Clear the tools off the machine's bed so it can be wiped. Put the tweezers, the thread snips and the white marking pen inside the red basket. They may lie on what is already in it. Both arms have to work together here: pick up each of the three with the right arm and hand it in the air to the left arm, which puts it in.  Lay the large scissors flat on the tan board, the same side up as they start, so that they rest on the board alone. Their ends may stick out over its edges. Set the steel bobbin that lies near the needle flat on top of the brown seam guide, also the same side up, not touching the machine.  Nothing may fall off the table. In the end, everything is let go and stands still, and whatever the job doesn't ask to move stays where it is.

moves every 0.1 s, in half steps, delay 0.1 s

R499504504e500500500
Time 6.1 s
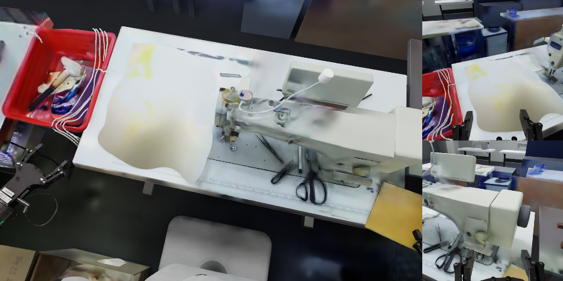C573 R623677256485526595599498516071e569683148 L405680300552527581584499446071e411680176

R494518514498500501500e502500501
R481538530494498502500e505502503
R469554546492494502500e509502504
R456566558490492503500e514502505
R441578566490490503500e514502506
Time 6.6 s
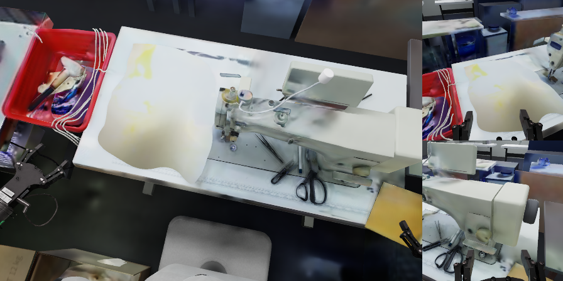C573 R618688264483531594598500517071e570684149 L405680300552527581584499446071e411680176

R422584569490488503500e512504507
R406586567490488501500e512504507
R391584563490486501500e512502507
R379580558492484500500e514502506
R369572551493482498500e515502508
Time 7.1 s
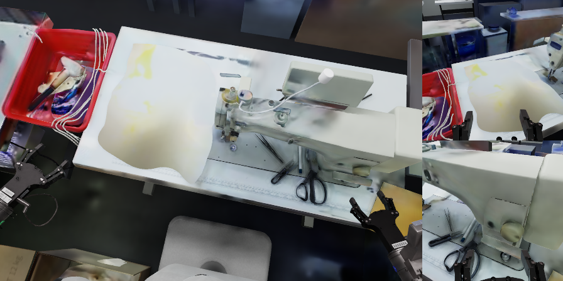C573 R596709280475539589596502526071e573684150 L405680300552527581584499446071e411680176

R364562539496482499500e514502506
R363550529498482499500e512502505
R368542518499484498500e512500505
R377530511502486499500e511500503
R391522503500486500500e509500504
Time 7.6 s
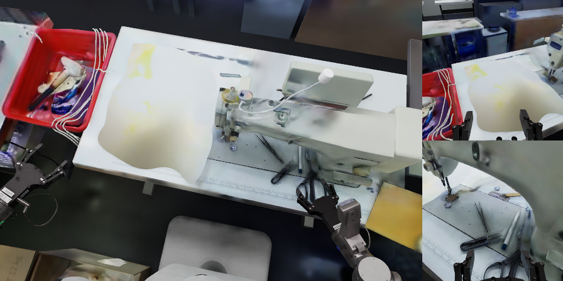C573 R565722287465541584592500538071e576685152 L405680300552527581584499446071e411680176

R408514498500488500500e507500504
R433506498502492501500e507500502
R458504497e504500501
R483502498e502500501
R496500499
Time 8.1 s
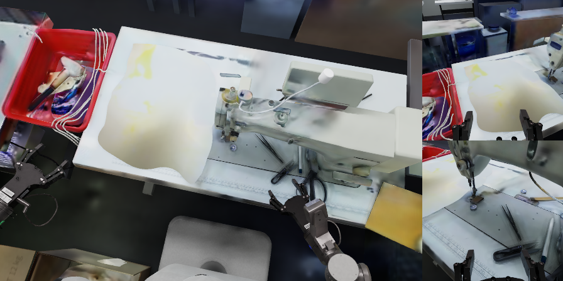C573 R551724287460541582590501543071e578685152 L405680300552527581584499446071e411680176

hold
hold
hold
R501504510500496500460
R501508520500494500460
R505510528500494500460
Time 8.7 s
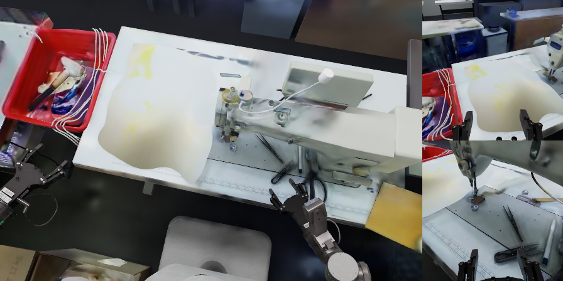C573 R551725288458541581589500545039e579686154 L405680300552527581584499446071e411680176

R505510528500494500480
R506512529500494500491
R505512528500494500500
R505510528500494500500
R505510528500494500500
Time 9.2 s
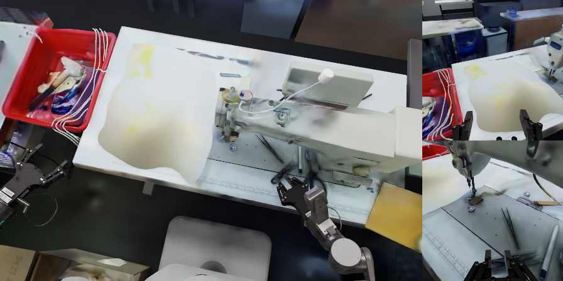C573 R552727295454540579586500550019e583691162 L405680300552527581584499446071e411680176

R504510528500494500500
R504510528500494500500
R505510528500494500500
R506510529500494500500
R506508529500494500500
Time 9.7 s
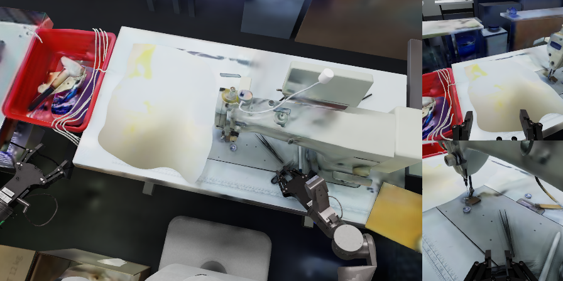C573 R553730301450541576584500555019e586694170 L405680300552527581584499446071e411680176

R504508530500494500500
R505508528500494500500
R505508528500494500500
R505508528500494500500
R504510528501494502500
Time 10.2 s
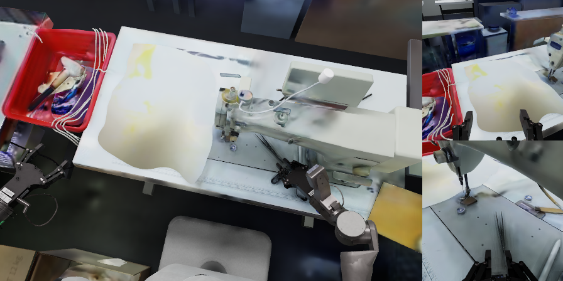C573 R554733308445541573580500560019e588697179 L405680300552527581584499446071e411680176

R501512527
R499516525500496500500
R496510516
R497512511
R494516508
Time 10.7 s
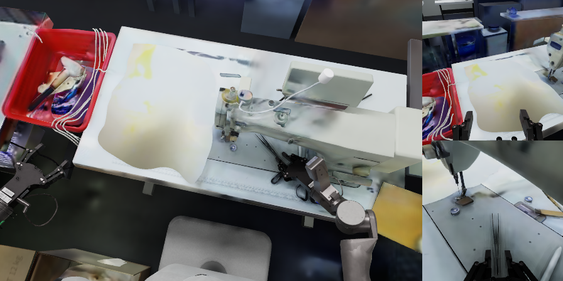C573 R554735312444541572579500562019e589698184 L405680300552527581584499446071e411680176

R495514504
R497512503500502500491
R497514505500502500491
R497512503499500502494
R499506502501500502488
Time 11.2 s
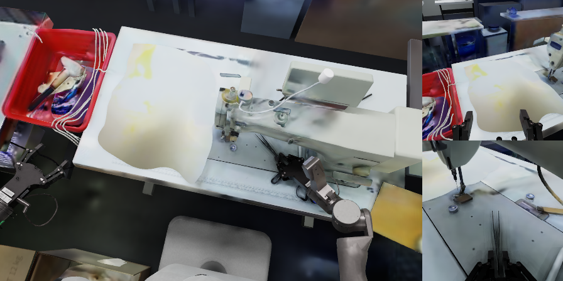C573 R553739313444541572579500561011e588699185 L405680300552527581584499446071e411680176

R498500501500500500489
hold
hold
hold
hold
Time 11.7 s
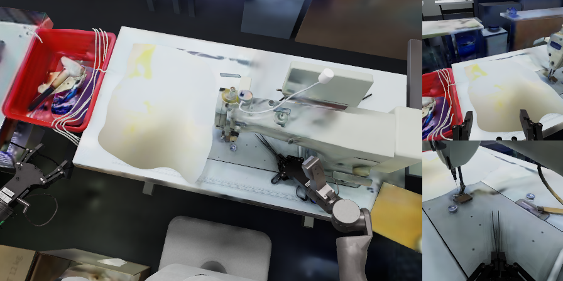C573 R553738313444541572579500562003e588699185 L405680300552527581584499446071e411680176

R500490500
R500480500
R500472500
R501470498502498499498
R499474488500490500498
R499478482500486500498
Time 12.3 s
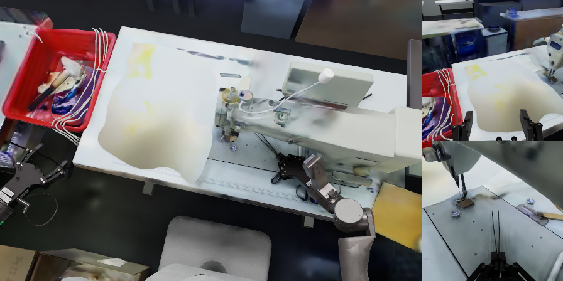C573 R552733312441541570577500564003e589698185 L405680300552527581584499446071e411680176

R504486491500492500498
R504492499
R502496501
R502496501
R502496501
R502496501
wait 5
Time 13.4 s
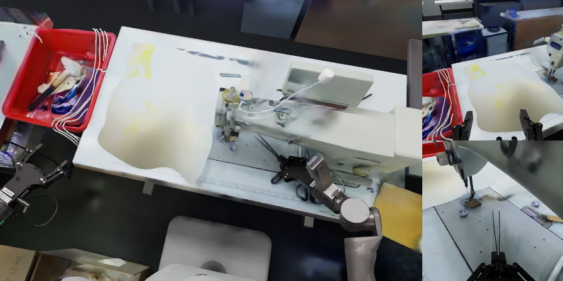C573 R552732311439541568574500567002e591697187 L405680300552527581584499446071e411680176

R480498501500496500499e498504509
R426492504498484501499e493510529
R359480501494468502499e488516555
R312464494494458500499e482520579
R293450480496452495499e480516595
R299446464497450490499e479510599
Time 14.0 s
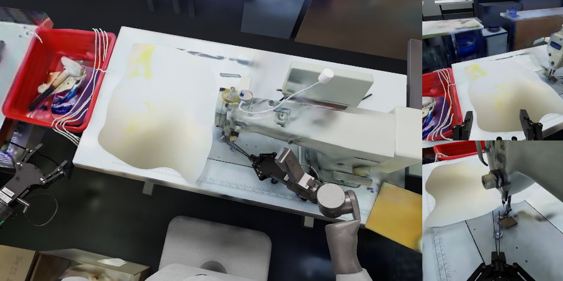C573 R519727308424546547554504584002e589699198 L405680300552527581584499446071e411680176

R330450453500452485499e482502594
R372460456502462485499e486496578
R423474469504476491499e491496550
R467490486503490495499e495498520
R493500498
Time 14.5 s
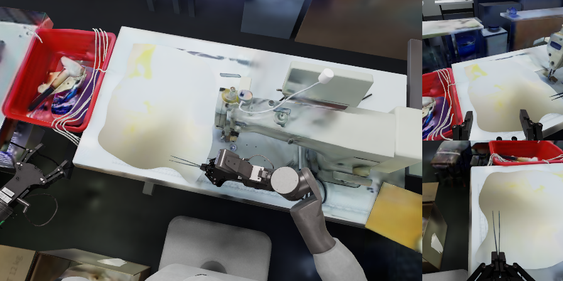C573 R492719300419553526530500595002e586700214 L405680300552527581584499446071e411680176

hold
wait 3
L505500503e499502502
L517502510501506498500e496508509
L537504521502512493500e489514522
L557506532506518490500e484522533
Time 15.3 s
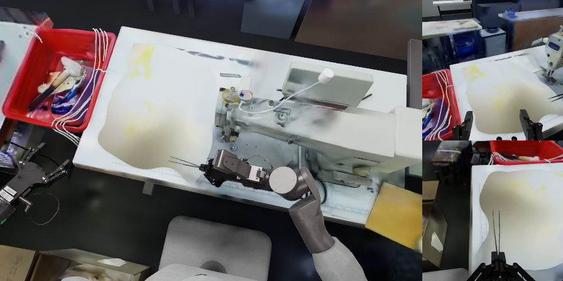C573 R492719300419553525530500595002e586700214 L408681302555525579582498443071e410681179

L576506541508524490500e481526545
L593504545508528490500e478530556
L610502547508534490500e476532565
L626500544508538490500e475530575
L635498540508542492500e473526582
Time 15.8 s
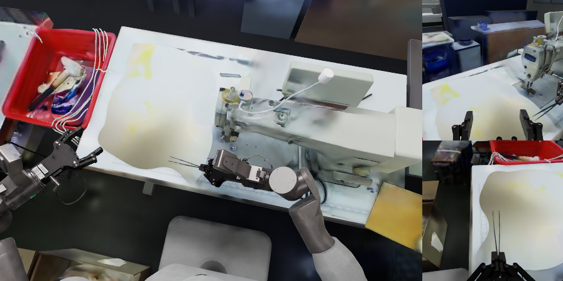C573 R492719300419553525530500595002e586700214 L432682313575515564565495424071e405687193

L643496529509544495500e470522589
L646498520508546500500e472516595
L645502508507548504500e471508599
L640508497507548509500e470498602
L629518485506548513500e471490599
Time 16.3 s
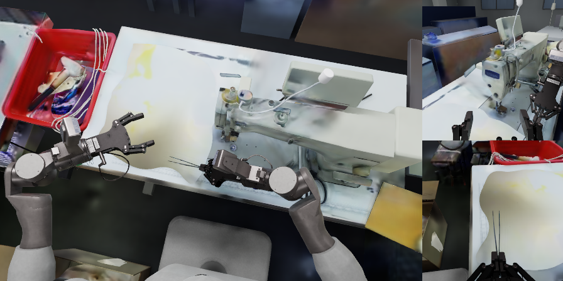C573 R492719300419553525530500595002e586700214 L470683316595514527527502404071e397690217

L613528475505546519500e473480597
L594538472506542523500e473472592
L575546469505540526500e474464586
L554558469504536528500e476458579
L532564473502530531500e477454568
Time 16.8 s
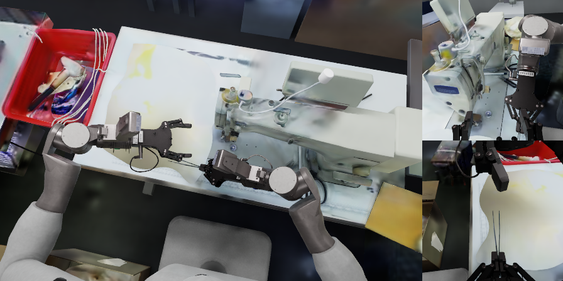C573 R492719300419553525530500595002e586700214 L489693309595532497494507400071e392684236

L512568474500526531500e479452558
L494566479502522531500e479450551
L479564485502518531500e481452543
L470560490502514529500e482454534
L465552493501512525500e485458527
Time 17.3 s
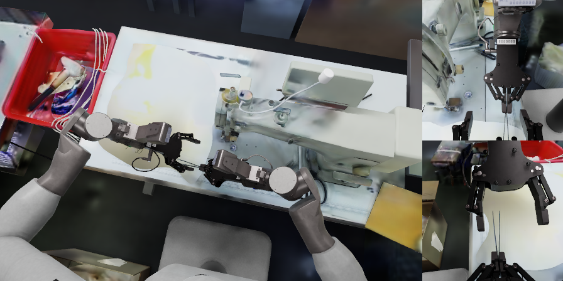C573 R492719300419553525530500595002e586700214 L488709304581555481475504403071e387673248

L462546496500508521500e487464520
L465536499499506519500e490472515
L473526499500504515500e492480510
L484514500500502508500e495488505
L492508500e498494501
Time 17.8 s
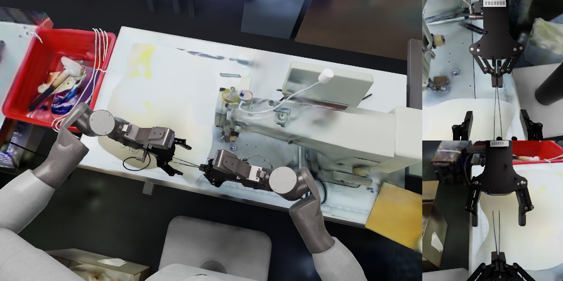C573 R492719300419553525530500595002e586700214 L481717304572565477470500405071e384666251

L496504501
L498502501
hold
hold
L503506497500500500460
L511510495500500500460
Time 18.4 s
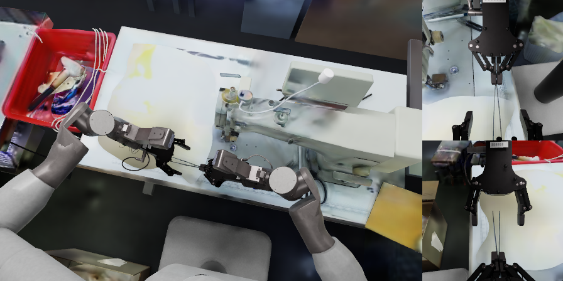C573 R492719300419553525530500595002e586700214 L480718304572566477470500405059e384666252

L514514492500500500462
L518514491499500498481e500492508
L516514491498500499491e499488511
L512512492
L509506495501502502479
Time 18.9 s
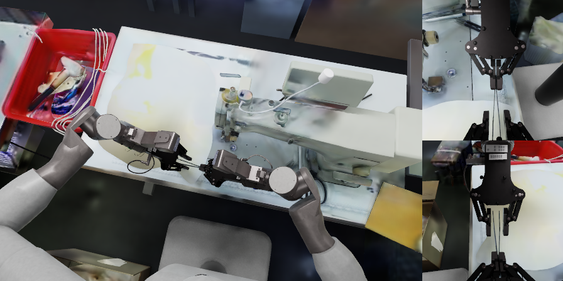C573 R492719300419553525530500595002e586700214 L484721302572565477470500405020e385665253

L505502496500500500480
L503500497500500500490
L502498499500500500493
L502498499500500500493
L502498499499500498493
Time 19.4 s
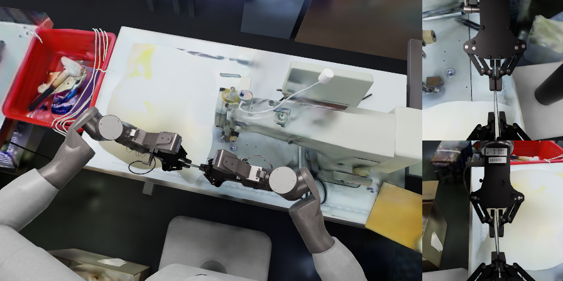C573 R492719300419553526530500595002e586700214 L484721302572566477470500405007e385665253

R500500500500500500533
R500500500500500500533
R500500500500500500526
R500500500500500500507 Le496486507
R504488499 L492494502e491476507
R508478498 L477490506
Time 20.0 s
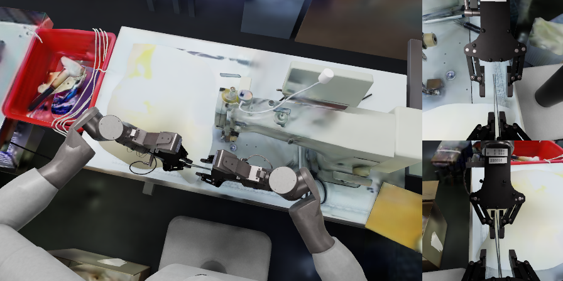C573 R492719299419554525530500595033e586700214 L484721302572565477470500405007e384664254

R509472495 L474484509
R510472491 L474484511
R508474485 L477484513
R508478483 L477482513
R507480479 L474482511e489472499
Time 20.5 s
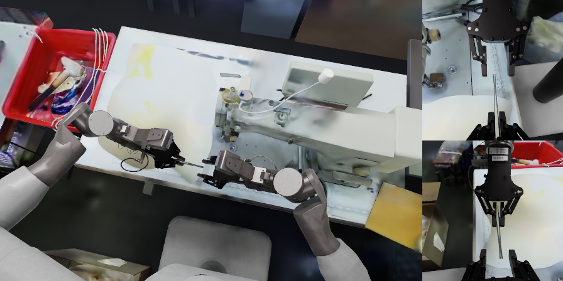C573 R493713297419553525530499595033e588699214 L479717303572565476469499405007e382659253

R509480479 L475482513e490468501
R505488486 L482492509
R503498495 L493498504
hold
hold
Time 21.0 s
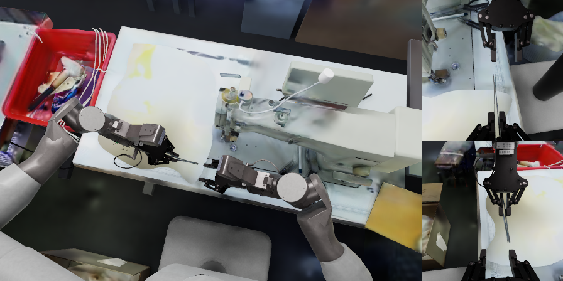C573 R494710294419553525530500595033e589699212 L476715305572565477470500405007e381656253

hold
L497500519502494499493e501500502
L491498573506476500493e505508505
L477492643512454499493e511518509
L450484704516432498493e516530512
L407482743515412496493e523538515
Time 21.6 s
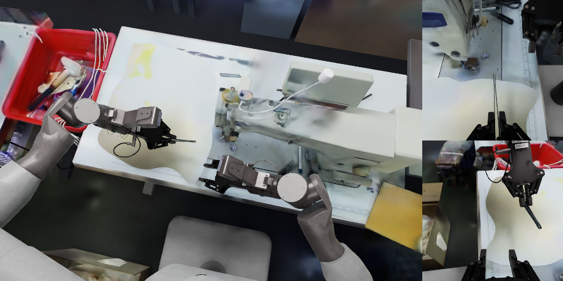C573 R494710294419553525530500595033e589699212 L471713330575566504499507400007e383659255

L355486758513398494493e527542513
L296502740505388495493e531546514
L245528696496384495493e534548511
L214562630488384495493e535550507
L212604554476388496493e535548505
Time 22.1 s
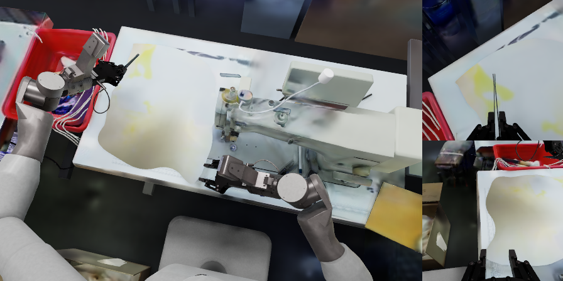C573 R494710294419553525530500595033e589699212 L416717384538564567582510444007e390670257

L238636483467400494493e534544503
L284650433463414494493e532540502
L337644406463430494493e527534499
L395616406469450494493e520526499
L445572436482472495493e512516497
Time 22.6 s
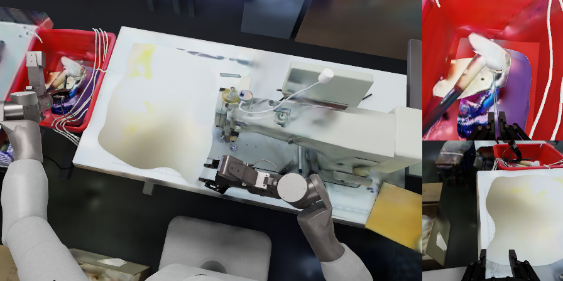C573 R494710294419553525530500595033e589699212 L366750370494583555600501510007e397678258

L482530472493488498493e505508496
L496506493
hold
hold
hold
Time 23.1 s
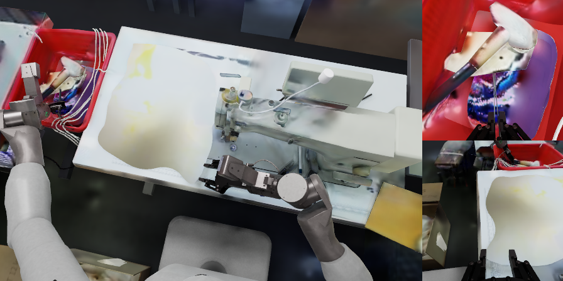C573 R494710294419553525530500595033e589699211 L364754366492585553599500515007e398680257

R501500502501502502500e499500496
R504502505501506502500e501502487
R511508509501512504500e502502479
R516512514504518505500e503504466
R523520516504524507500e504504453
R529522517502530508500e504502445
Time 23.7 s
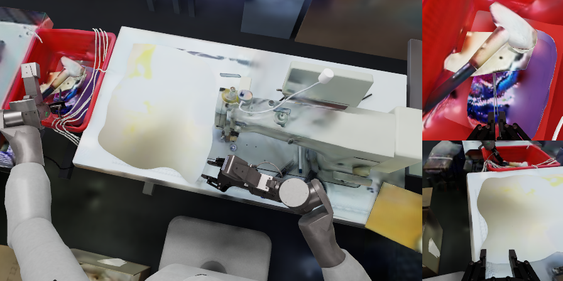C573 R497712298421549537542498591033e590699205 L364754366492585553599500515007e398680257

R540526516502534508500e504498439
R547526514502536508500e505496434
R559532511500540506500e506492430
R568532506499544504500e505488428
R577534500499544504500e507482428
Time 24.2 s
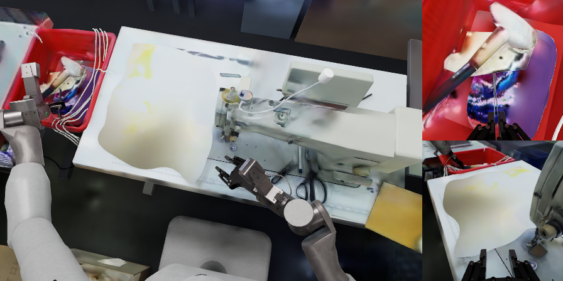C573 R511718303437544564571499570033e591698190 L364754366492585552599500515007e398680257

R582536490497544503500e507478428
R591540483494546502500e508474429
R591536475494546502500e507472434
R591536469494542500500e506470440
R586534464493538498500e506470446
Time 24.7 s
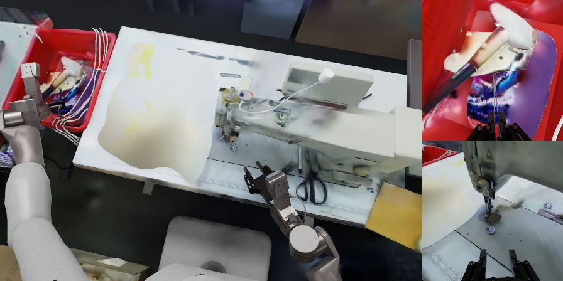C573 R534726300467545583593502536033e593692174 L364754366492585552599500515007e398680257

R581530463493536496500e506472455
R569526463493532496500e506474463
R555520466493524498500e504478470
R540516472496518499500e504482478
R527510484498512499500e503488487
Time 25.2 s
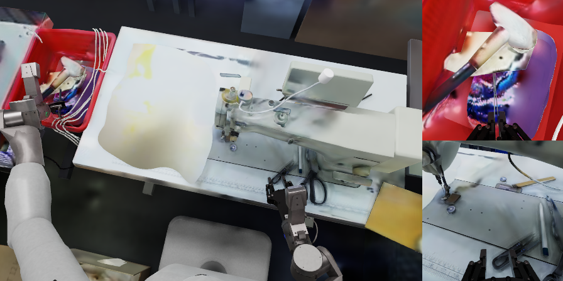C573 R551731292490549586599500511033e594687165 L364754366492585552599500515007e398680257

R508506492e500496494
hold
hold
hold
hold
R502504506500514500517 L500508500
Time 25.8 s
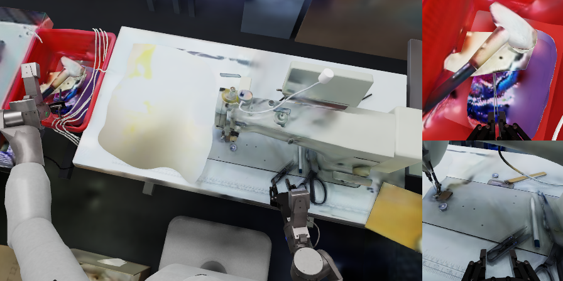C573 R552732291492550586600500509033e591687164 L364754366492585552599500515007e398680258

R503508512500528500517 L500514500
R495512514501532502512 L500518500
R494512516501532502500 L502518501
R494512516501532502500 L502518501
R494512516501532502500 L500518500
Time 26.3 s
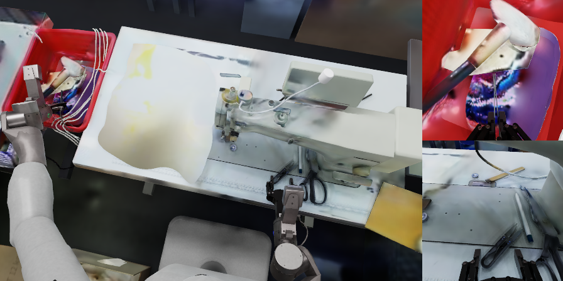C573 R554734294516550585598499482050e578694166 L364757366492585553599500515007e399680259

R494514514501524502496 L500518500
R493516512501514502500 L500518500
R498516509501506502492 L502518501
R500516506500502500494 L500518500
R501510504500500500460 L500512500500502500514
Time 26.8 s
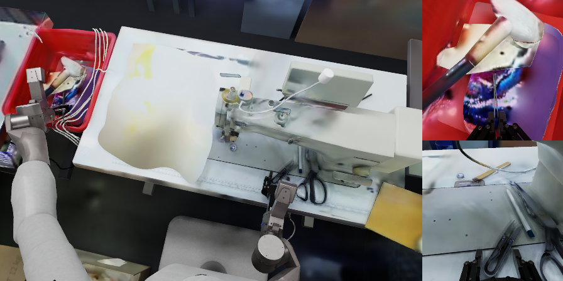C573 R553738296526550582595500470043e568699169 L364761366492585553599500515007e400680260

R499504502500500500460 L499506498500502500514
R501500502500500500470 L500502500498500501512
R501500502500500500482
R500502500500500500482
R500502500500500500482
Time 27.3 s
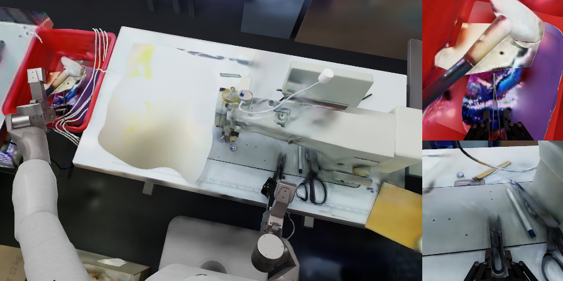C573 R553738297526550583595500470019e568699169 L364762367492585553599500515020e401680261

hold
R500490500 L499492498
R500478500 L500482500
R499470498500496500490 L498474501502500499513
R497470497501492502490 L496472501502500499513
R497474488500480500490 L496472499500500500509
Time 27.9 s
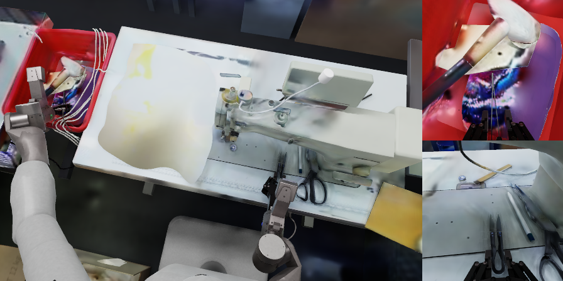C573 R553734296523551583596500473019e572697168 L364759366493585552599500514031e399680259

R497478482502470499490 L496472501
R499480475501466498490 L497472503
R499482473499464498490 L496472501
R498482476499464498490 L496472501
R499482475501464498490 L496472501
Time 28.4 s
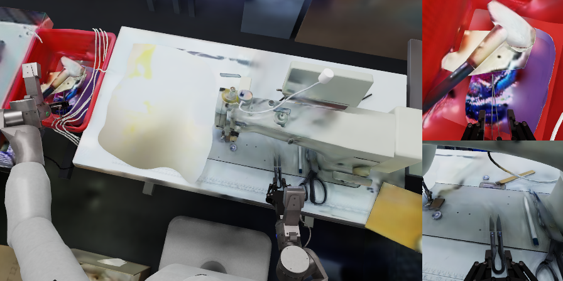C573 R551729291498550586600501503019e589688164 L364753366493585552599500514033e397680258

R498482476502464499490 L499472502
R497484474499462498490 L496472501
R500490485499478498490 L496480501
R505494495501494498490 L496490501
hold
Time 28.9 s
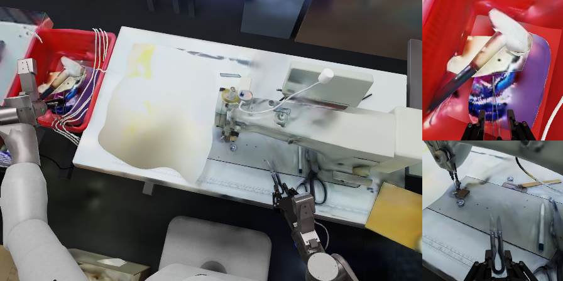C573 R550727287478550584597500525019e603677163 L364748366493585552599500514033e396679256

hold
hold
hold
hold
hold
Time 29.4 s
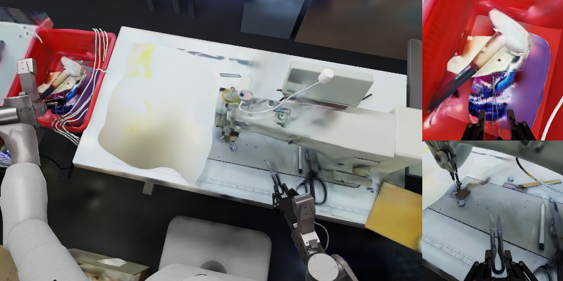C573 R550726287478550584597500525019e603678164 L364748366493585552599500514033e396679256

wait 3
R495500504500498500490e499504504
R480502510501492502490e497514511
R460504519499484502490e494526524
R441504529499478504490e492538538
R426498539502472506490e489546551
R412496541504466505490e487550566
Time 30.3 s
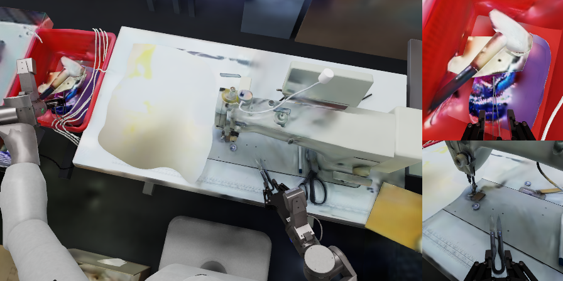C573 R539727292464549579592503540019e602683171 L364748366493585552599500514033e396679256

R400492544503462503490e487550580
R393488540501458502490e487548595
R390480536502454499490e487542605
R394476531501452498490e487532611
R401476525500452494490e489522617
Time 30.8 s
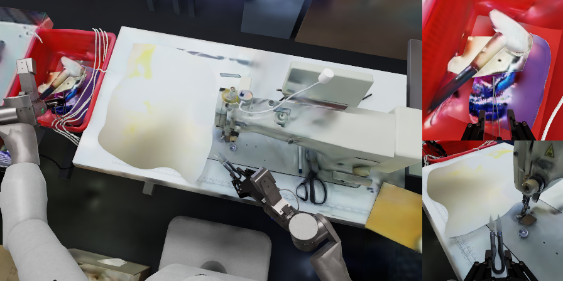C573 R512725298436549559569504572019e599692192 L364748366493585552599500514033e396679256

R412476518500454492490e489510617
R425476512499456488490e489498613
R442480508498460486490e491490604
R456480506500468485490e492484591
R468486505499474488490e493482574
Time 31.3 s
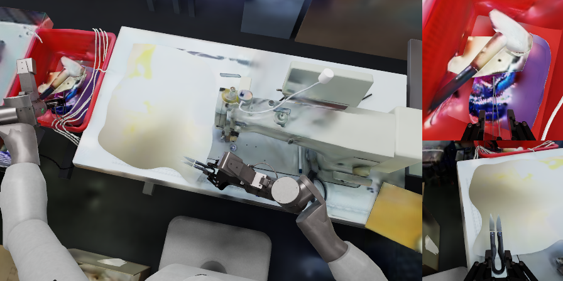C573 R495721300425558531539501592019e597693216 L364748366493585552599500515033e396679256

R478490502499480490490e494484555
R488494503500490492490e497488534
R494498502e498494515
hold
hold
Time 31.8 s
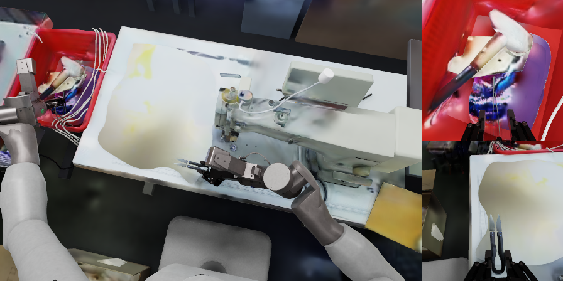C573 R492720300425562524531500595019e596691225 L364748366493585552599500515033e396679256

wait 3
L509490512504504501500e499500498
L542462540513518503500e494494500
L592424572523540502500e488486501
L650396585530560504500e484480502
L703380575535578505500e480474501
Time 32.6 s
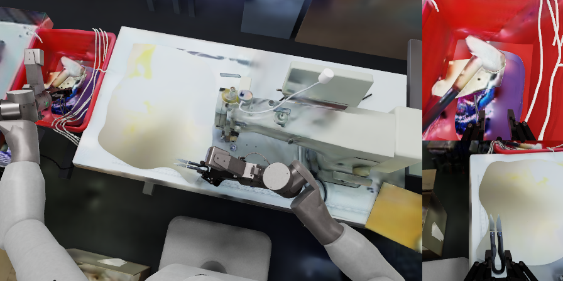C573 R492720300425562524530500595019e596691225 L380734378506576564600500490033e394676256

L758386533532594504500e477468500
L791406472525606501500e475466499
L801438401515614502500e475464499
L781470332507616504500e474462497
L739498277499616504500e475462492
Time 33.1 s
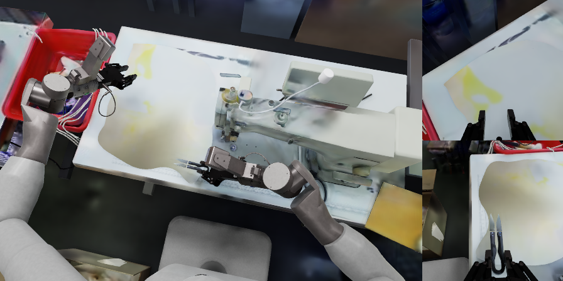C573 R492720300425562524530500595019e596691225 L451713366563563545551509415033e388668256

L683516246493610504500e477466492
L623522246488596503500e481470491
L574520272486580504500e483474492
L539514323488560503500e488480495
L517508394494536502500e493486496
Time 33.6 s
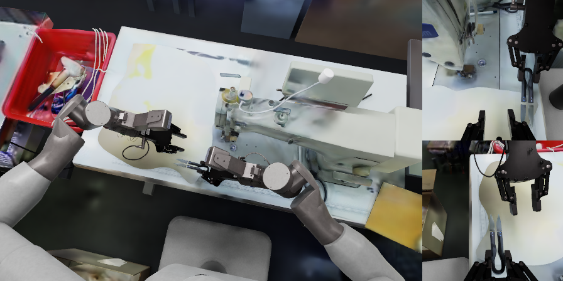C573 R492720300425562524530500595019e596691225 L481716309573565482475501403033e384662255

L505504457498514501500e495494497
L499502488
L499502496
hold
hold
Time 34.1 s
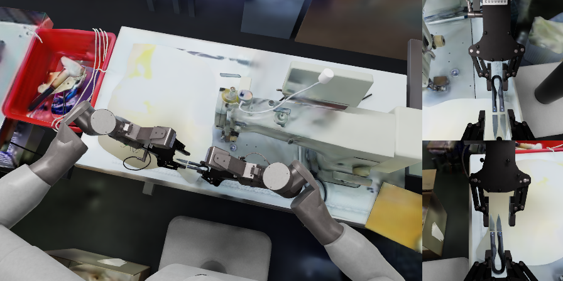C573 R492720300425562524530500595019e596691225 L482716304572566477470500405033e383661254

hold
L507508496
L514514492
L520518490
L520518488
L518518489
L518518489e505498509
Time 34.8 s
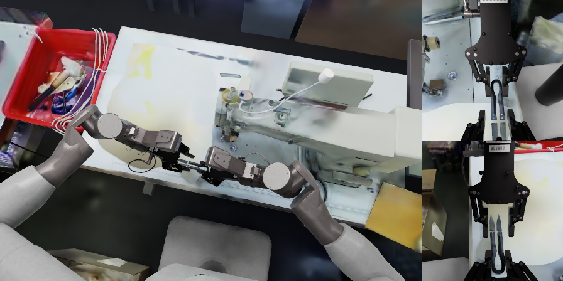C573 R492720300425562524530500595019e596691225 L485720302572565477469501405033e384662255

L511512495498500501467e502494508
L503504497500500500467
L501500502500500500478
L499500502500500500485
L499500502500500500485
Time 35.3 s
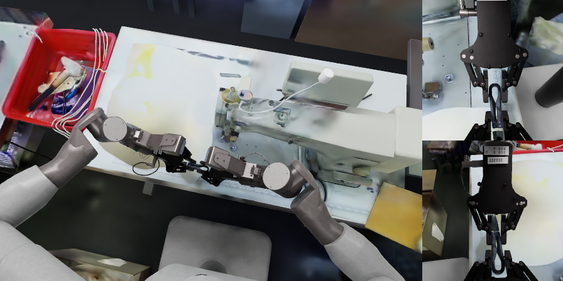C573 R492720300425562524530500595019e596691226 L487721301572565477469500405015e384662256

L499500502501500502485
R500500500500500500516
R500500500500500500516
R500498500500500500514
hold
R504488499 L492494502
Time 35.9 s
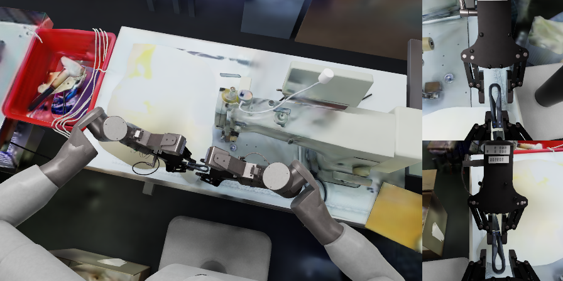C573 R492720300425562524530500595034e596691225 L487721301572566477469500405015e384661256

R508476498 L483488505
R509470495 L475482509
R510470491 L476480511
R508474485 L476482511e489472497
R505476482 L477482508e489472497
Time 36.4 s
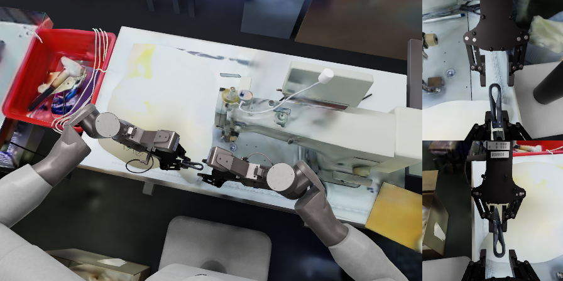C573 R494714298425562524530500595034e598690225 L482717302572565476469500405015e383659255

R505478480 L475486509
R505478480 L475484507
R505486488 L485490506
R503494495 L495494504
hold
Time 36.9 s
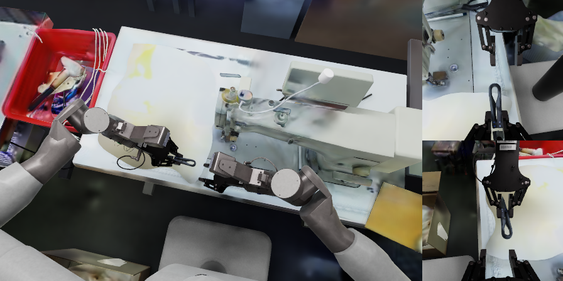C573 R494711294425562524530500595034e599689223 L478715304571566477469499405015e381655254

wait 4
L498500517501494498490e500502500
L492500562504478499490e502506501
L478500622506458498490e508514506
L455498676508438498490e511520509
L419498717508420498490e515526510
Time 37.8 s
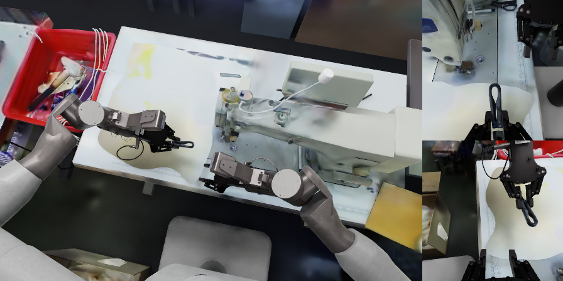C573 R495710294425562524530500595034e600689223 L473714326576566500496504400015e382657255

L371502734508408498490e518530512
L320510730504400499490e520534511
L273530701498394499490e524536510
L240550654491392498490e524538510
L223578593484394500490e524538506
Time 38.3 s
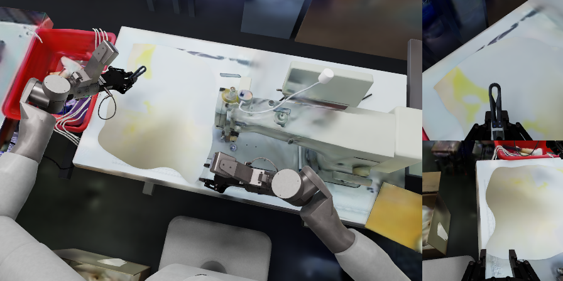C573 R495710294425562524530500595034e600689223 L425719379546565560576506435015e387665258

L230602530475400501490e524536506
L258618473471410500490e524534504
L298620435468424498490e521530502
L346612416470438498490e519524501
L396590423474454497490e515518502
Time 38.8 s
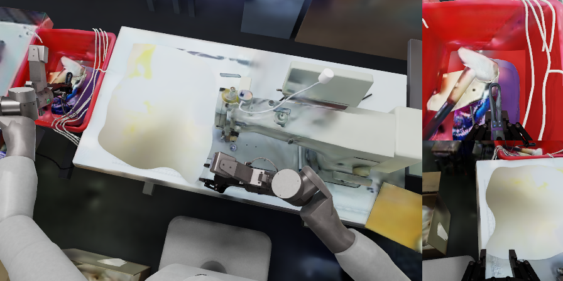C573 R495710294425562524530500595034e600689223 L368745374497581559600501504015e392672259

L446558446482474497490e509512502
L480524479494490500490e504506501
L497504497
L502502499
L504502499
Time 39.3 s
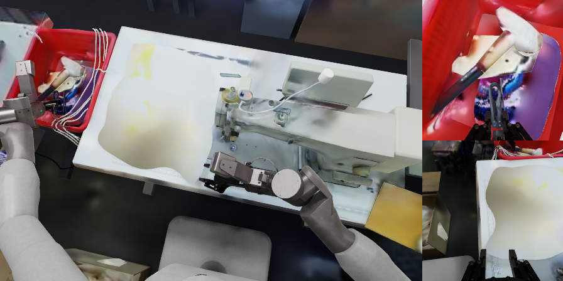C573 R495710294425562524530500595034e600689223 L360752367492585552599500515015e393674259

hold
hold
hold
hold
R501502504501502502500e500502494
R510504514502510506500e500508477
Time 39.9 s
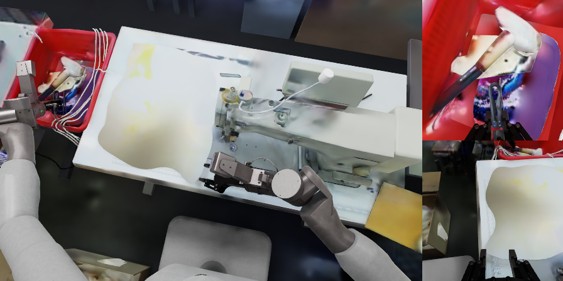C573 R495710294425561524531500595034e600690221 L361752367492585552599501515015e393674259

R526510526503522512500e502514454
R545518535502534516500e504518431
R568528537501544518500e503518412
R594538539500552516500e502512396
R621548531499558513500e504504387
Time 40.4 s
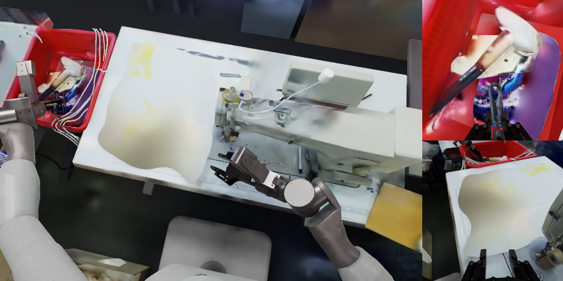C573 R509714305430550551560502580034e600692205 L361752367492585552599500515015e393674259

R642556519500562508500e503492383
R659562504499564504500e506480384
R668564485496562501500e505470391
R666558469495558497500e507464403
R653550460496552493500e506460417
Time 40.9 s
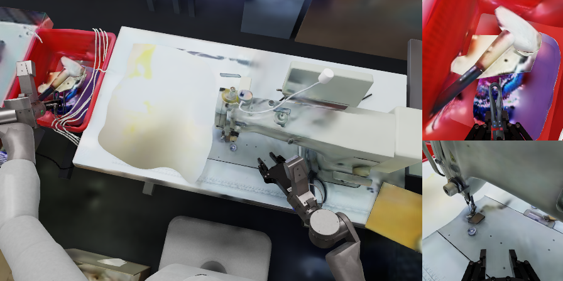C573 R553727306471548583595503532034e602687179 L361752367492585552599500515015e393674259

R629540456496542493500e505462434
R595528461496530495500e503468451
R557516474497518497500e502480470
R521506486498506499500e501490487
R503500497
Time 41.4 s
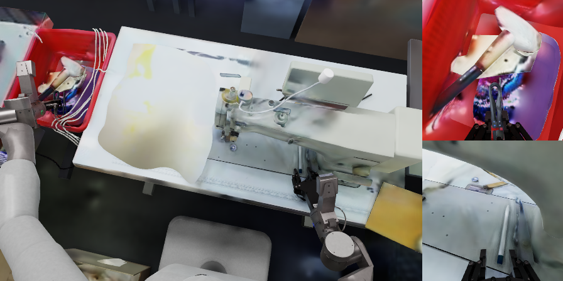C573 R570732300489550586599500513034e602683169 L361752367492585552599500515015e394674259

hold
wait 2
R501504510502508499492 L500508500
R503508518502514499492 L500514500
R500512523501516502494 L498518501
R501510525501518502500 L498518501
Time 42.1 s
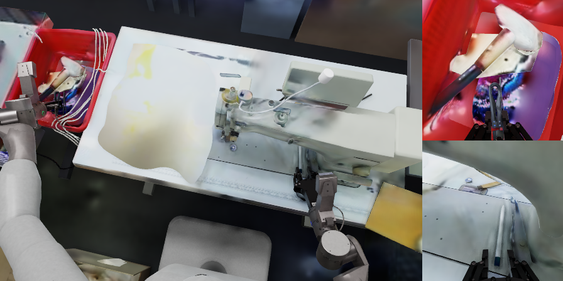C573 R571733302496550586600500505027e598686170 L361754367492585553599500515015e394675259

R501510525500518500500 L500518500
R499512525500516500500 L500518500
R500512521501512502495 L500518500
R498514515501508502495 L500516500
R501518510500504500492 L500516500
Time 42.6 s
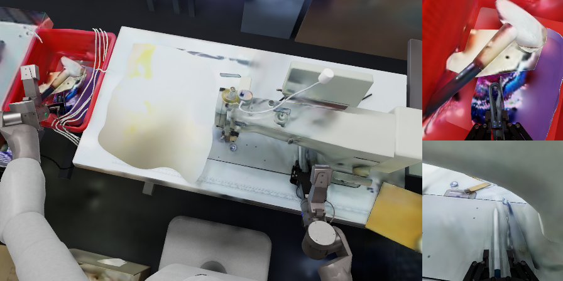C573 R571737308506550586600500492022e591693174 L361759367492585552599500515015e396675261

R498518507500500500494 L500518500
R499510504500500500480 L500512500500500500514
R499504502502500499482 L499506498500500500514
R498500501502500499492 L499504498498502501512
R498502501500500500493
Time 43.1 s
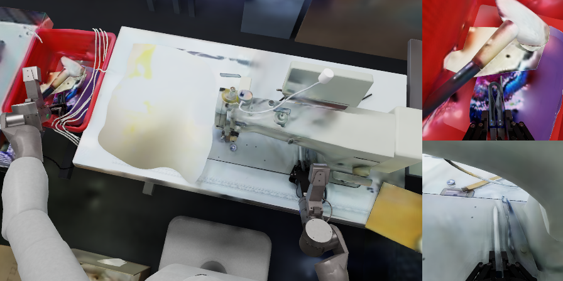C573 R572738308507550586600500492008e590694175 L361760367492585553599500515027e397675262

R498500501500500500493
hold
hold
R500488500 L500494500
R500478500 L500488500
R499470498500498500493 L498482501500500500506
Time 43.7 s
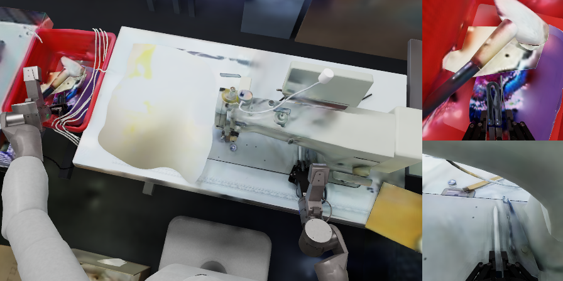C573 R571737308506550586600500492009e591693175 L361760367492585552599500514028e397675262

R500472494500496500493 L496480499502498499506
R500474485500490500493 L496480499
R499478480500484500493 L496480499
R500482477499482498493 L496480501
R499484475499482498493 L496480501
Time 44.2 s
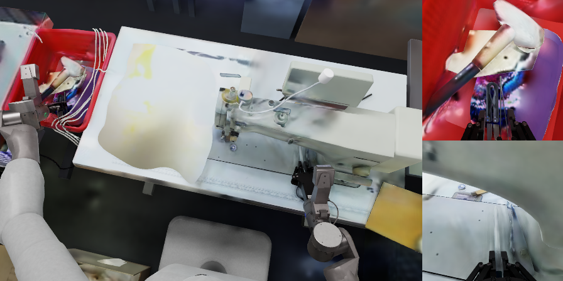C573 R570731305497550587600501503009e596688172 L361756367492585553599500515033e395675260

R498484476499482498492 L496480501
R498484476500482500492 L496478501
R498484476500482500492 L496478501
R499484473499482498492 L496480499
R497484474499482498492 L496480499
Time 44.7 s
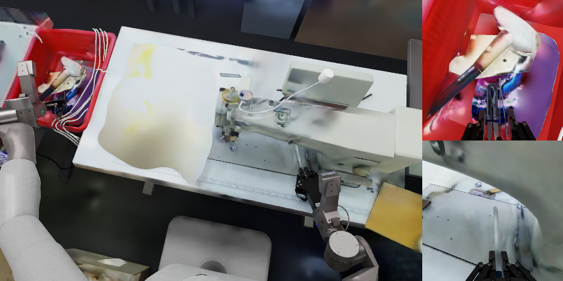C573 R569727299483550585598500519009e605679168 L361751367492585553599500515033e393674258

R498484476500482500492 L496480499
R498486476500480500492 L496480501
R498486476499480498492 L496480501
R497486474499482498492 L496480501
R497484474500482500492 L496478501
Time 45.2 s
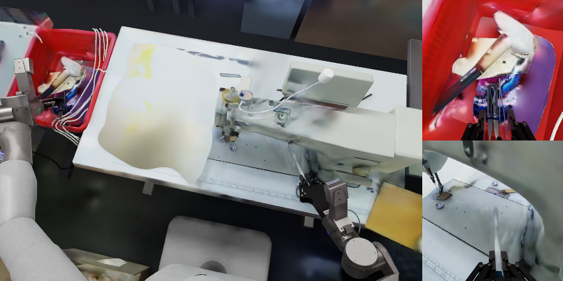C573 R567723293469550581593500535009e612669166 L361748367492585553599500515033e392673257

R500492484500490500492 L496486501
R503498495 L496492501
L498496499
L498496499
L496496499
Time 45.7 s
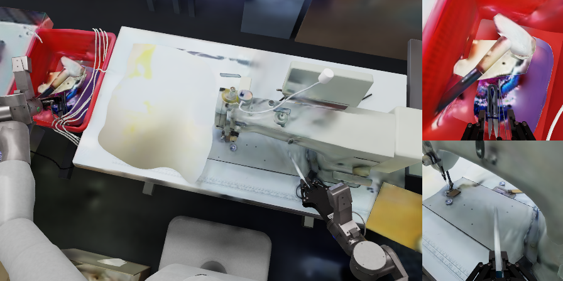C573 R567722291466550579592500540009e614664165 L361746367492585553599500514033e391673257

L496496501
hold
hold
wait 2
R496502501e501502502
R488506503498496501492e497512505
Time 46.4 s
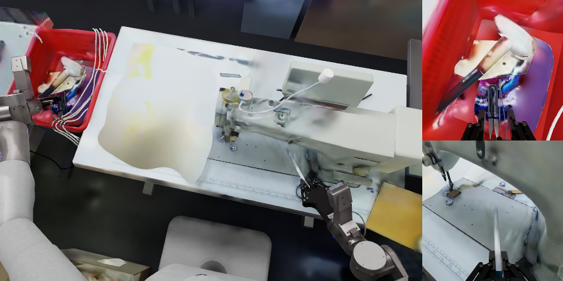C573 R567722291466550580592500539009e613666166 L361746367492585553599500515033e391673257

R475512507497492503492e490528509
R462516513497490503492e484544517
R445518519497486505492e480554526
R426516524498480507492e475564538
R409512531498476507492e473570551
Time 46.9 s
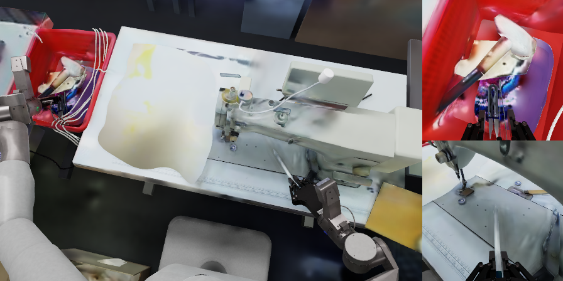C573 R555726294455551573586505550009e610675172 L361746367492585553599500515033e391673257

R391504534498472509492e470572566
R377494536498466507492e471568583
R366488533499462504492e470562595
R361476530502460501492e469552606
R363474521503458497492e469540612
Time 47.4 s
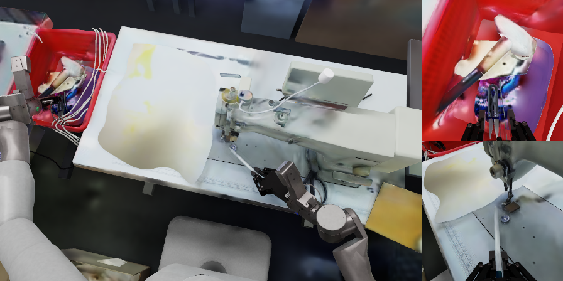C573 R524726299433551554567510574009e603689191 L361746367492585553599500515033e391673257

R372470516502456493492e470528618
R384470509503458489492e472516616
R402472506505464486492e474504609
R419478499504468484493e478496595
R437484499504474484493e480490580
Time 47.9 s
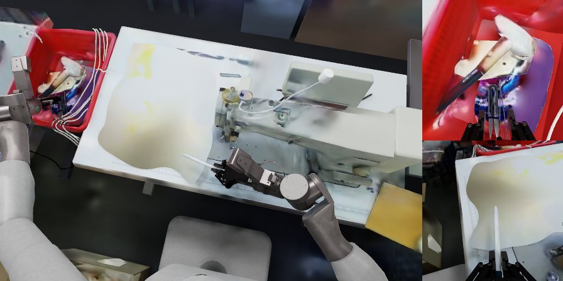C573 R498721300424558530539504592009e597694214 L361746367492585553599500515033e391673257

R456486500505480488493e485490560
R475492501502488493493e491492536
R490498501e496496516
hold
hold
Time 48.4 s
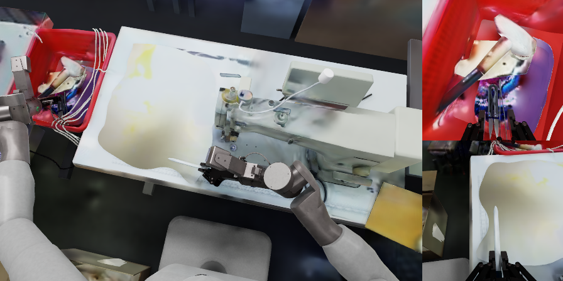C573 R492719300425561524530500595009e594692224 L361746367492585553599500515033e391673257

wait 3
L510494508502504499500e498498501
L540474531508516500500e496494501
L584446558519534501500e494490500
L636424573527554501500e489488499
L685412561529570498500e487484497
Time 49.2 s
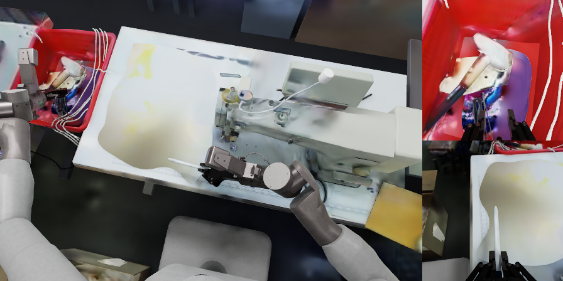C573 R492719300425562524530500595009e594692224 L376736377505578563600499493033e390671257

L729412533527582499500e485480498
L763416490524594498500e484478496
L782434433520604497500e484476494
L774454373512608499500e483476492
L747476318506608500500e483474492
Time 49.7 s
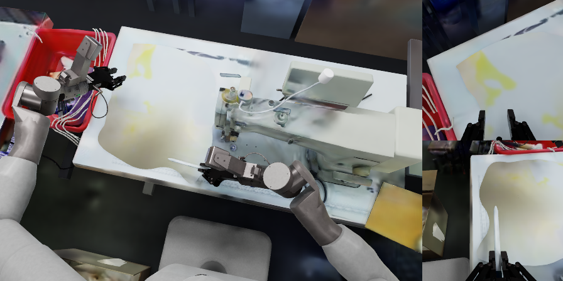C573 R492719300425562524530500595009e594692224 L441717369559565548561504421033e386666256

L706490284500606500500e483476492
L656502268496598501500e485478492
L609506277494588502500e488480493
L568508303495574504500e490482492
L537506349495554504500e492488494
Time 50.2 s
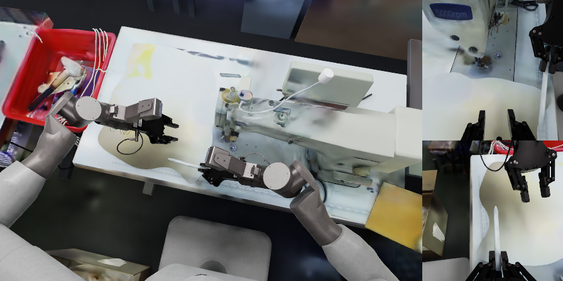C573 R492719300425562524530500595009e594692224 L477716315575565488483502401033e383661254

L518502406496532501500e495492495
L506502461498512501500e498496499
L501504487
L501502496
L501502496
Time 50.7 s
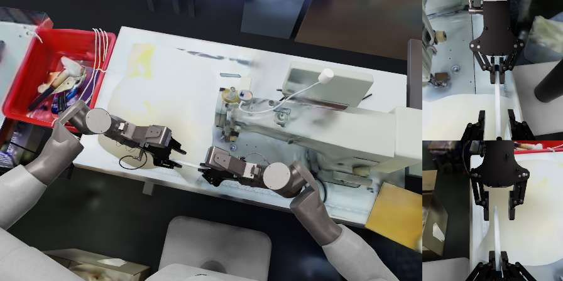C573 R492719300425562524530500595009e594692224 L479716304572566478470500405033e382659253

L501502496
L503502495
L501502496
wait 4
L508508498500500500491
L515514496500500500491
L520516490500502500492
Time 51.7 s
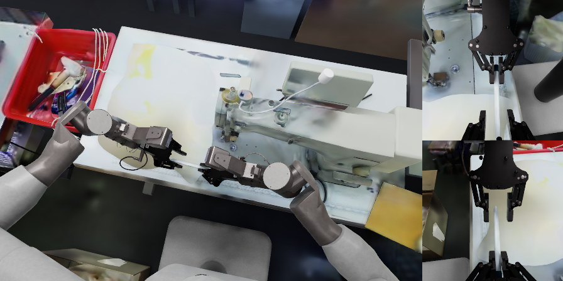C573 R492719300425562524530500595009e594692224 L480717304572566478470500405026e382660254

L520516490
L521516492
L521516492e505498509
L513510494498500499477e502494508
L503502497500500500477
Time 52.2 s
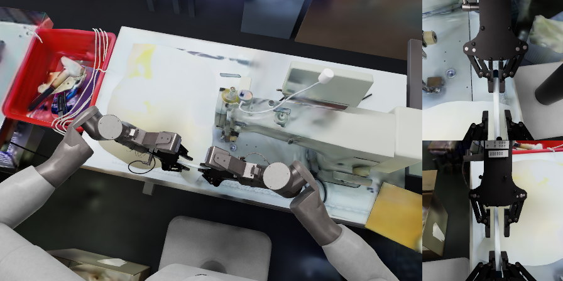C573 R492719300425562524530500595009e594692224 L485721301572566477469499405013e384661255

L499498502502500499487
L499498502500500500492
L499498502500500500492
L499498502500500500492
R502502501500500500526 L500500500
R502500501500500500526
R500500500500500500521
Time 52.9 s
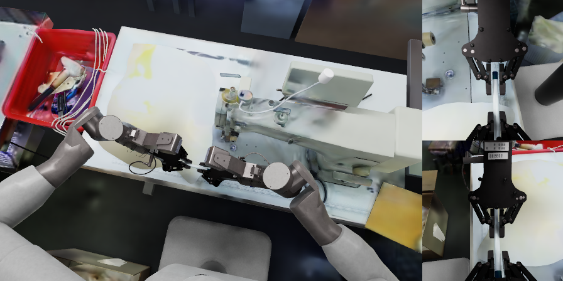C573 R492720300425562523530501595029e594692224 L484721302572566477470500405008e384661255

R500498500502500499505
R504486499 L491492505
R507476496 L481486507
R509472493 L476482511
R508472490 L476482511
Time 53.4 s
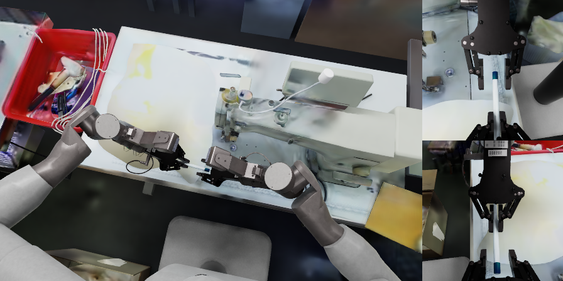C573 R493717299425562524530500595033e595692224 L482719302572566476469499405008e383659255

R506474484 L478482510e489474499
R505476482 L478482510e489472499
R505478480 L475486509
R504480478 L475484509
R503488487 L485490504
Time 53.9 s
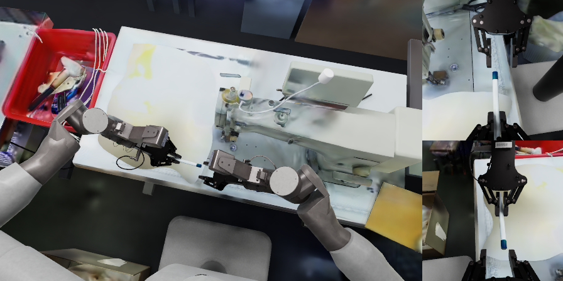C573 R494711295425562524530499595033e597691223 L476715304572566476469499405008e381655254

R500496494 L495496504
hold
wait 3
L501498518502494499492e502502501
L495496572506478500492e505510505
L481490642512454499492e511520509
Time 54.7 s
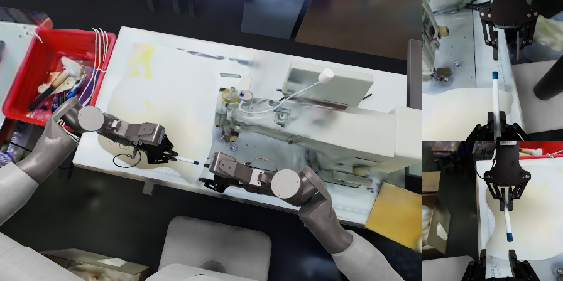C573 R494710294425562524530500595033e598691222 L475714310573566483476501403008e381655254

L452484704516432498492e516530512
L411480742516414498492e520536513
L356482755514400496492e525544514
L298494740507390496492e528548513
L247520696498384494492e532550510
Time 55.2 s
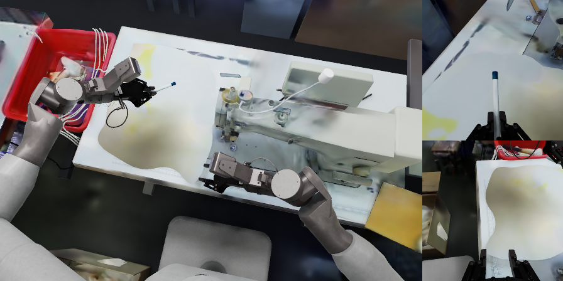C573 R494710294425562524530500595033e598691222 L446710369561564547552514415008e386664257

L215556632488384495492e533552507
L208600555476388494492e534550503
L234632484467398493492e533548499
L280648430463414494492e530542496
L334642402465430493492e526536495
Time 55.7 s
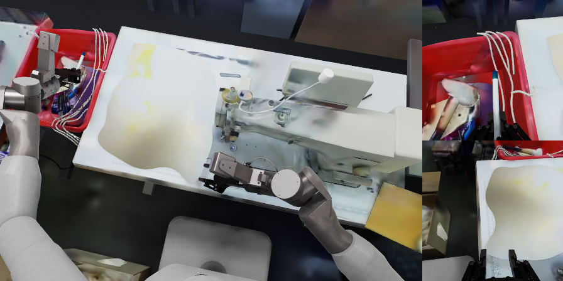C573 R494710294425562524530500595033e598691222 L378734380504576565600503490008e393674258

L391618404469450492492e519526495
L445576434479472493492e512516497
L480530472493488498492e506506498
L498506494
hold
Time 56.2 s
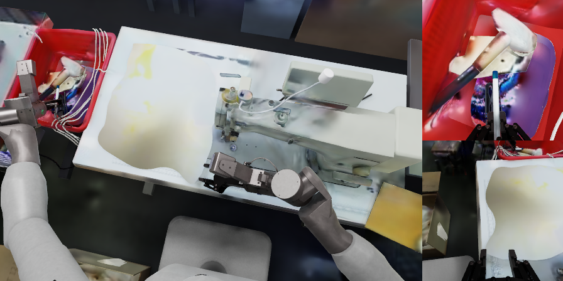C573 R494710294425562524530500595033e598691222 L362750366492585553599500515008e396679257

hold
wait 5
R502504506501502502500e501502496
R506516523504510507500e503506481
R514534542510520514500e503512460
R527552553512532520500e504514441
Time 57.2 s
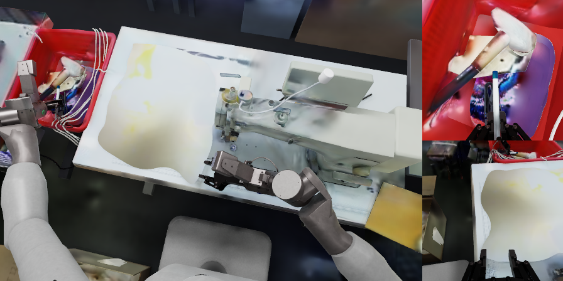C573 R495712299424556532537497593033e598692217 L363750366492585553599500515008e396679257

R543564552512540522500e505514428
R563572547510546522500e504510424
R577572537508548521500e503506427
R583570523502546516500e503502435
R574558511501538512500e502498448
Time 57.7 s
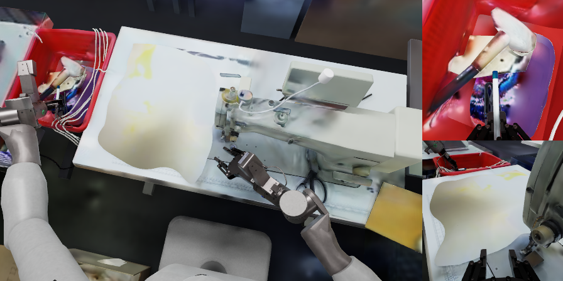C573 R511726312435537567571498570033e599694203 L363750366492585553599500515008e396679257

R550540501500524508500e501498466
R522520496499510502500e500500485
R506506498
hold
hold
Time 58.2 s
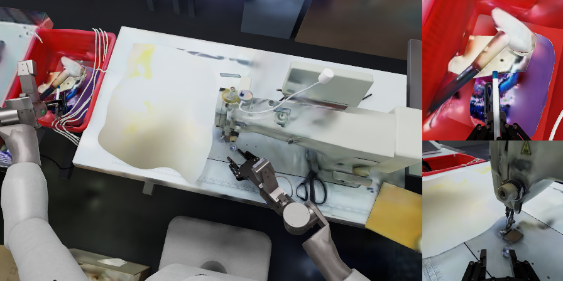C573 R517731312441535573578500562033e597695196 L363750366492585553599500515008e397679257

hold
R501502510500516500500 L500508500
R503506520500534500500 L500514500
R494506516501538502500 L500518500
R491506513501538502500 L500518500
R492510515499536502500 L500518500
R490516517499532502500 L500518500
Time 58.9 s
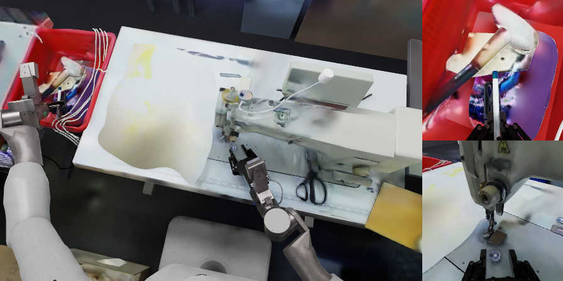C573 R520732318470534589594499533033e588700194 L363754366492585553599500515008e398679258

R490520515499518502500 L501518502
R487522512 L500518500
R494514508 L502512499
R496510507502500499494 L500512500
R494514508502500499494 L501514502
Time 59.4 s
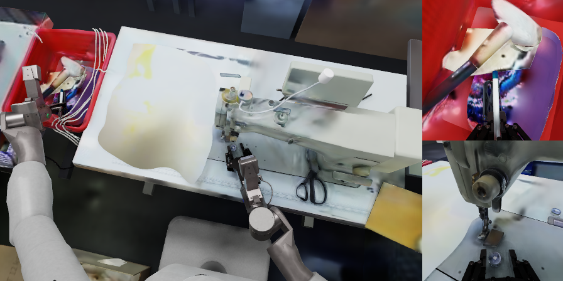C573 R519736321477534591597500525032e580703195 L363758366492584553599500515008e399680259

R495512504 L500510500
R496502501500498500472 L502504499498500501514
R496498501500498500472 L500500500500500500514
R496498501500500500482 L500500500500502500512
R498498501501500502482
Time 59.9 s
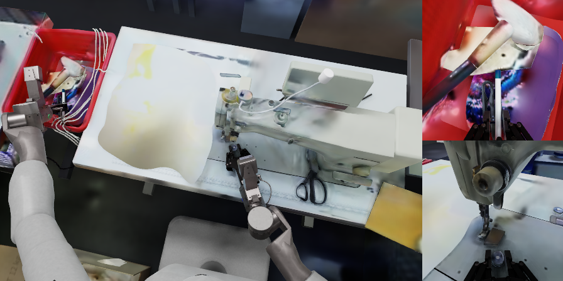C573 R518738321477535591597500525019e579704196 L363759366493585553599499515021e399680260

R496498501501500502482
hold
hold
R499490502 L498488501
R498482507 L500476500
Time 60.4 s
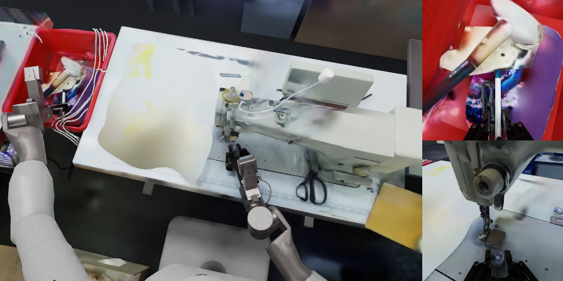C573 R518738321477535591597500525019e579704196 L363758366493585552599500514021e399679260

R495474514 L501470502500500500513
R497476518 L498470501500498500513
R497476519 L500470500500500500508
R496478522 L500468500
R498484515 L500480500
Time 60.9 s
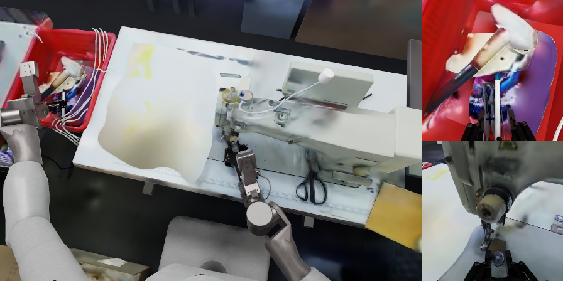C573 R517733325476535591597500525019e578704198 L363751366492585552599500514033e397679258

R500492506 L501492502
hold
hold
R498504509 L500494500502498499500
R496508516 L500488500504498499500
R495510518 L502484499506500500500
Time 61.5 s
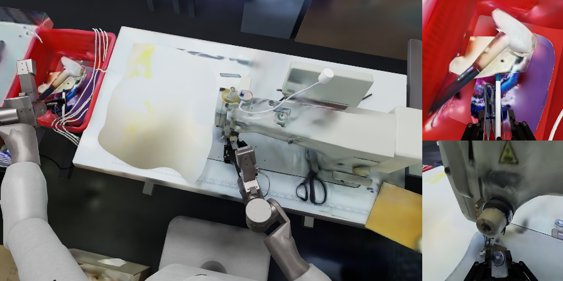C573 R516733327477535591597500525019e577704200 L363749367492584553599500515033e396679256

R495510518 L499484498
R495510514 L499482498504500501500
R496510509 L498480501506500500500
R495510505 L500482500
R497510503 L498484501504500501500
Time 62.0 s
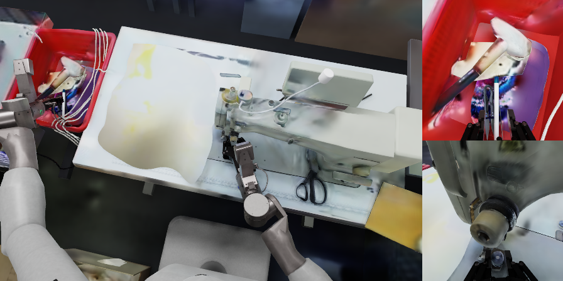C573 R516735330477535591597501524019e575705203 L363745367492582557599500514033e395680253

R498504501502498499514 L500482500506500500500
R498500501502498499510 L499482498
R500500500499500498508 L498482501504500501500
L498480501507500502500
R502492491 L500482500506500500500
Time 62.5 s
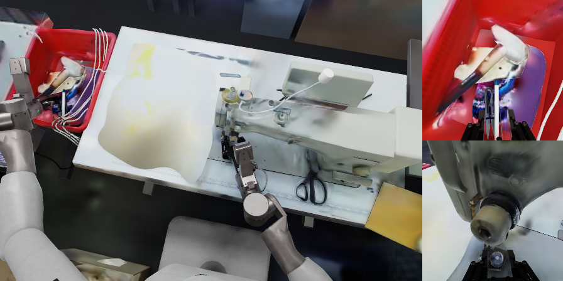C573 R515736330477535591597500525028e575705202 L363741367491579560599500515033e394680250

R503484482 L500482500506500500500
R506484476 L498482501
R508486475 L498482501504500501500e488494487
R508486477500500500509 L500482500506500500500e488494487
R508486477500500500509 L499484498
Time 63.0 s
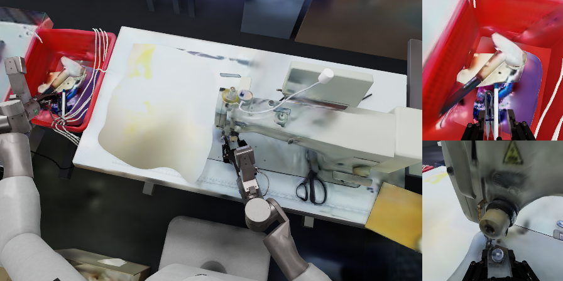C573 R516731325476534591597500525031e578704199 L363736367491576564599500515033e392681247

R508488477500500500511 L501486498504500501500
R508486475500500500506 L498480501506500500500
R508492485 L498488501
R505498495 L500496500
R504502499
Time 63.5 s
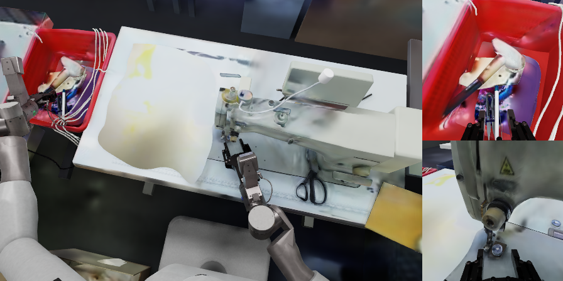C573 R517728321476533591597500526041e580703195 L363734367491574566599500514033e391681245

R504502499
R502502499
R502502499
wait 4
R508502498498502501500e498500494
R529504492494504502500e496500478
R555506483488508503500e497496457
R586510472485510504500e496492439
R609514460482512503500e495486422
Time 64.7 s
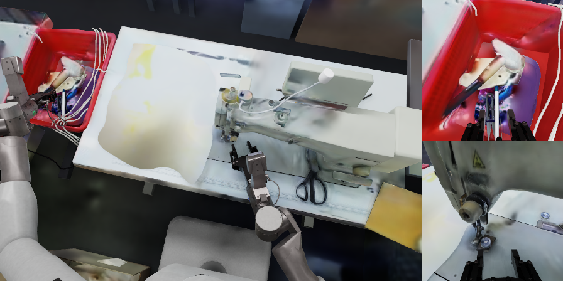C573 R527730318479540589598504522041e579702188 L363733367491574566599500514033e391681245

R632516445482516501500e497478412
R641514430479516498500e497470407
R641512416478514496500e497464407
R633504412479512493500e497458412
R618502409479510491500e497456422
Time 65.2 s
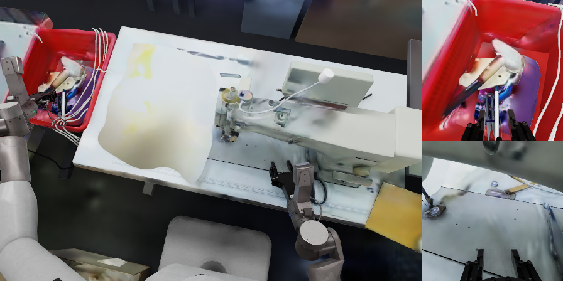C573 R560732301489556582599505510041e578696168 L363733367491574566599500514033e391681245

R596496420483508490500e499460436
R572494437487506491500e499466452
R543498459490504494500e500478471
R518500483e501490487
R503498497
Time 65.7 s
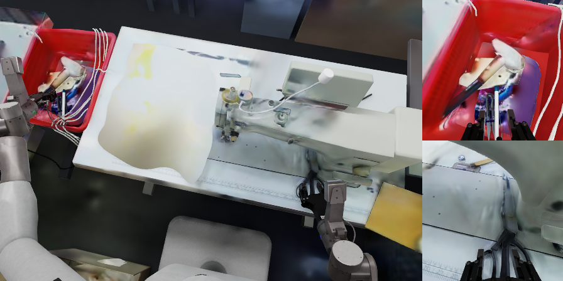C573 R575732288497565576600500505041e578689157 L363733367491574566599500514033e391681245

hold
hold
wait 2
R501506510502510499500
R503512518502520499500
R498516523501524502500
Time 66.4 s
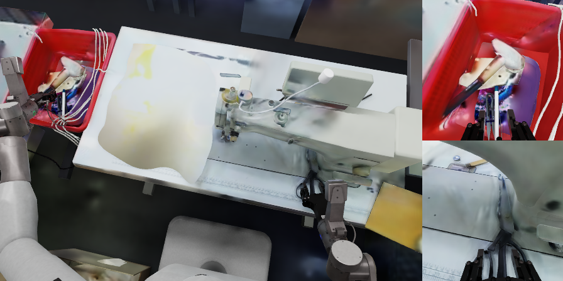C573 R576733289502564577600499498041e575691158 L363733367491574566599500514033e391681245

R499514525501524502500
R495516520501518502500
R495520514501510502500
R498520507
R499520504
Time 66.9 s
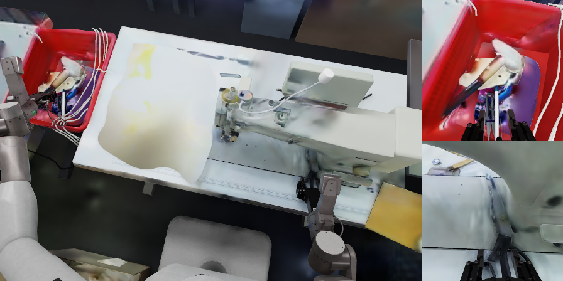C573 R576737293512564576599500485041e566696163 L363733367491574566599500514033e391681245

R499512502500500500460
R498506501500500500460
R498502501500500500468
R498502501500500500468
R498502501500500500468
R497492497500498500490
R496480493500496500490
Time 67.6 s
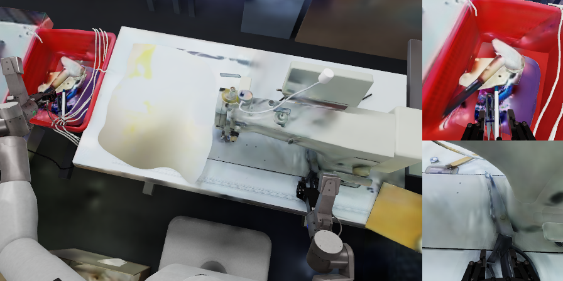C573 R576738293512564576599500485033e568695162 L363733367491574566599500514033e391681245

R498480484500482500490
R502484479502468499490
R511492472501462498490
R510494470499462496490
R510496470499462496490
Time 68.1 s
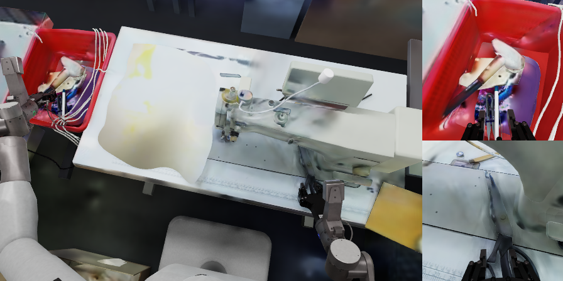C573 R575735288491565576599501511033e581687158 L363733367491574566599500514033e391681245

R510498470501460498490
R512498470501460498490
R512500470499462496490
R510498483499478496490
R507494488499480498490
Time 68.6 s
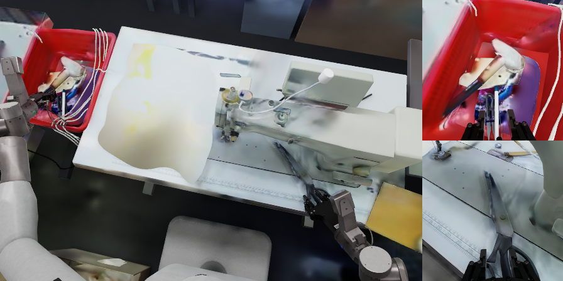C573 R576735281469565569591500541033e597676156 L363733367491574566599500514033e391681245

R500490485502474499490
R506490486502476499490
R505488482500472500490
R505482480500466500490
R507480481501462498490
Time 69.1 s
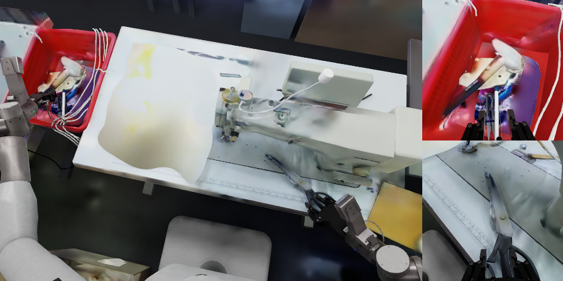C573 R576733276451564559578501563033e605670159 L363733367491574566599500514033e391681245

R507480479501462498490
R505480480501462498490
R505478482502464499490
R507486494502480499490
R505492505501494498490
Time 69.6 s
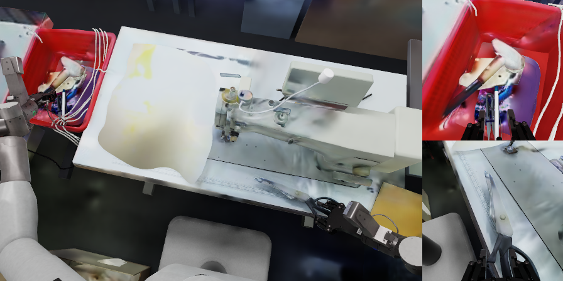C573 R576729270436565542556501583033e613664164 L363733367491574566599500514033e391681245

R501494504
R499496502
R499496502
R499496502
R499496502
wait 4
R523502500501506502490e494502493
R587510493499524504490e483502476
R671520472497544505490e469498455
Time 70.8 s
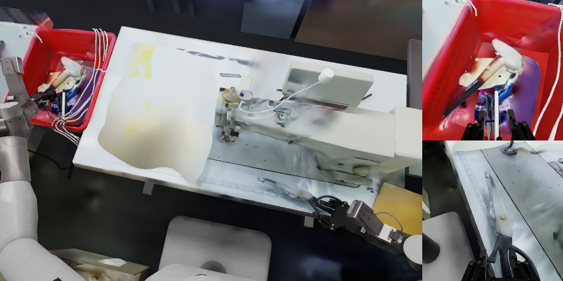C573 R582728271438563546560500580033e612663163 L363733367491574566599500514033e391681245

R731522435496558501490e458492439
R748514397498564499490e453484434
R716504379497558497490e457480441
R643500401497538497490e470484460
R561500450499516498490e487492483
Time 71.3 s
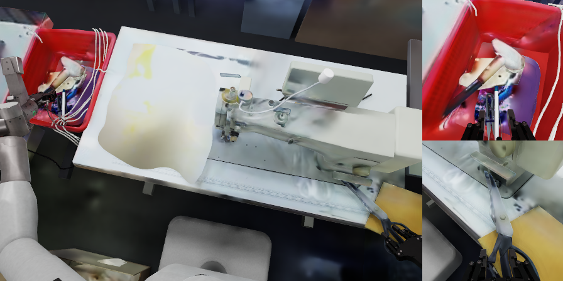C573 R634730250465564568589500546033e604661152 L363733367491574566599500514033e391681245

R515502486
hold
hold
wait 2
R499502504498518501490
R497502513498534501490
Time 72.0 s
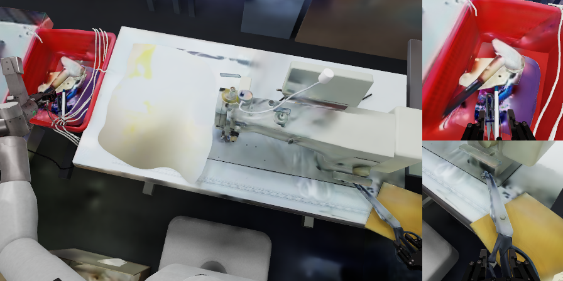C573 R636730250469564570592500540033e601661149 L363733367491574566599500514033e391681245

R492498515500538500490
R492498515500538500490
R492498515500540500490
R490498517502540499490
R488496518502538499490
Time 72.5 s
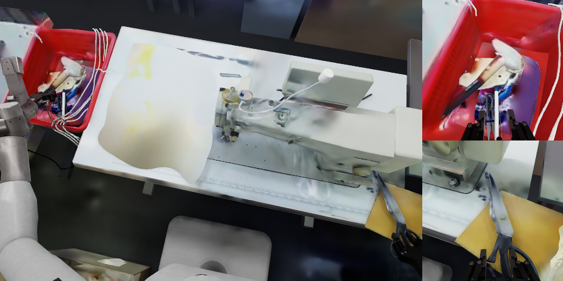C573 R636731253497565576600500504034e589665143 L363733367491574566599500514033e391681245

R489496520502538501490
R489494522502538501490
R487496522502538501490
R487498528502532501490
R486504531502526501490
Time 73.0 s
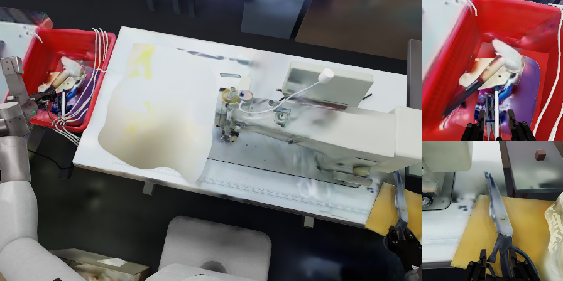C573 R635731257523565572595500469034e577673142 L363733367491574566599500514033e391681245

R488508530502514499490
R487512528
R493516521
R497518513
R498516509
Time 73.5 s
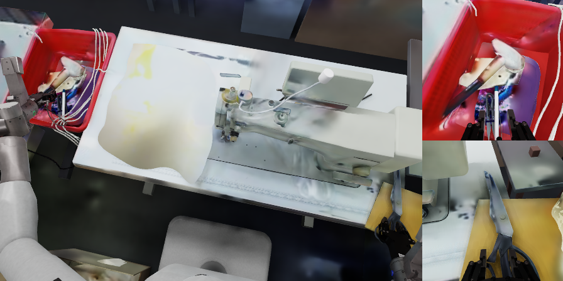C573 R632735262528565571593501463034e574679146 L363733367491574566599500514033e391681245

R499516504
R501508502502500499514
R501504502500500500509
R500502500500500500508
hold
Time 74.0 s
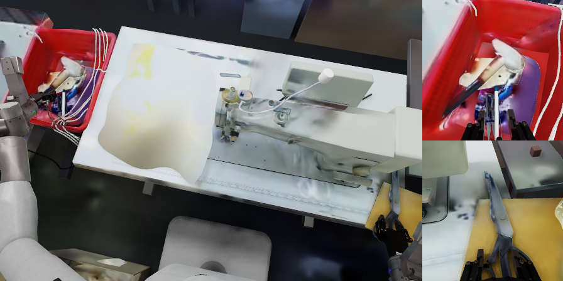C573 R633736263528564572593500463042e574680146 L363733367491574566599500514033e391681245

R499492498
R499480498
R499470496
R498470494
R498472492
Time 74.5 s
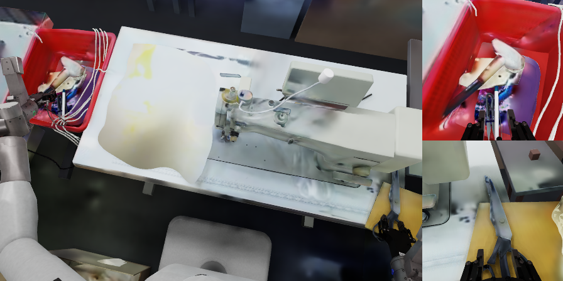C573 R633731262528564572593501463042e574679145 L363733367491574566599500514033e391681245

R495474491
R495474489
R495472489
R498484492
R499494496
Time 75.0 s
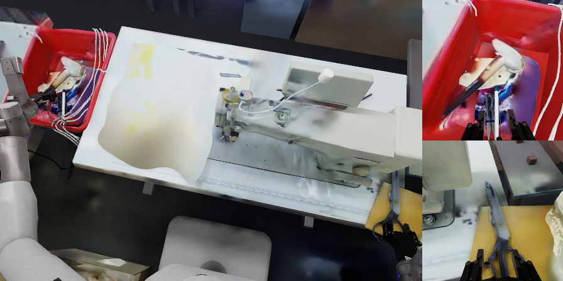C573 R632725261528564572593500463042e573677144 L363733367491574566599500514033e391681245

hold
hold
hold
hold
hold
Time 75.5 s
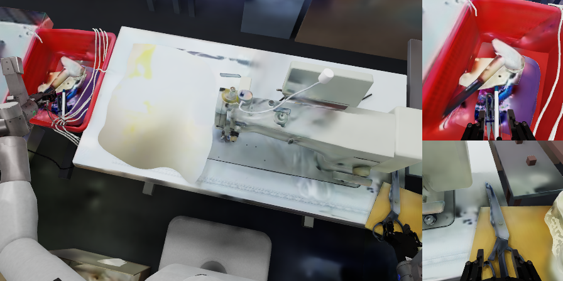C573 R632725260528564572593500463042e573677143 L363733367491574566599500514033e391681245

hold
hold
hold
hold
hold
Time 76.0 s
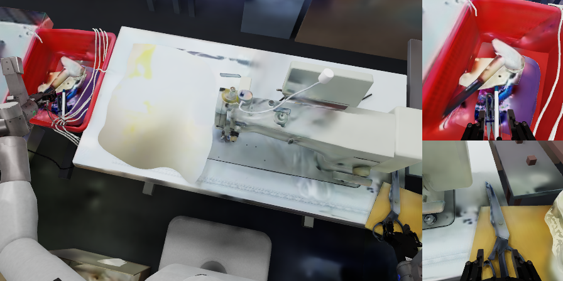C573 R632725260528564571593500463042e573677143 L363733367491574566599500514033e391681245

hold
hold
hold
hold
hold
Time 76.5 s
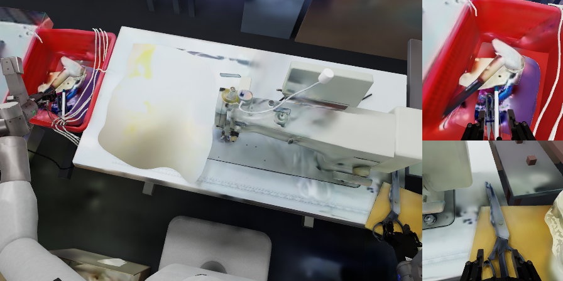C573 R632725260528564571593500463042e573677143 L363733367491574566599500514033e391681245

done
